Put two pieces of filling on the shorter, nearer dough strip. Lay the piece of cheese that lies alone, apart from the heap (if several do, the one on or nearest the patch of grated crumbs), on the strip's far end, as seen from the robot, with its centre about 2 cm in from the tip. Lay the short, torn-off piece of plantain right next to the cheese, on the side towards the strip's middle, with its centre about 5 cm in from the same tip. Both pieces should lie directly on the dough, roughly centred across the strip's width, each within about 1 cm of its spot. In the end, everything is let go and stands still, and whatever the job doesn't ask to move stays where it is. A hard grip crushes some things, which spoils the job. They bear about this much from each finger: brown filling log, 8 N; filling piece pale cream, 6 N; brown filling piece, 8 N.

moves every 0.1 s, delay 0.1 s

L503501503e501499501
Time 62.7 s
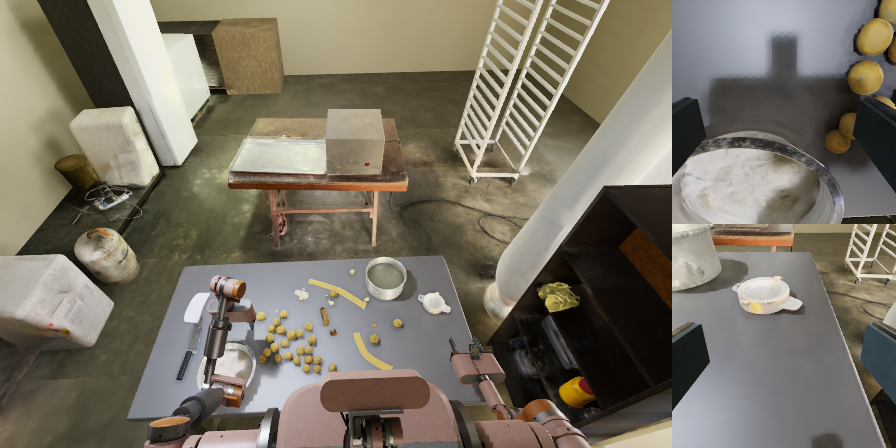C547 R614781372496537593600500504078e632754222 L408779382503600500600497501078e402759322

R496502498 L508502509500502500500e502497505
R496502498 L517504518499504499500e505493511
R498502499 L527507526499505498500e509490516
R498502499 L535509531499507498500e512487520
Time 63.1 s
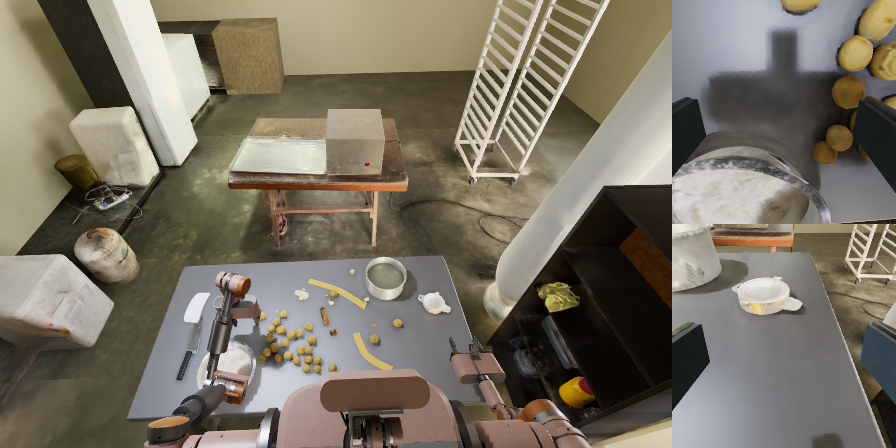C547 R614781373496537593600500504078e632754222 L413781388505600499600495498078e404757325

R498502499 L542510534499508499500e514483523
R498501499 L547511537499508499500e516479526
L548511536499508499500e517477526
L548511534500507500500e518474527
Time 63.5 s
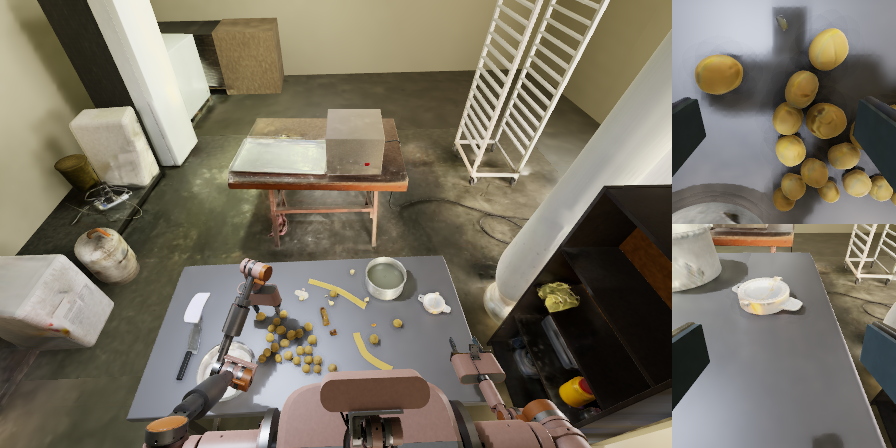C547 R614781373496537593600500504078e632754222 L431785403508600497599492487078e410750335

L545511532500506502500e518472526
L540512529500506503500e519471525
L534510527501505503500e518471522
L527509523501504503500e517472519
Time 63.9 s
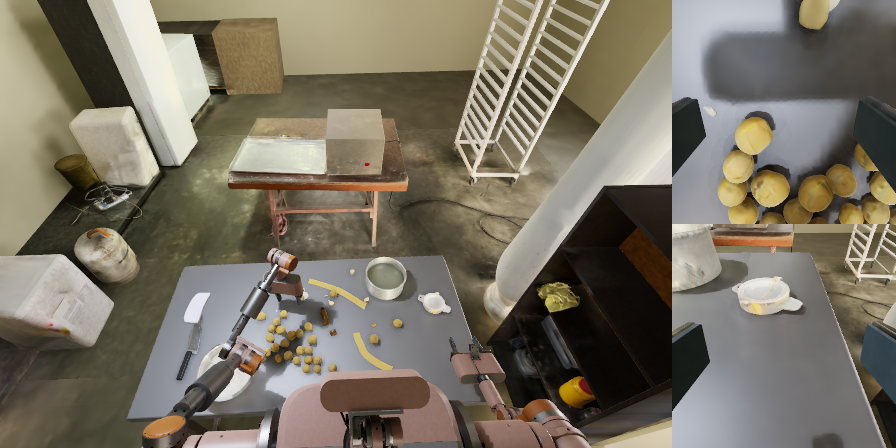C547 R614781373496537593600500504078e632754222 L450790417507600497597493479078e417738345

L521508521501503503500e516473516
L515506517501501504500e514476514
L508505514501501504500e510480510
L504504511501501503500e507486507
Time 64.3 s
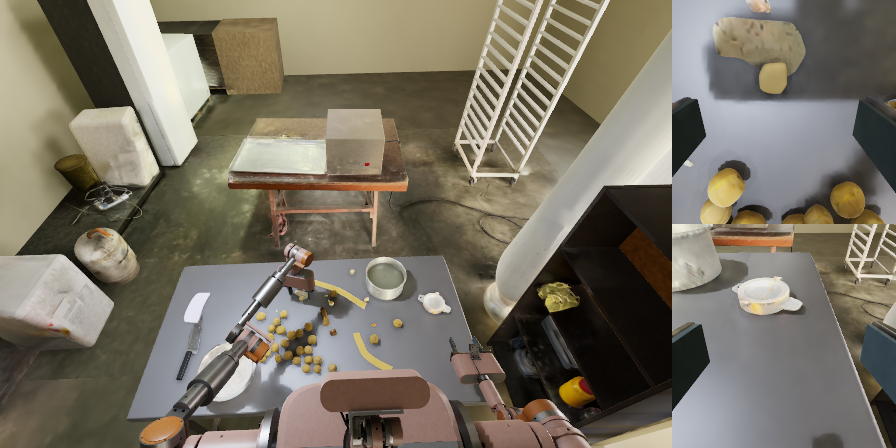C547 R614781373496537593600500504078e632754222 L459793426503600499597497475078e424728352

L500502506e503492504
L498500502e500498501
L497500501
L497501500
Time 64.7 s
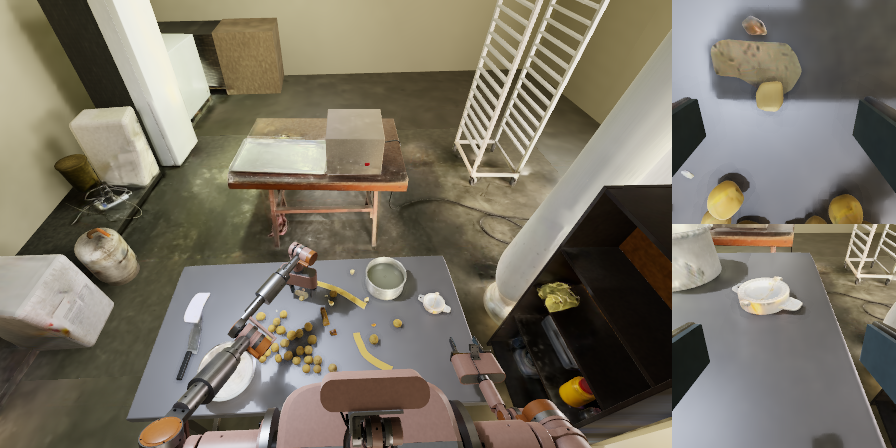C547 R614781373496537593600500504078e632754222 L461794428501600499597499474078e426724354

L497500500
L497500500
L498500500
hold
L497506500500499500460
L496512500500498500460
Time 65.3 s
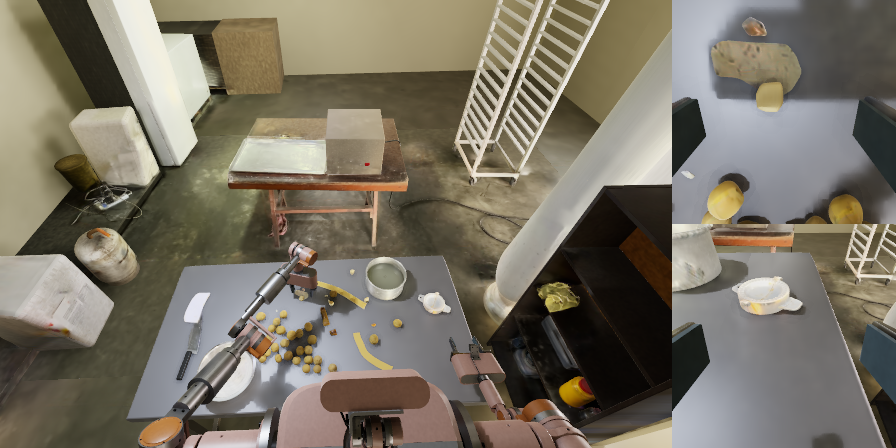C547 R614781373496537593600500504078e632754222 L460794428501600500597499474068e426724354

L496513500500498500479
L497512499500498500494
L498512499e491500502
L498514499500498500500e491498502
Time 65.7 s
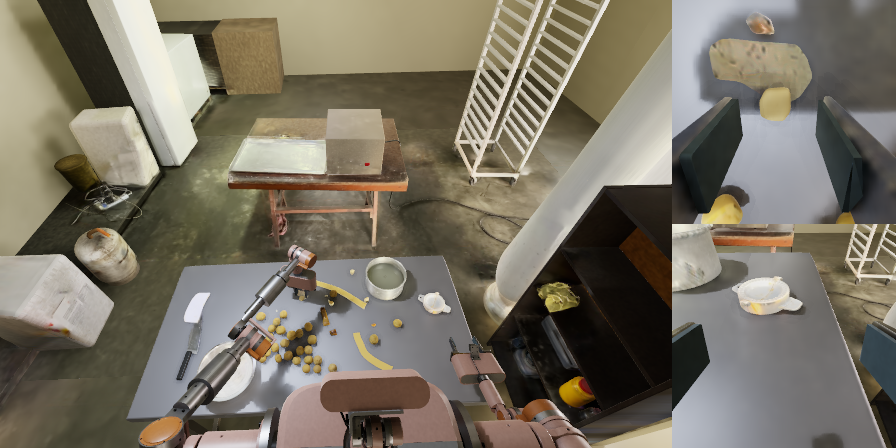C547 R614781373496537593600500504078e632754222 L459798428501600500597499477038e425726353

L497513500
L497510500
L499509499
L500507499
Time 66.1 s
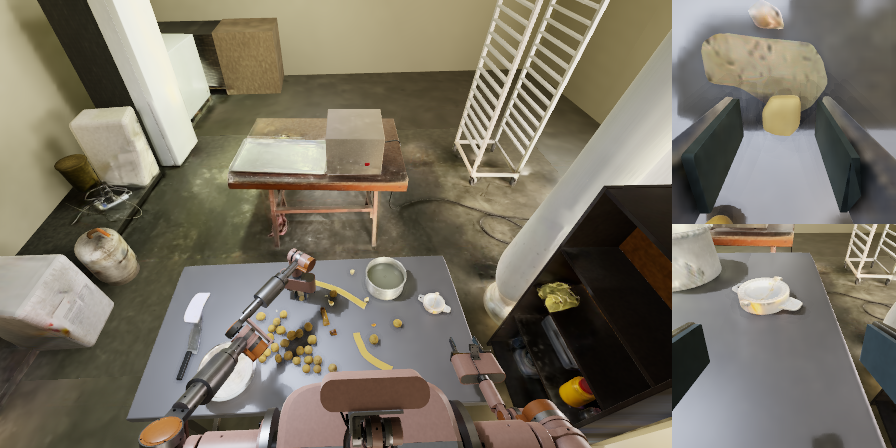C547 R614781373496537593600500504078e632754222 L458803429501600500598499479038e423726354

L500505500e496496503
L500502500500499500478e495495503
L499501499500500501478
L499500500500500501493
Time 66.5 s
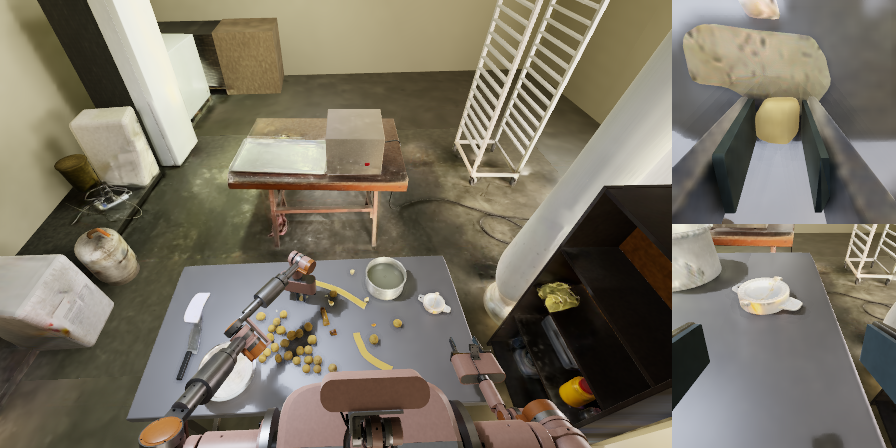C547 R614781373496537593600500504078e632754222 L458806428501600500598499479020e423725354

hold
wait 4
L500494500
L500488500
L501485500
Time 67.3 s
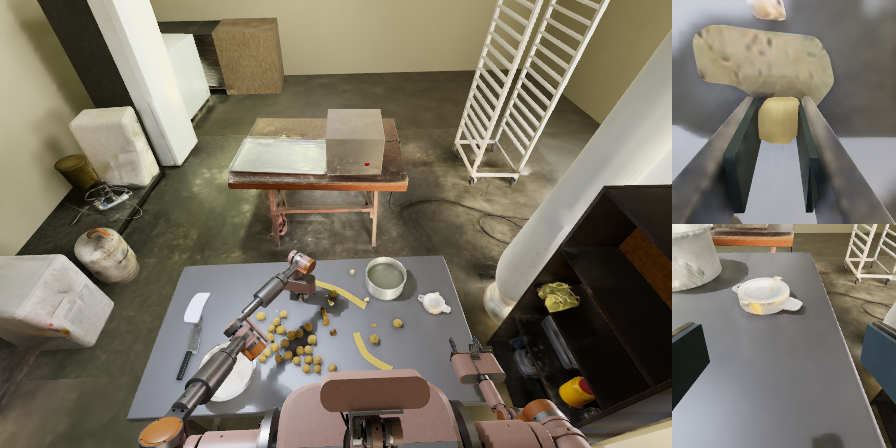C547 R614781373496537593600500504078e632754222 L458804428500600500598500480018e422725354

L500485500
L500486501e491493504
L500486501e490491505
L499485501
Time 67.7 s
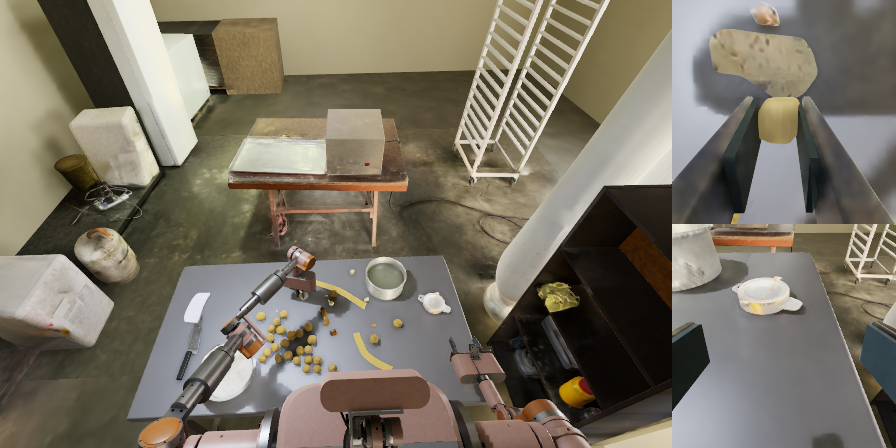C547 R614781373496537593600500504078e632754222 L459798428501600500598499480018e420723355

L499485500
L500490500
L500496500
hold
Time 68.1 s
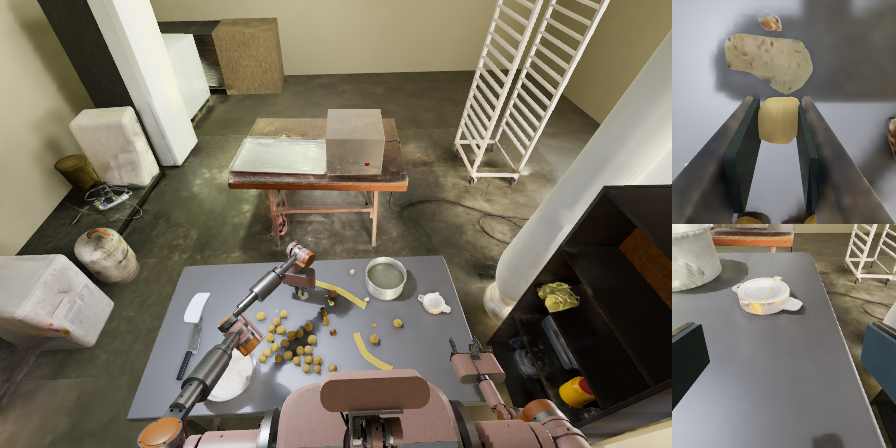C547 R614781373496537593600500504078e632754222 L458793428500600500598500479018e418721356

hold
hold
L503500499e500501500
L512500495501498499500e503502499
L523501490501495499500e506505497
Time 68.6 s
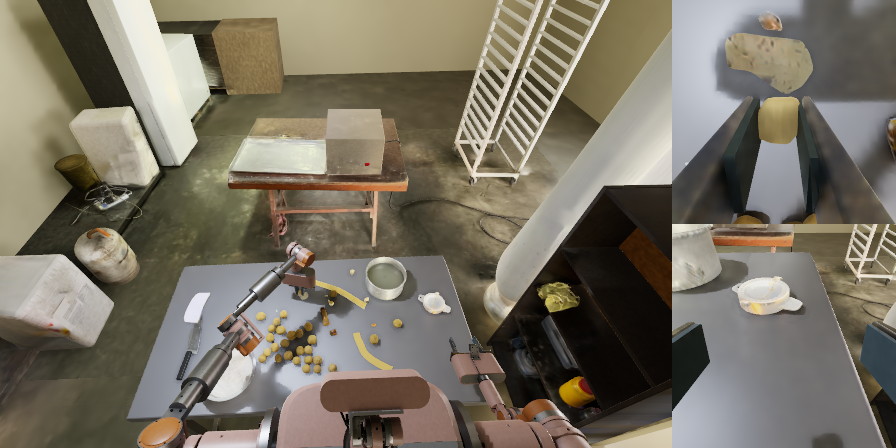C547 R614781373496537593600500504078e632754222 L459793428500600500598500481018e419721356

L533499485501494499500e511506497
L542500478501493499500e514508496
L549500473502493499500e516509495
L553500468502492498500e517509494
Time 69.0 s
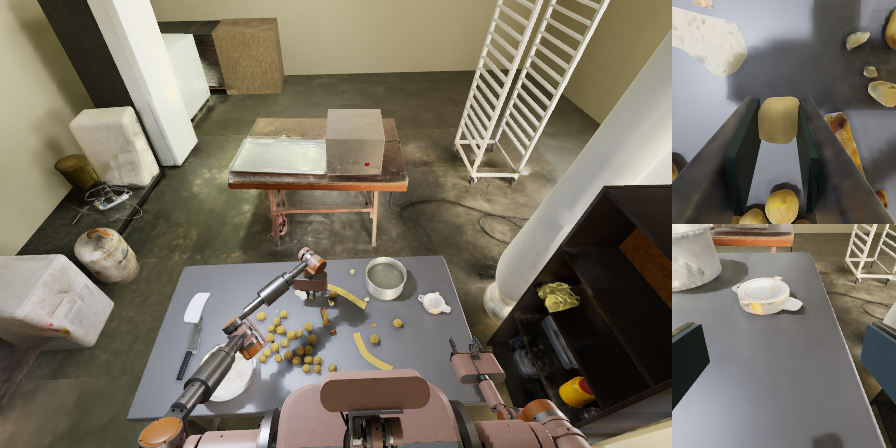C547 R614781373496537593600500504078e632754222 L474792422502600502600499493018e423723355

L556498462501491497500e518510493
L555497458500491497500e519510492
L554496456500492497500e519509492
L550495455500492496500e517509491
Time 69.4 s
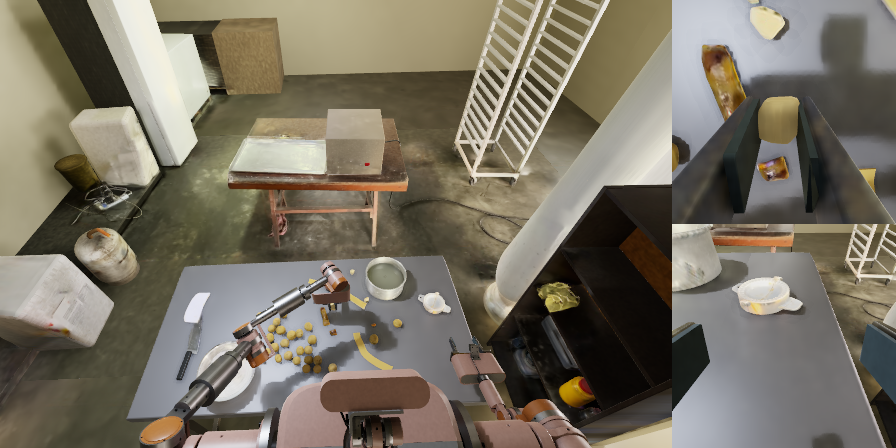C547 R614781373496537593600500504078e632754222 L497791407505600504600495508018e430727352

L545495456500492496500e515509491
L539495459500493496500e513507492
L531495465500495497500e511506494
L522496473499497498500e509504495
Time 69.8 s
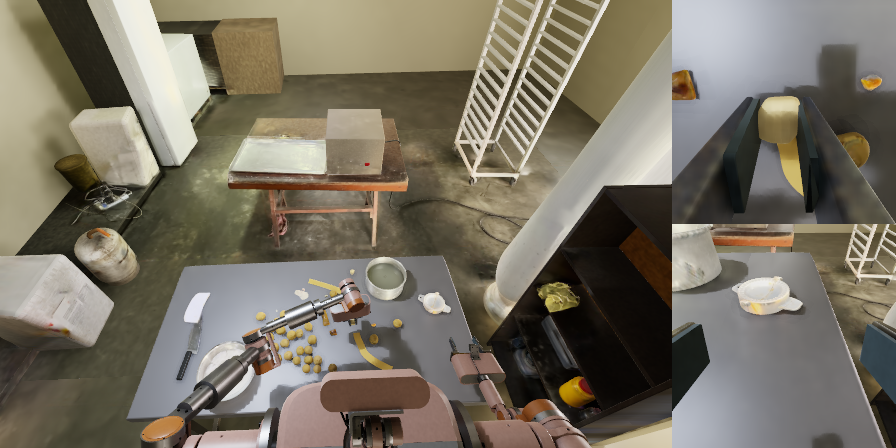C547 R614781373496537593600500504078e632754222 L515789390510599505597489521018e436730349

L513497484499498498500e505503497
L505499494e501501499
hold
hold
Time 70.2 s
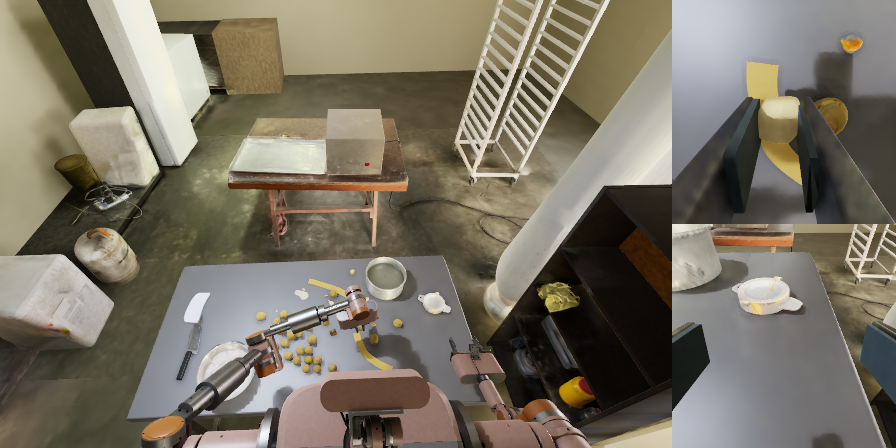C547 R614781373496537593600500504078e632754222 L520788384512599504596487524018e438732348

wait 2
L499506499
L498511499
L497514499e504517487
L497515499e506520484
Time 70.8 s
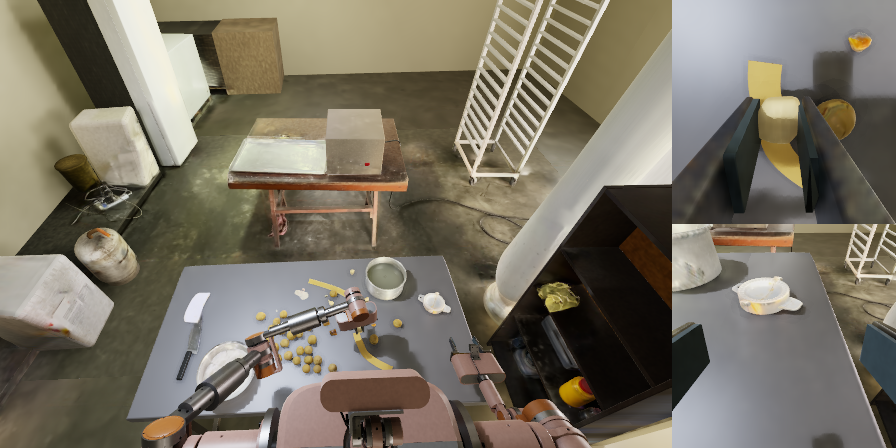C547 R614781373496537593600500504078e632754222 L519791384512599505596487523018e438733347

L498516498
L499510499
L499510500
L499513500e505512488
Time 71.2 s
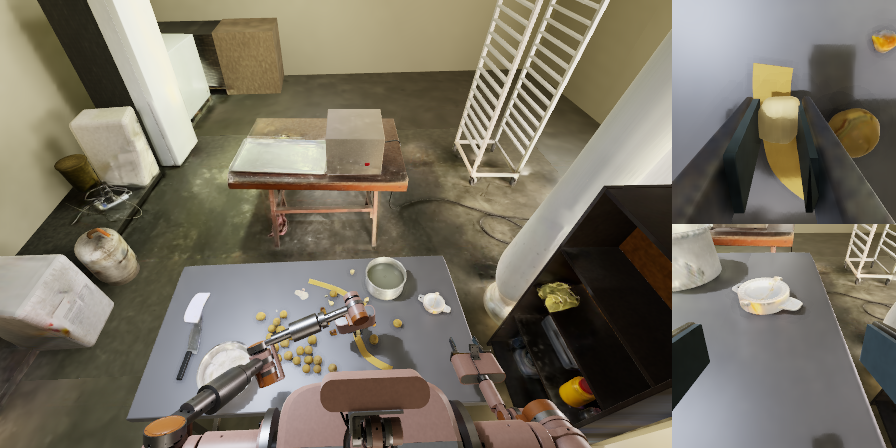C547 R614781373496537593600500504078e632754222 L519796384512599504596487524018e439739343

L499515499e506514486
L499515498
L499509499
L499506500
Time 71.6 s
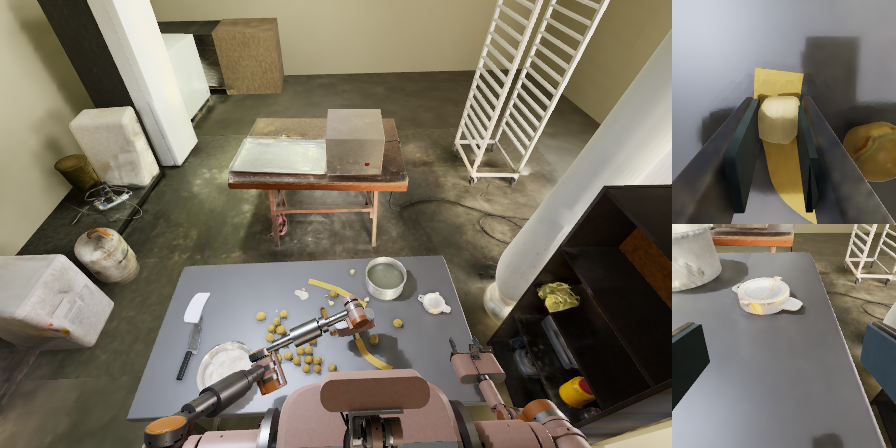C547 R614781373496537593600500504078e632754222 L518801383512599504596488524018e440743339

L500507501
L500507500e505506492
L500505500e506507491
L500502499500500500526
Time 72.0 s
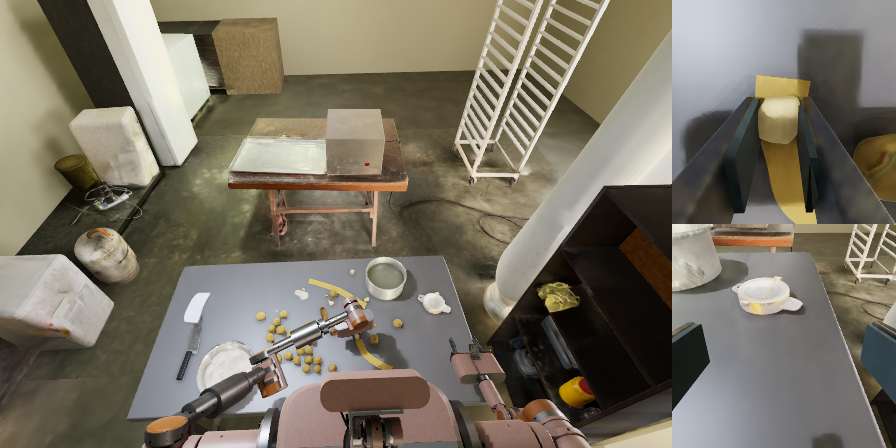C547 R614781373496537593600500504078e632754222 L518804384512599505596488524018e440744338

L500501500500500500526
L500500500500500500509
hold
hold
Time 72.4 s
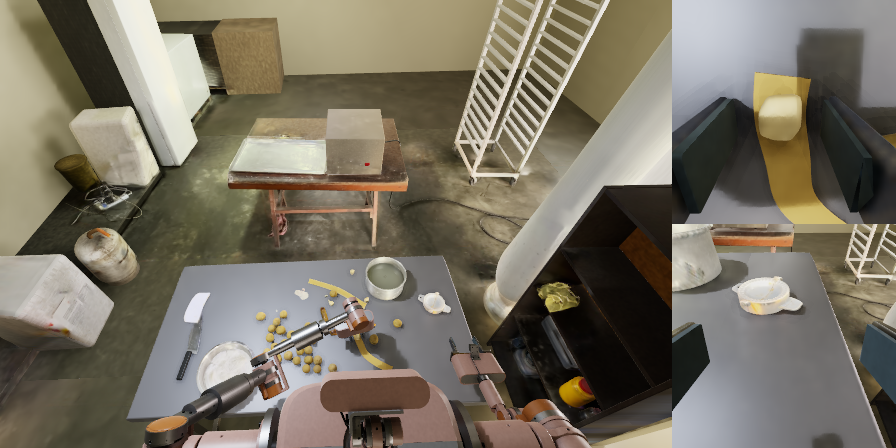C547 R614781373496537593600500504078e632754222 L518805384512599504596488524043e441745337

hold
L500494500
L500488500
L500486501
L501485501
L501485500
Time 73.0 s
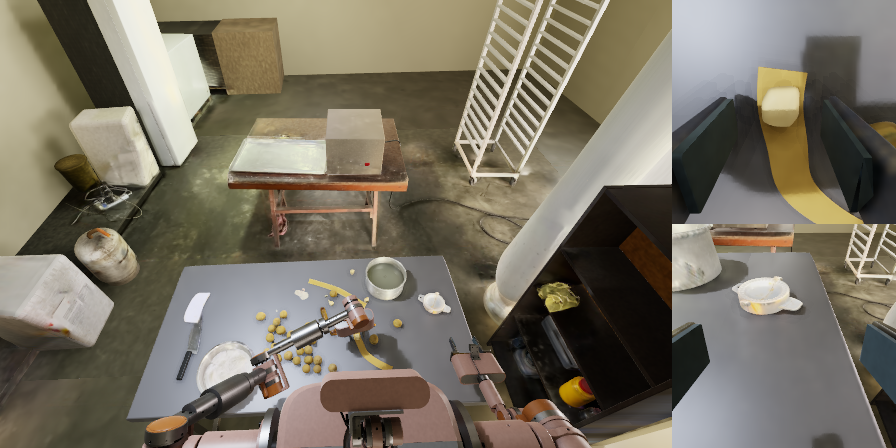C547 R614781373496537593600500504078e632754222 L518801383511599504596488524043e441744338

L500485500
L500485500
L500485500
L500490500
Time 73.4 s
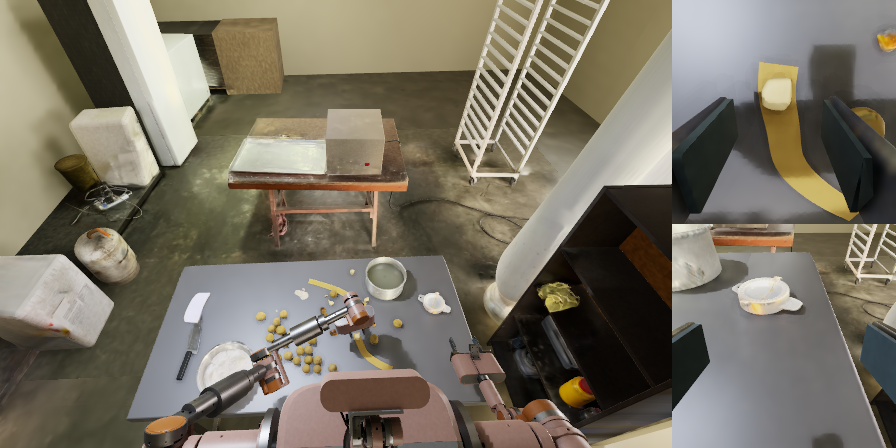C547 R614781372496537593600500504078e632754222 L518795383511599504596488524043e441742340

L501496500
hold
hold
hold
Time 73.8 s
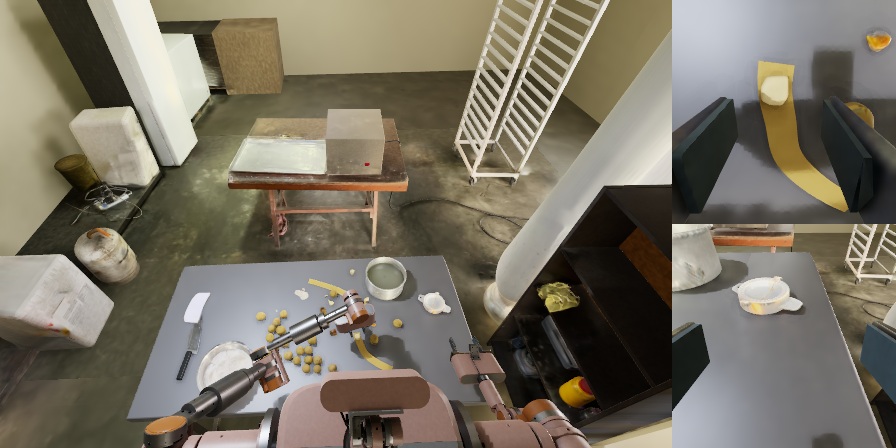C547 R614781372496537593600500504078e632754222 L518793383512599504596488524043e440741341

L477501508499497504500e490500504
L433501521496491510500e471500509
L423499523496490510500e467501509
L459499513498494505500e481501504
L491500503
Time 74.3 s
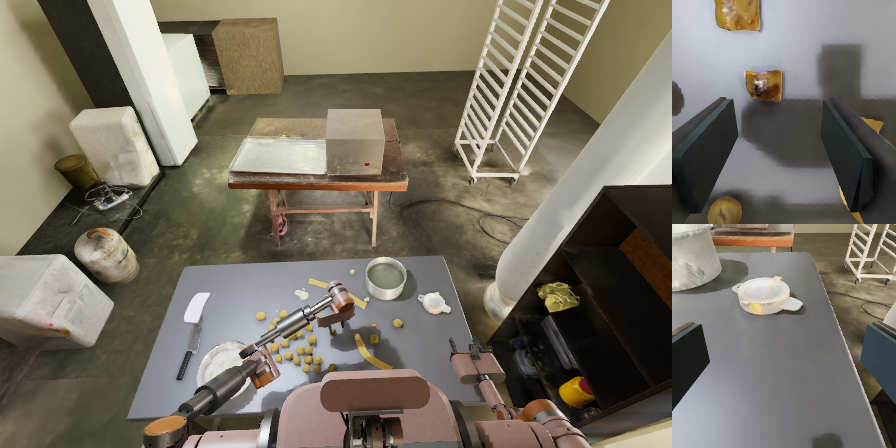C547 R614781372496537593600500504078e632754222 L496793389501600500594499534043e432741343

hold
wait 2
L499506500
L499512499
L498514498
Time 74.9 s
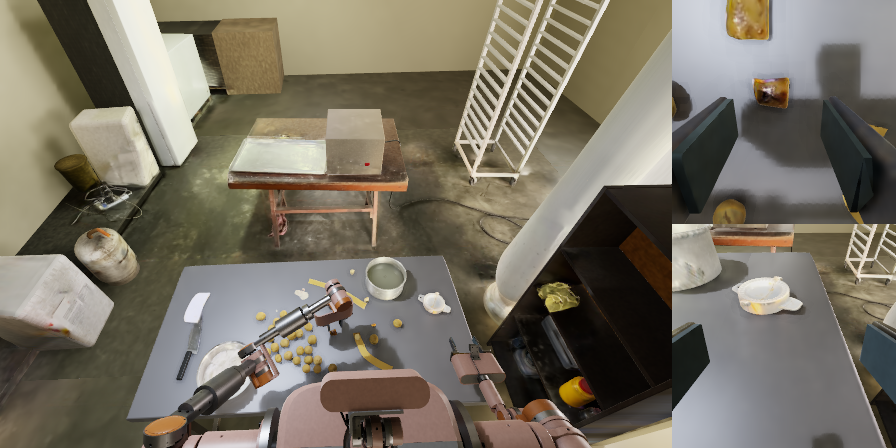C547 R614781372496537593600500504078e632754222 L495793389501600500594499534043e431741343

L498514498
L498509499
L499509499
L499513499
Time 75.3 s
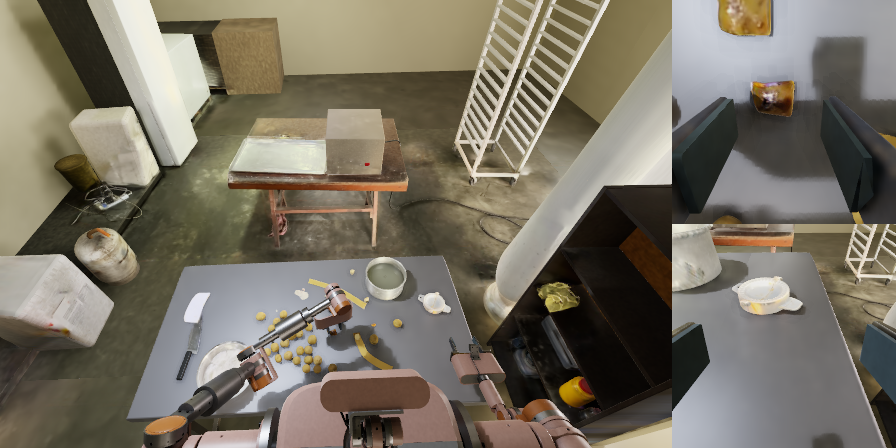C547 R614781372496537593600500504078e632754222 L495798389501600500594499535043e430743341

L499515499
L499509499
L499507499
L500508500
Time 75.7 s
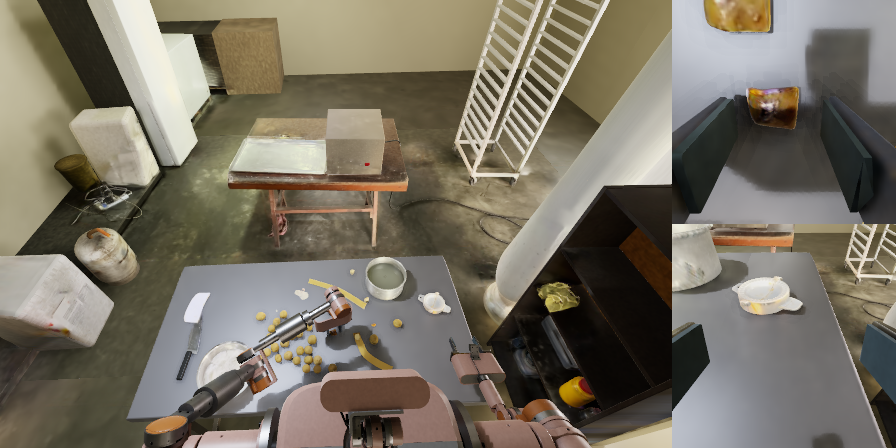C547 R614781372496537593600500504078e632754222 L495803389501600500594499535043e430745340

L500507500
L499505500
L499502500500499500479
L500501500500499500479
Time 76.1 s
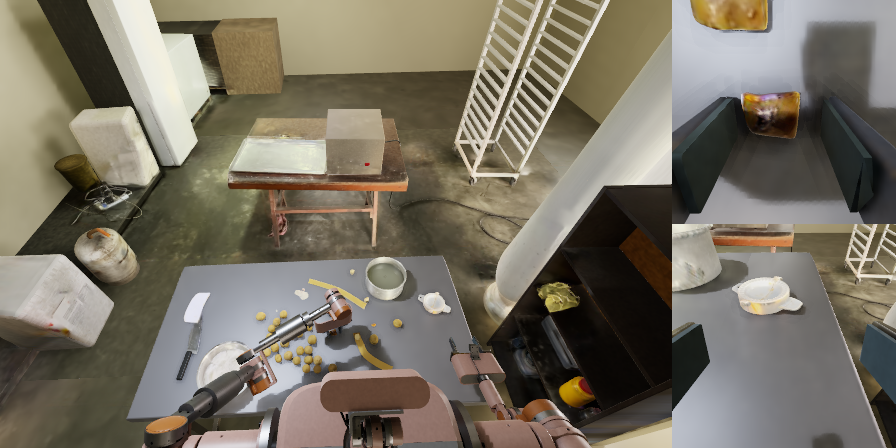C547 R614781372496537593600500504078e632754222 L495805389501600500594499535036e430745340

L500500500500500500494
hold
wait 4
L500494500
L500488500
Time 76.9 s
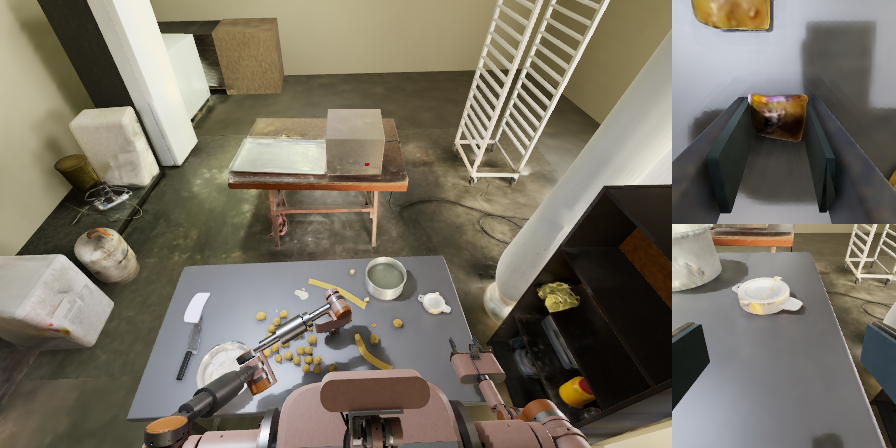C547 R614781372496537593600500504078e632754222 L495805388501600500594499535026e430745340

L500485500
L501485501
L501486501
L500486500
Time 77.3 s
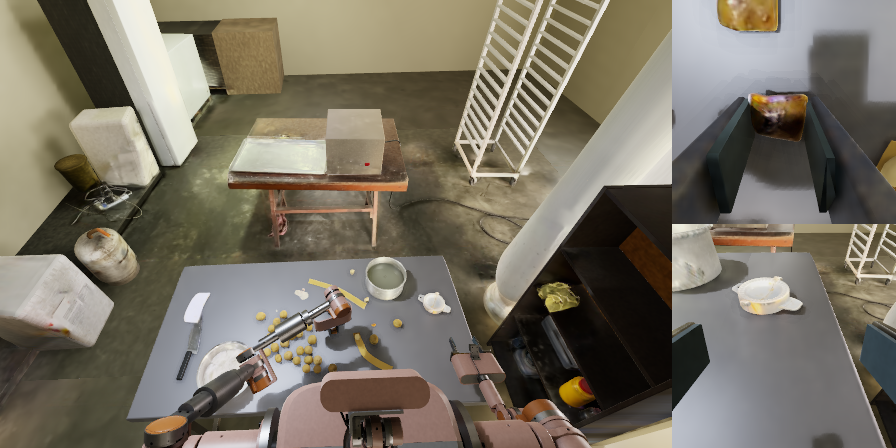C547 R614781372496537593600500504078e632754222 L494800388500600500594500535026e430744341

L500485500
L500485500
L501489500
L501495500
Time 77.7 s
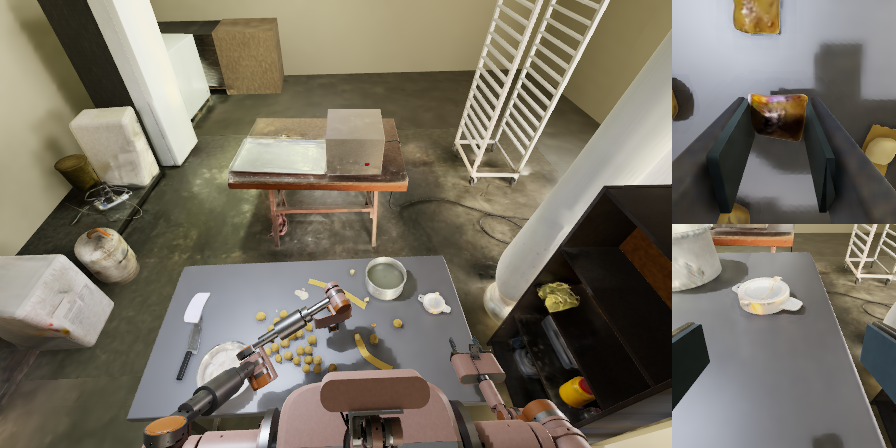C547 R614781372496537593600500504078e632754222 L494794388500600500594500535026e430742342

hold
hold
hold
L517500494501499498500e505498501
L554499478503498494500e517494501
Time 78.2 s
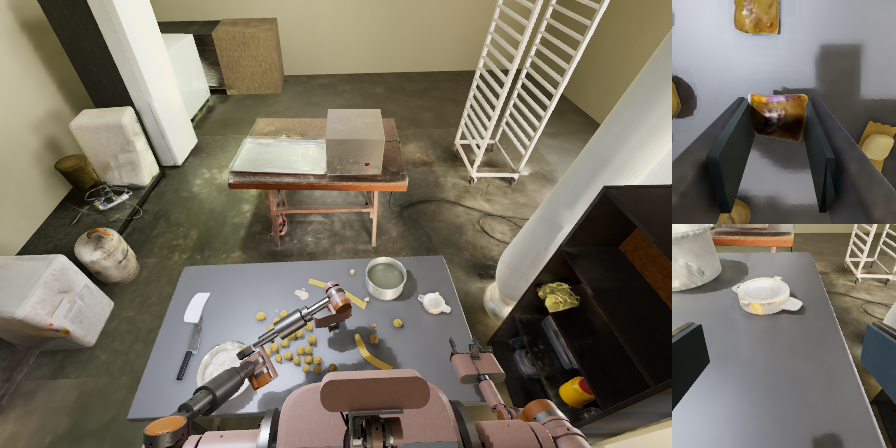C547 R614781372496537593600500504078e632754222 L495794388501600500593499536026e431742342

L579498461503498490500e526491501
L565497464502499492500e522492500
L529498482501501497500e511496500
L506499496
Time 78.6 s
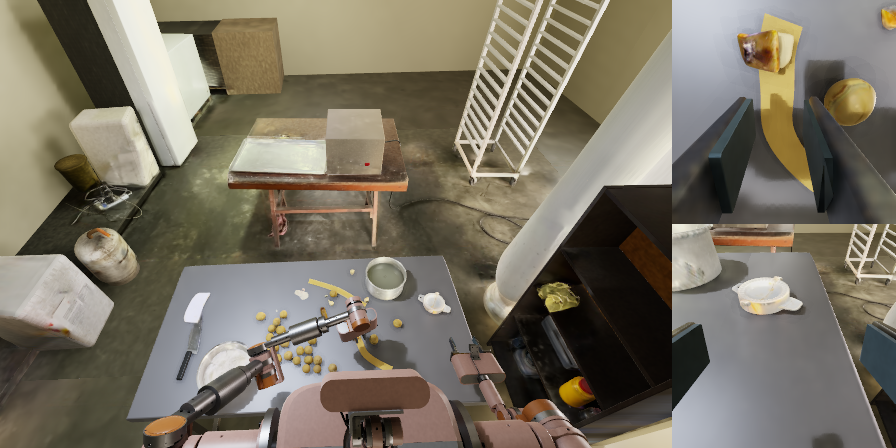C547 R614781372496537593600500504078e632754222 L521792376512599504591488539024e439739343

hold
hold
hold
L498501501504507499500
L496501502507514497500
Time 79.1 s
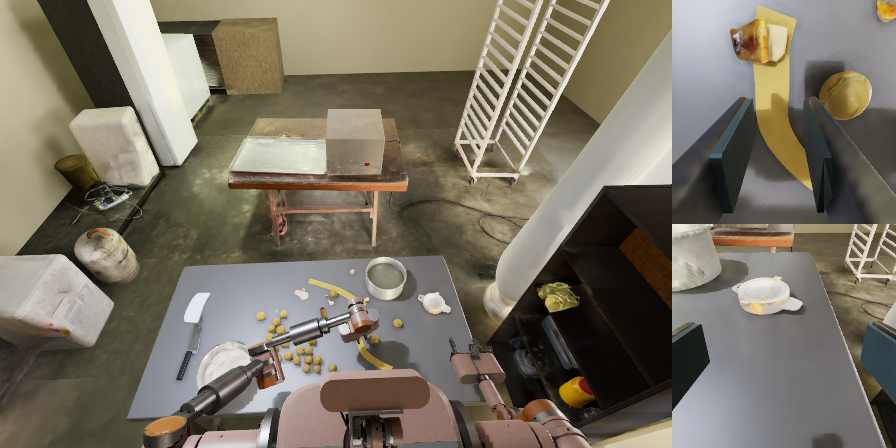C547 R614781372496537593600500504078e632754222 L521792376512599505592487536024e439739342

L494501502508515497506e486518490
L493501502509515498506e489521485
L495502500508515497505
L495502501508515497500
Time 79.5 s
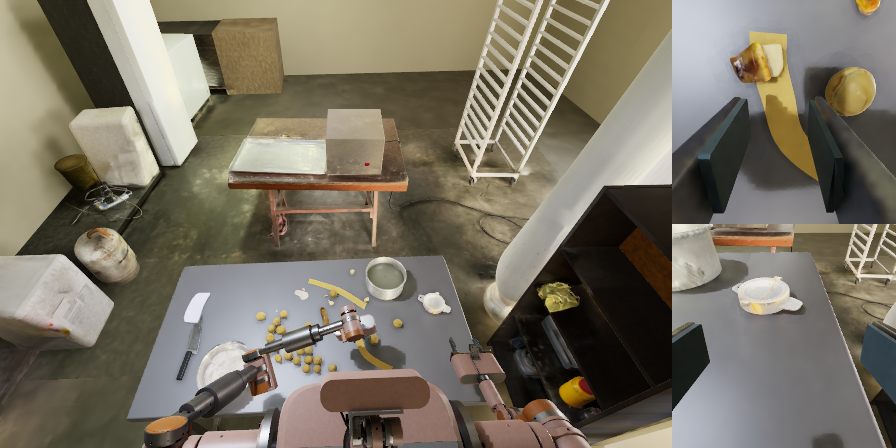C547 R614781372496537593600500504078e632754222 L519792377517598514597481512031e433745339

L493502502508515498500e485517487
L494501502509516498500e487520483
L495501501508515497500
L495501501508515497500
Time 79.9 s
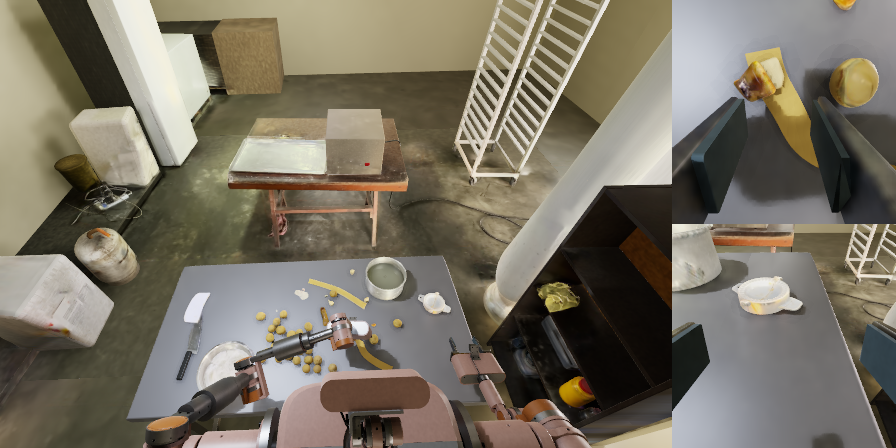C547 R614781372496537593600500504078e632754222 L517792378525595522597478486033e426750335

L494501502508515497500e483515485
L493502502508515497500e485519480
L494502500508514497500
L494501501508514498500
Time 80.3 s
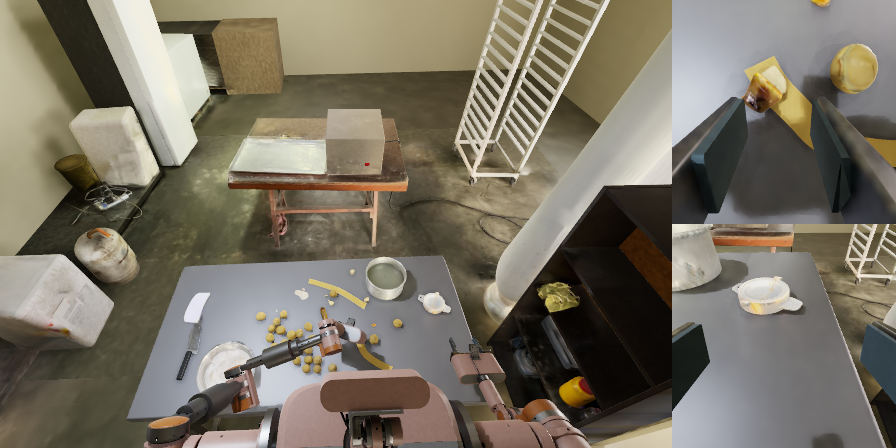C547 R614781372496537593600500504078e632754222 L515793379534590527589478460033e419755330

L495502502505509499500e494512485
L496501501504508498500e499516479
L498501500505509497500
L497501500505509498500
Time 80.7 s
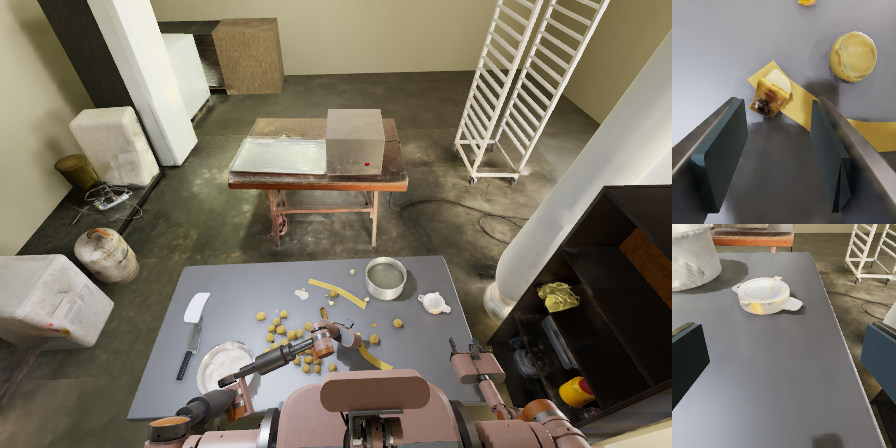C547 R614781372496537593600500504078e632754222 L513793380540587529581481444033e415759325

L496501501504509499500e496510485
L496500501504508499500e501513480
L498500500504507498500
L498501500503507498500
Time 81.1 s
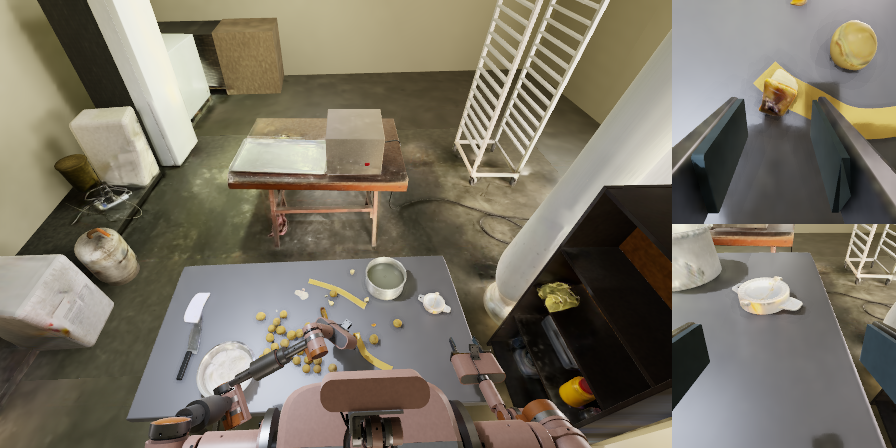C547 R614781372496537593600500504078e632754222 L512793380546584529572485432033e412762321

L497501501503506499500e500508487
L497500501503506499500e504510484
L499500500503505498500
L498501500503505498500
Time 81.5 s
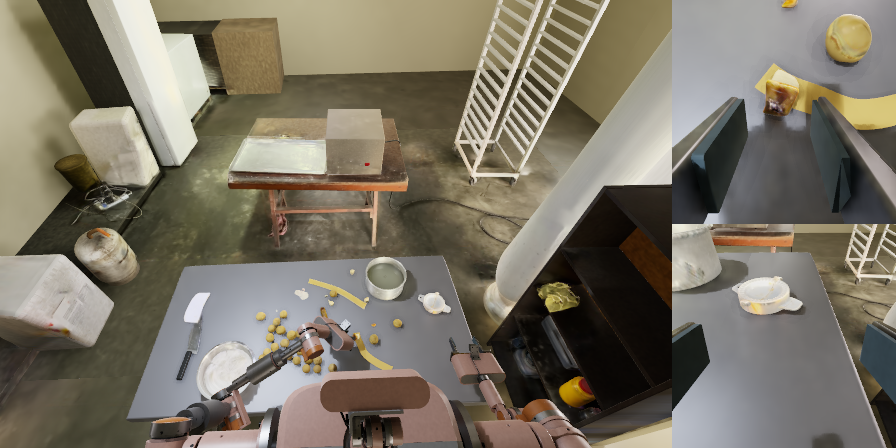C547 R614781372496537593600500504078e632754222 L511793380550582529565487425033e411764317

L497501500503506499500
L498501501503506499500e500505491
L498501501503506499500e502506489
L498500501503505499500
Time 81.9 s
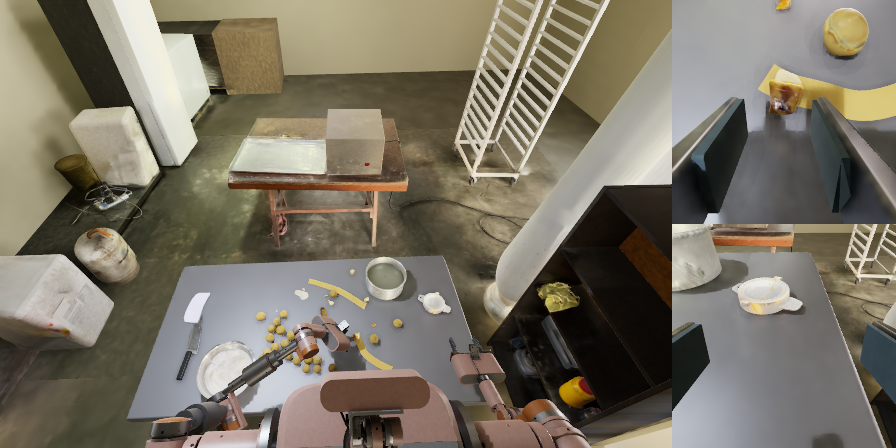C547 R614781372496537593600500504078e632754222 L510794381553580528557491418033e408765315

L498500500503506499500
L498500500503506499500
L498500500502503499500e500503494
Le504504493
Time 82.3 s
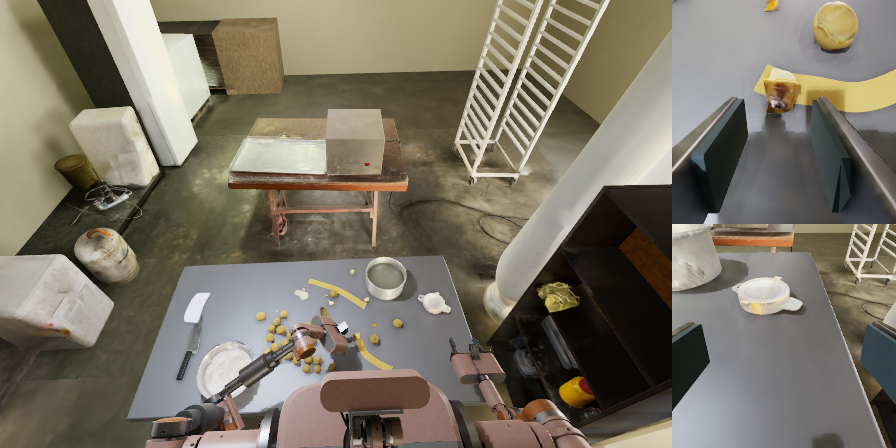C547 R614781372496537593600500504078e632754222 L509794381557578527550494414033e406766314

hold
hold
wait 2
L504505501500500500507
L508509501500500500507
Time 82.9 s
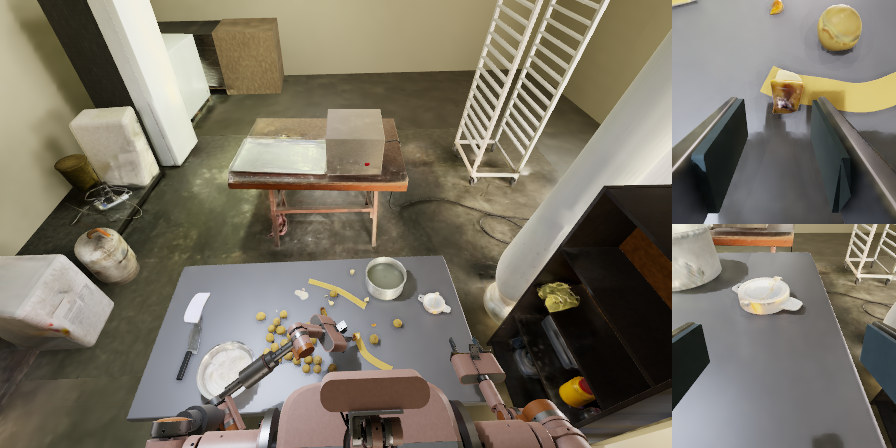C547 R614781372496537593600500504078e632754222 L509794381557577528550494414035e407766312

L509511501
L507509500
L507509501e512504494
L508510502e513504494
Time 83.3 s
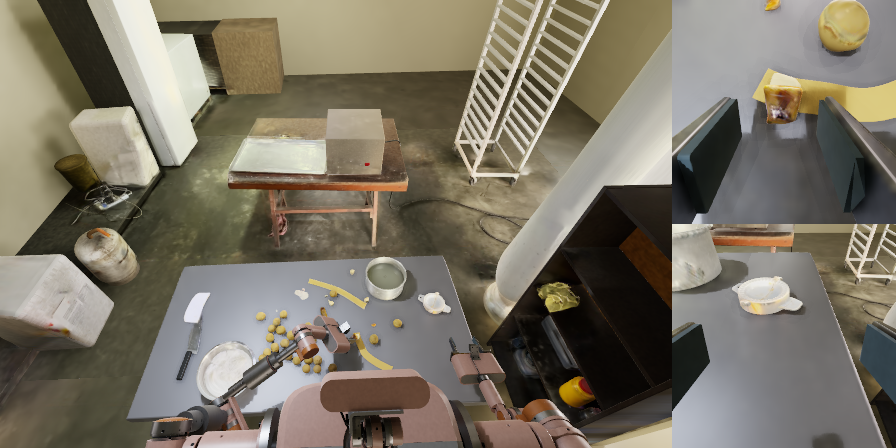C547 R614781372496537593600500504078e632754222 L512797381557577528550494413039e409767312

L509510501
L506509502
L505507502
L504505502
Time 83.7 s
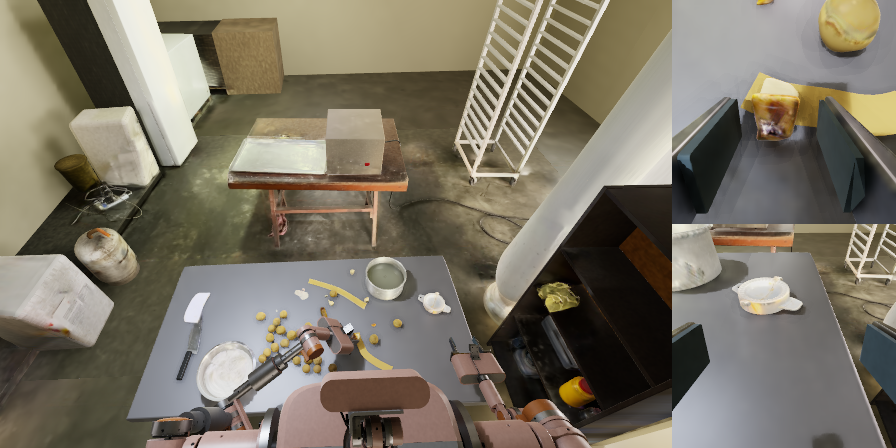C547 R614781372496537593600500504078e632754222 L515801382557577527550494414039e413768310

L503504501
L501502500500501500480
L500500500500501500480
L500500501500500500493
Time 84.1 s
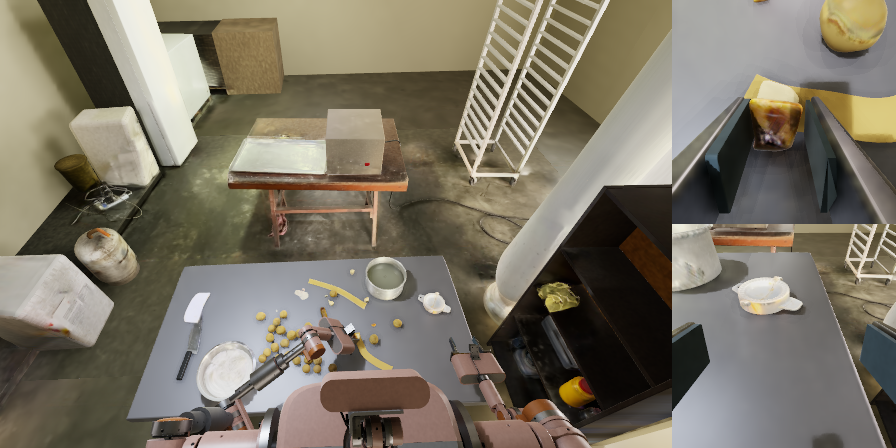C547 R614781372496537593600500504078e632754222 L516803382557577527549494413024e414768310

hold
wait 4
L498494499
L497488498
L498490499
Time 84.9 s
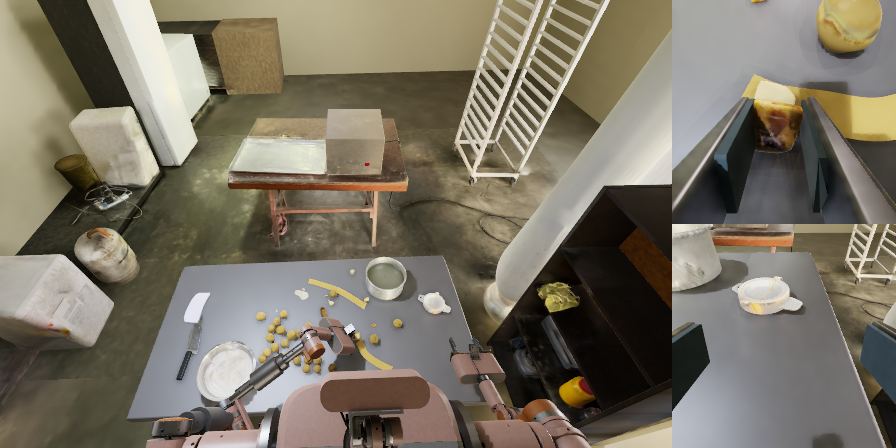C547 R614781372496537593600500504078e632754222 L516801382557577527549494413022e413768311

L499490500
L499487500
L500485500
L500488500
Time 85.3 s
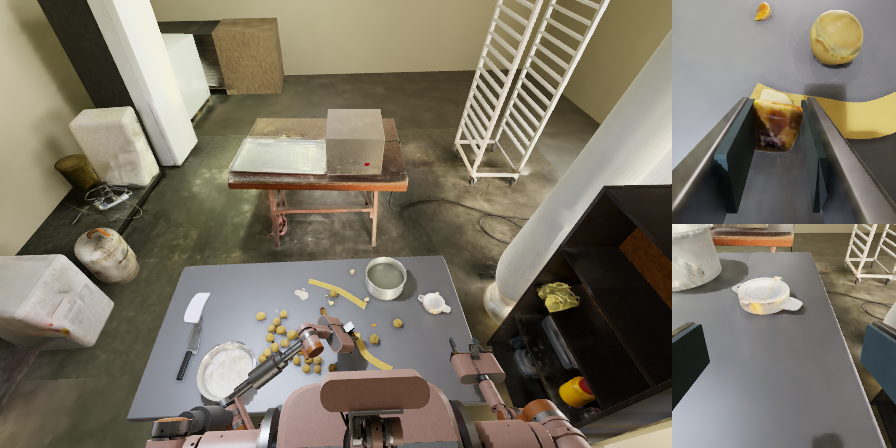C547 R614781372496537593600500504078e632754222 L515797382557577527549494413022e413767312

L500494500
L500498500
hold
hold
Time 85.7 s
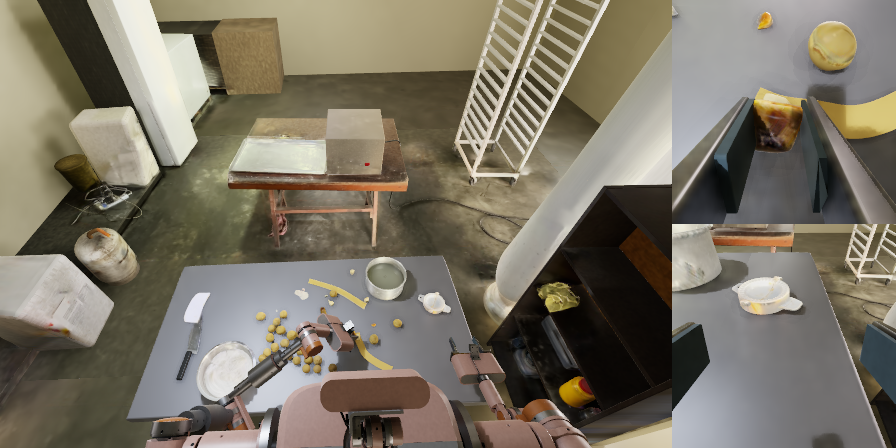C547 R614781372496537593600500504078e632754222 L515795382557577527549494413022e414767312

L501500500496493501500
L502500499492486503500
L503499498492485503500
L504499498492485502500
L504500498492484502500
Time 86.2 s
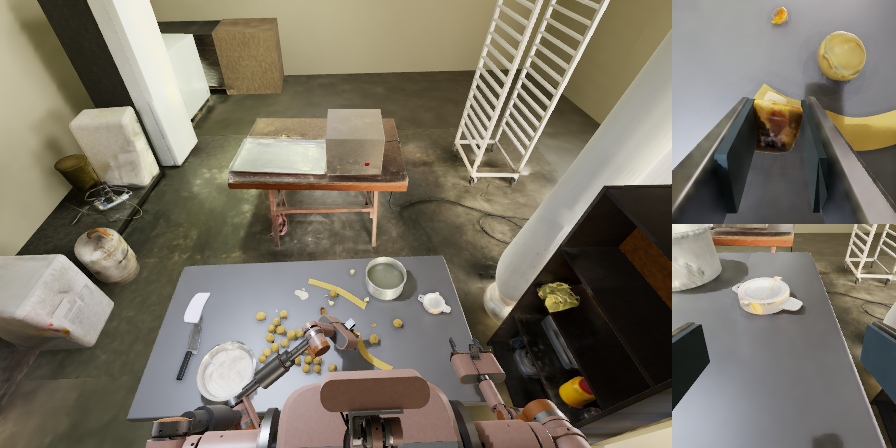C547 R614781372496537593600500504078e632754222 L516794382550582529565487425022e421767312

L503500498492484503500e515495507
L503500497492485503500e512493511
L502500499492486503500
L503500499492485503500
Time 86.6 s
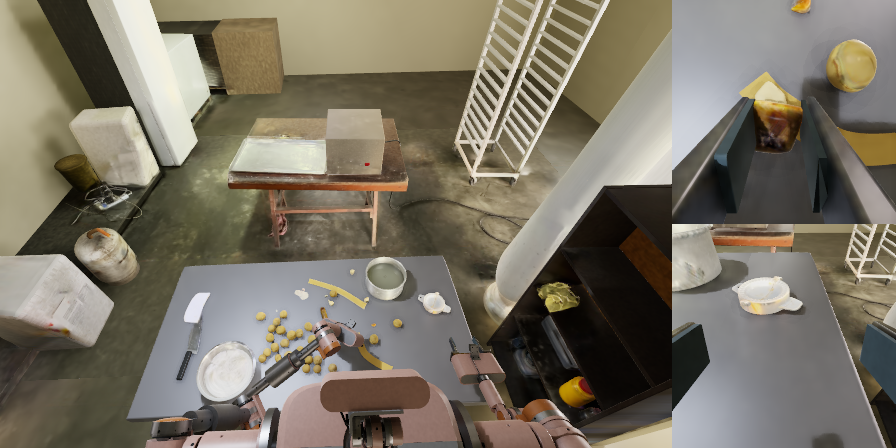C547 R614781372496537593600500504078e632754222 L516795381540587528582480446022e429766313

L504500498492485503500e515492509
L504500498492485502500e511490514
L502499499492485503500
L503500498492485503500
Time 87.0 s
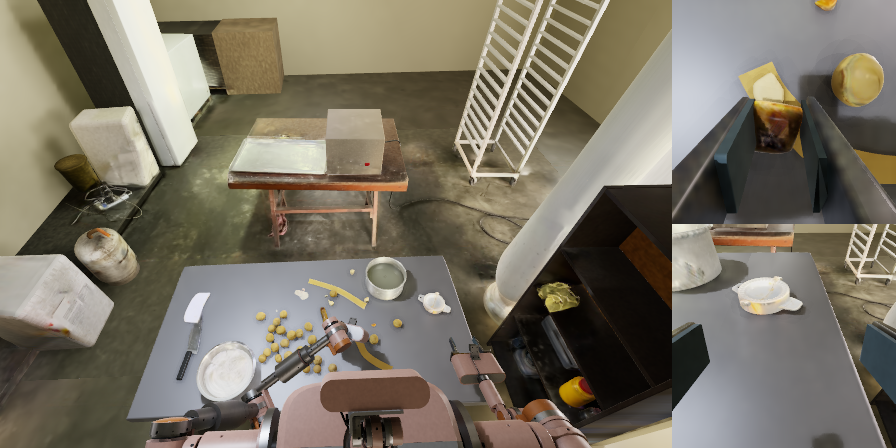C547 R614781372496537593600500504078e632754222 L517795380530592525593477470022e435763317

L504499498492486502500e511489512
L502500499495491501500e499490516
L501500500497493502500
L501500499495490502500
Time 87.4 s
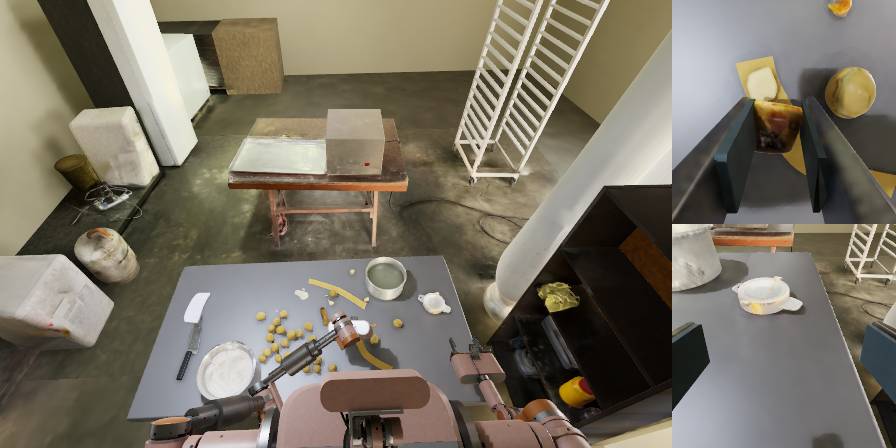C547 R614781372496537593600500504078e632754222 L518795380524595521597477490022e440759321

L502500499495491502500e502489515
L501500500495491502500e499487519
L501500499494489502500
L501500500495491502500
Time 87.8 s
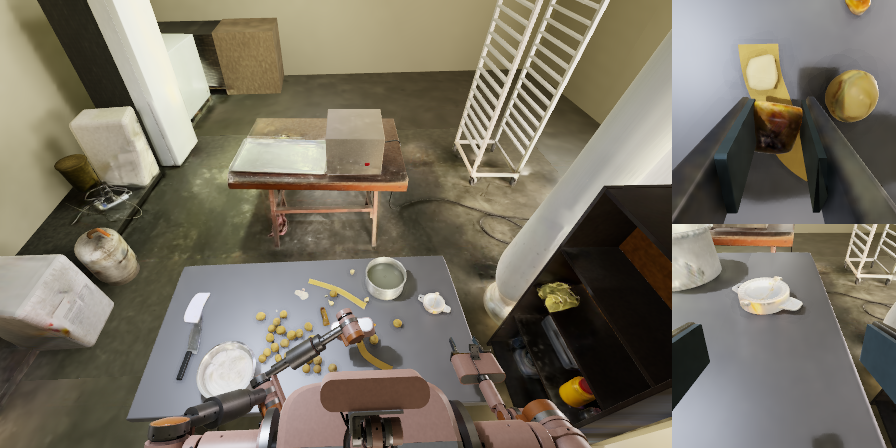C547 R614781372496537593600500504078e632754222 L519795379520597516598479507022e441755326

L501500499495491502500
L501500499494489502500
L501500500495490502500
L501500500495491502500
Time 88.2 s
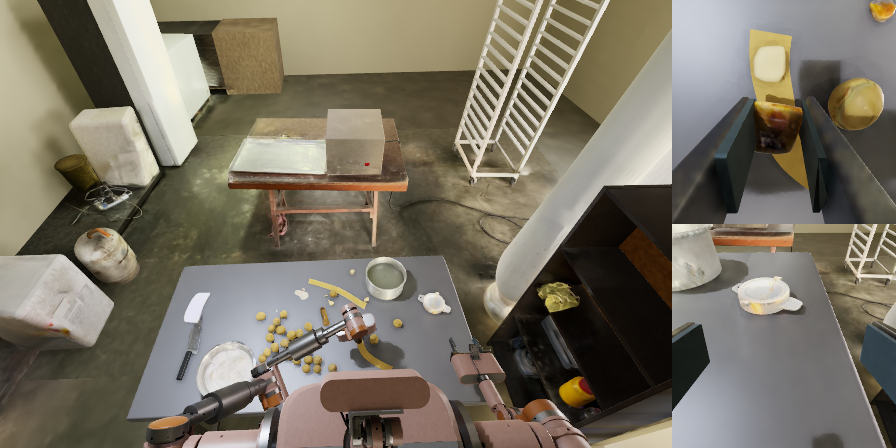C547 R614781372496537593600500504078e632754222 L520795378515598510595483525022e441750332

L502500499494490502500
L501499500495490502500
L500499501498495501500
hold
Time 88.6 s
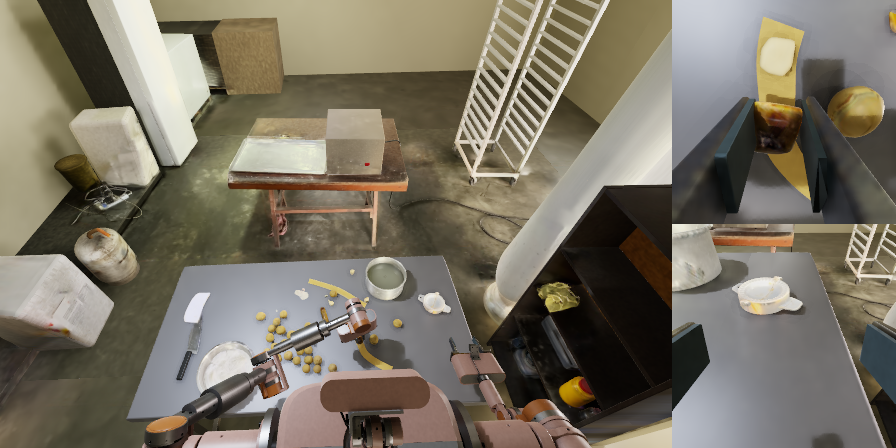C547 R614781372496537593600500504078e632754222 L520795378512599504591487539022e441744338

hold
hold
L500506499
L500512499
L500512499
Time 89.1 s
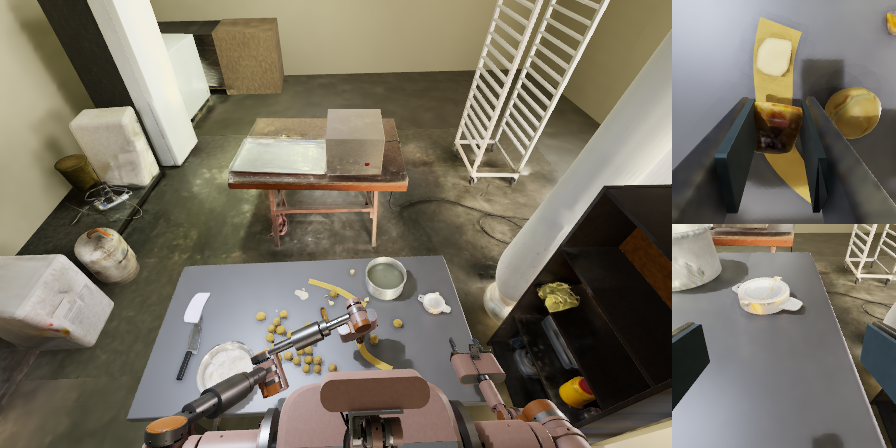C547 R614781372496537593600500504078e632754222 L521796378512599504591487539022e441744338

L500512499
L500513499
L499512500
L500510500
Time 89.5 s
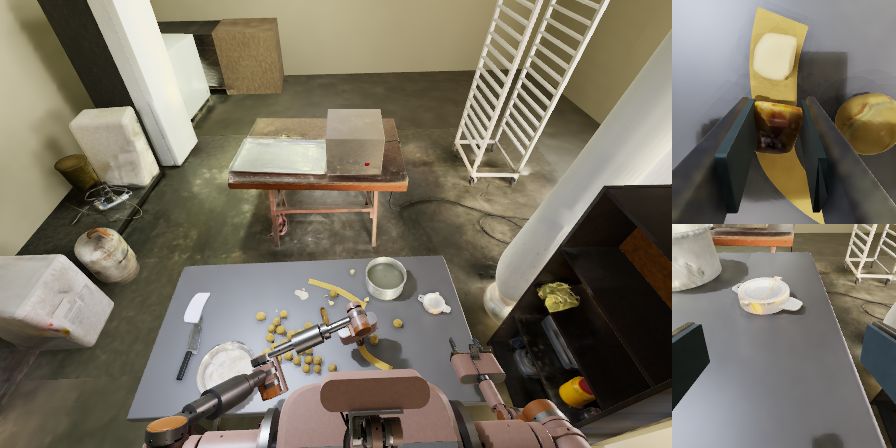C547 R614781372496537593600500504078e632754222 L521801378512599504591487539022e441745337

L500506500
L500504499
L500502500500500500517
L500501500500500500517
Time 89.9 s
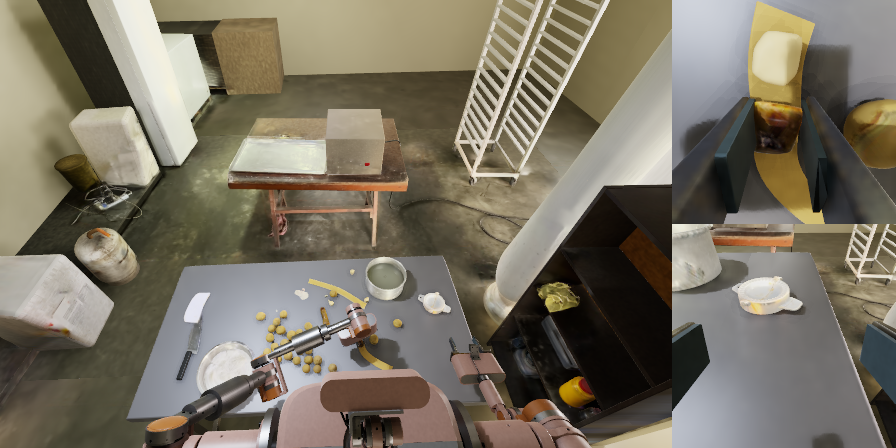C547 R614781372496537593600500504078e632754222 L521803377512599504591487539028e441746336

L500501500500500500505
hold
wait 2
L500494500
L500488500
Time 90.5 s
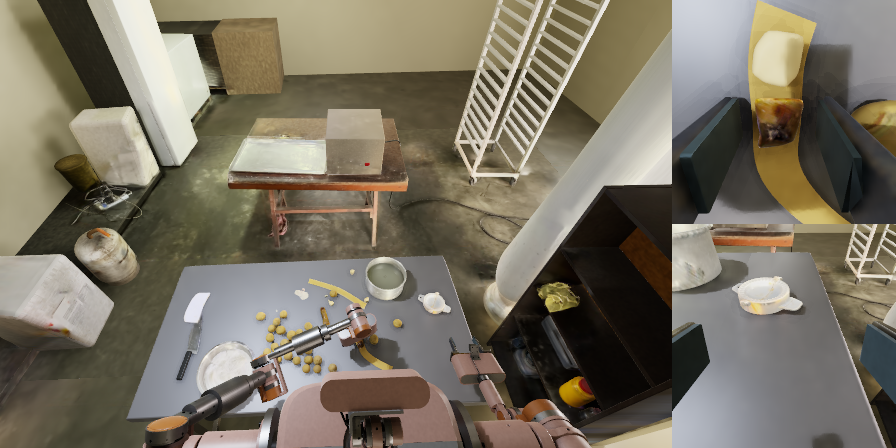C547 R614781372496537593600500504078e632754222 L521803377512599504591487539038e441746336

L500485500
L500485501
L500486500
L500486500
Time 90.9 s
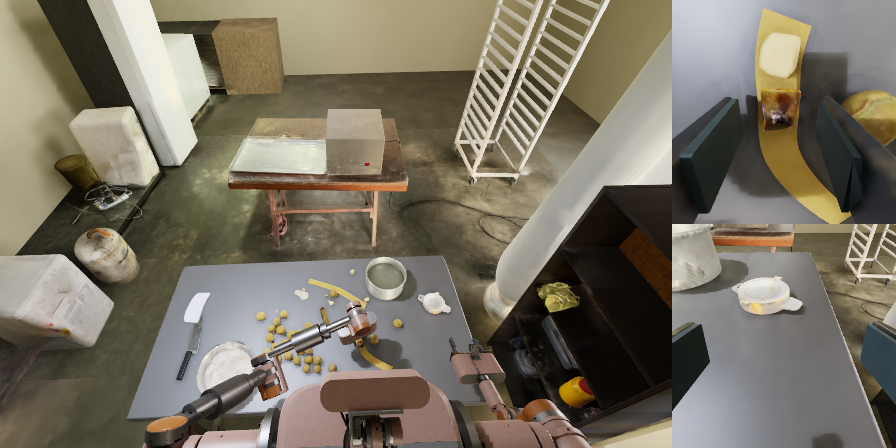C547 R614781372496537593600500504078e632754222 L520799377512599504591488539038e441745337

L501485500
L501486500
L500492501
L500498501
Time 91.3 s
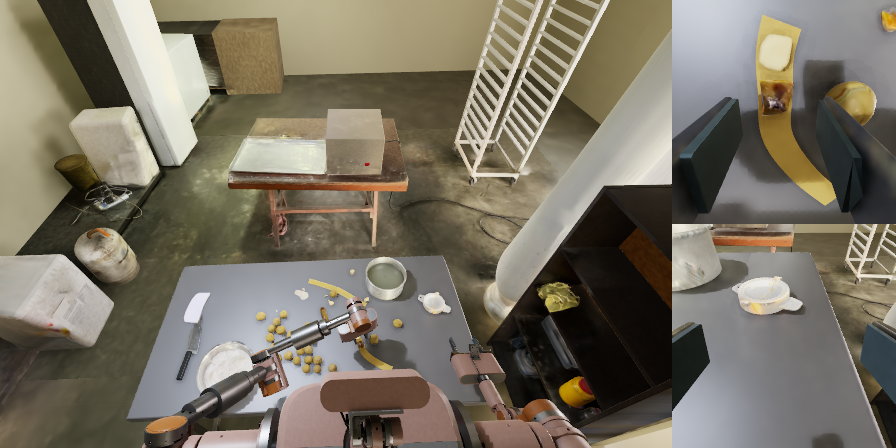C547 R614781372496537593600500504078e632754222 L521793377512599504591487539038e441743339

hold
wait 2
L493489497e496499503
L478464493e487498506
L465446490e482497508
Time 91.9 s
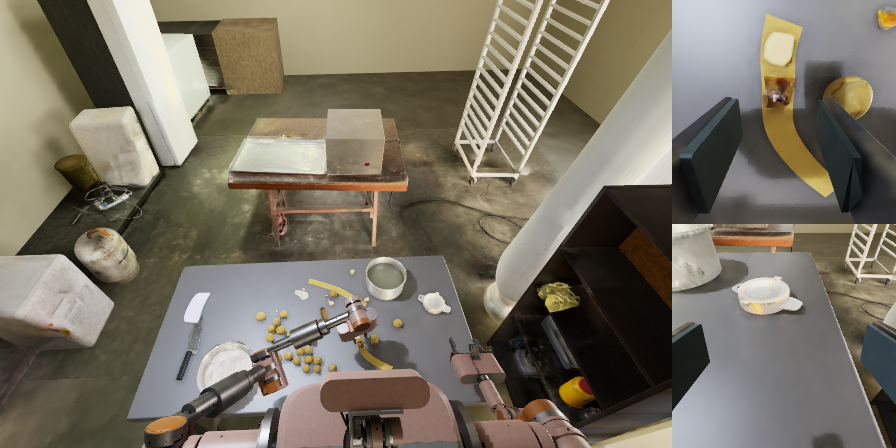C547 R614781372496537593600500504078e632754222 L518789376512599504591488539038e440742340

L468456493e484498507
L486480497e493499503
L497495500
hold
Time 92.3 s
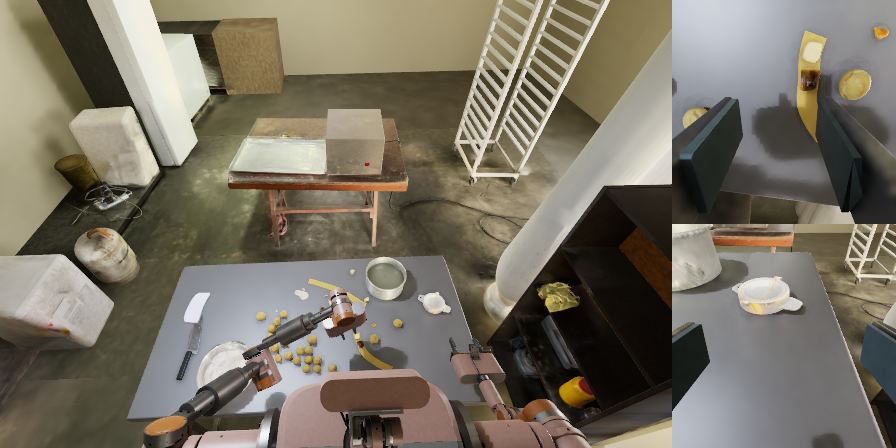C547 R614781372496537593600500504078e632754222 L509775374512599504591487539038e435742342

hold
hold
hold
hold
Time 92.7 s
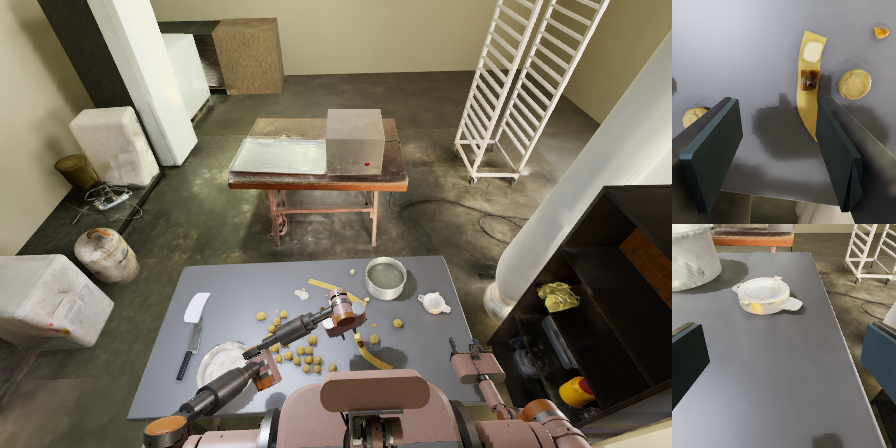C547 R614781372496537593600500504078e632754222 L509775373512599504591487539038e435742342

hold
hold
hold
hold
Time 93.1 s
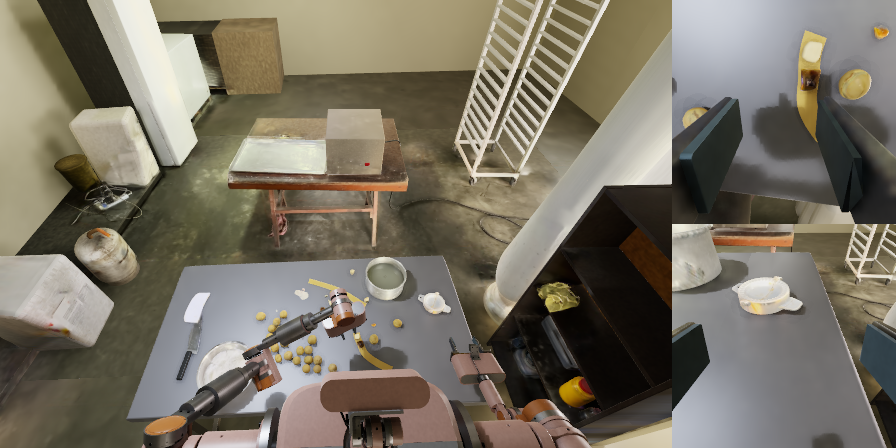C547 R614781372496537593600500504078e632754222 L509775373512599504591487539038e435742342

hold
hold
hold
hold
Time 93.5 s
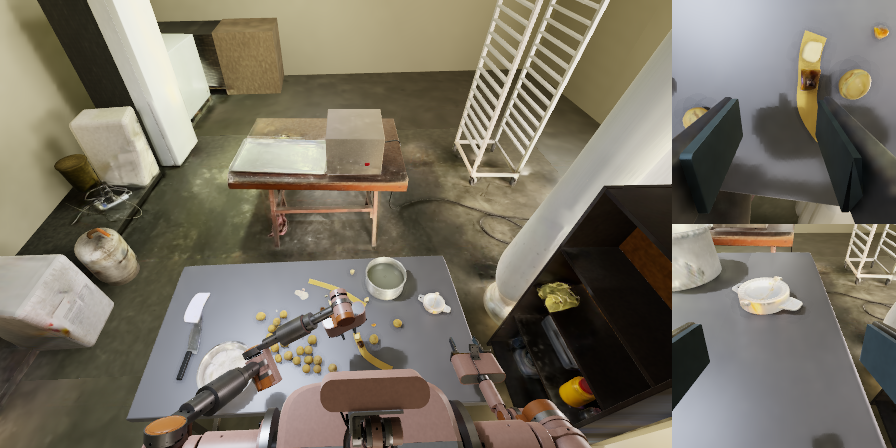C547 R614781372496537593600500504078e632754222 L509775373512599504591487539038e435742342

done
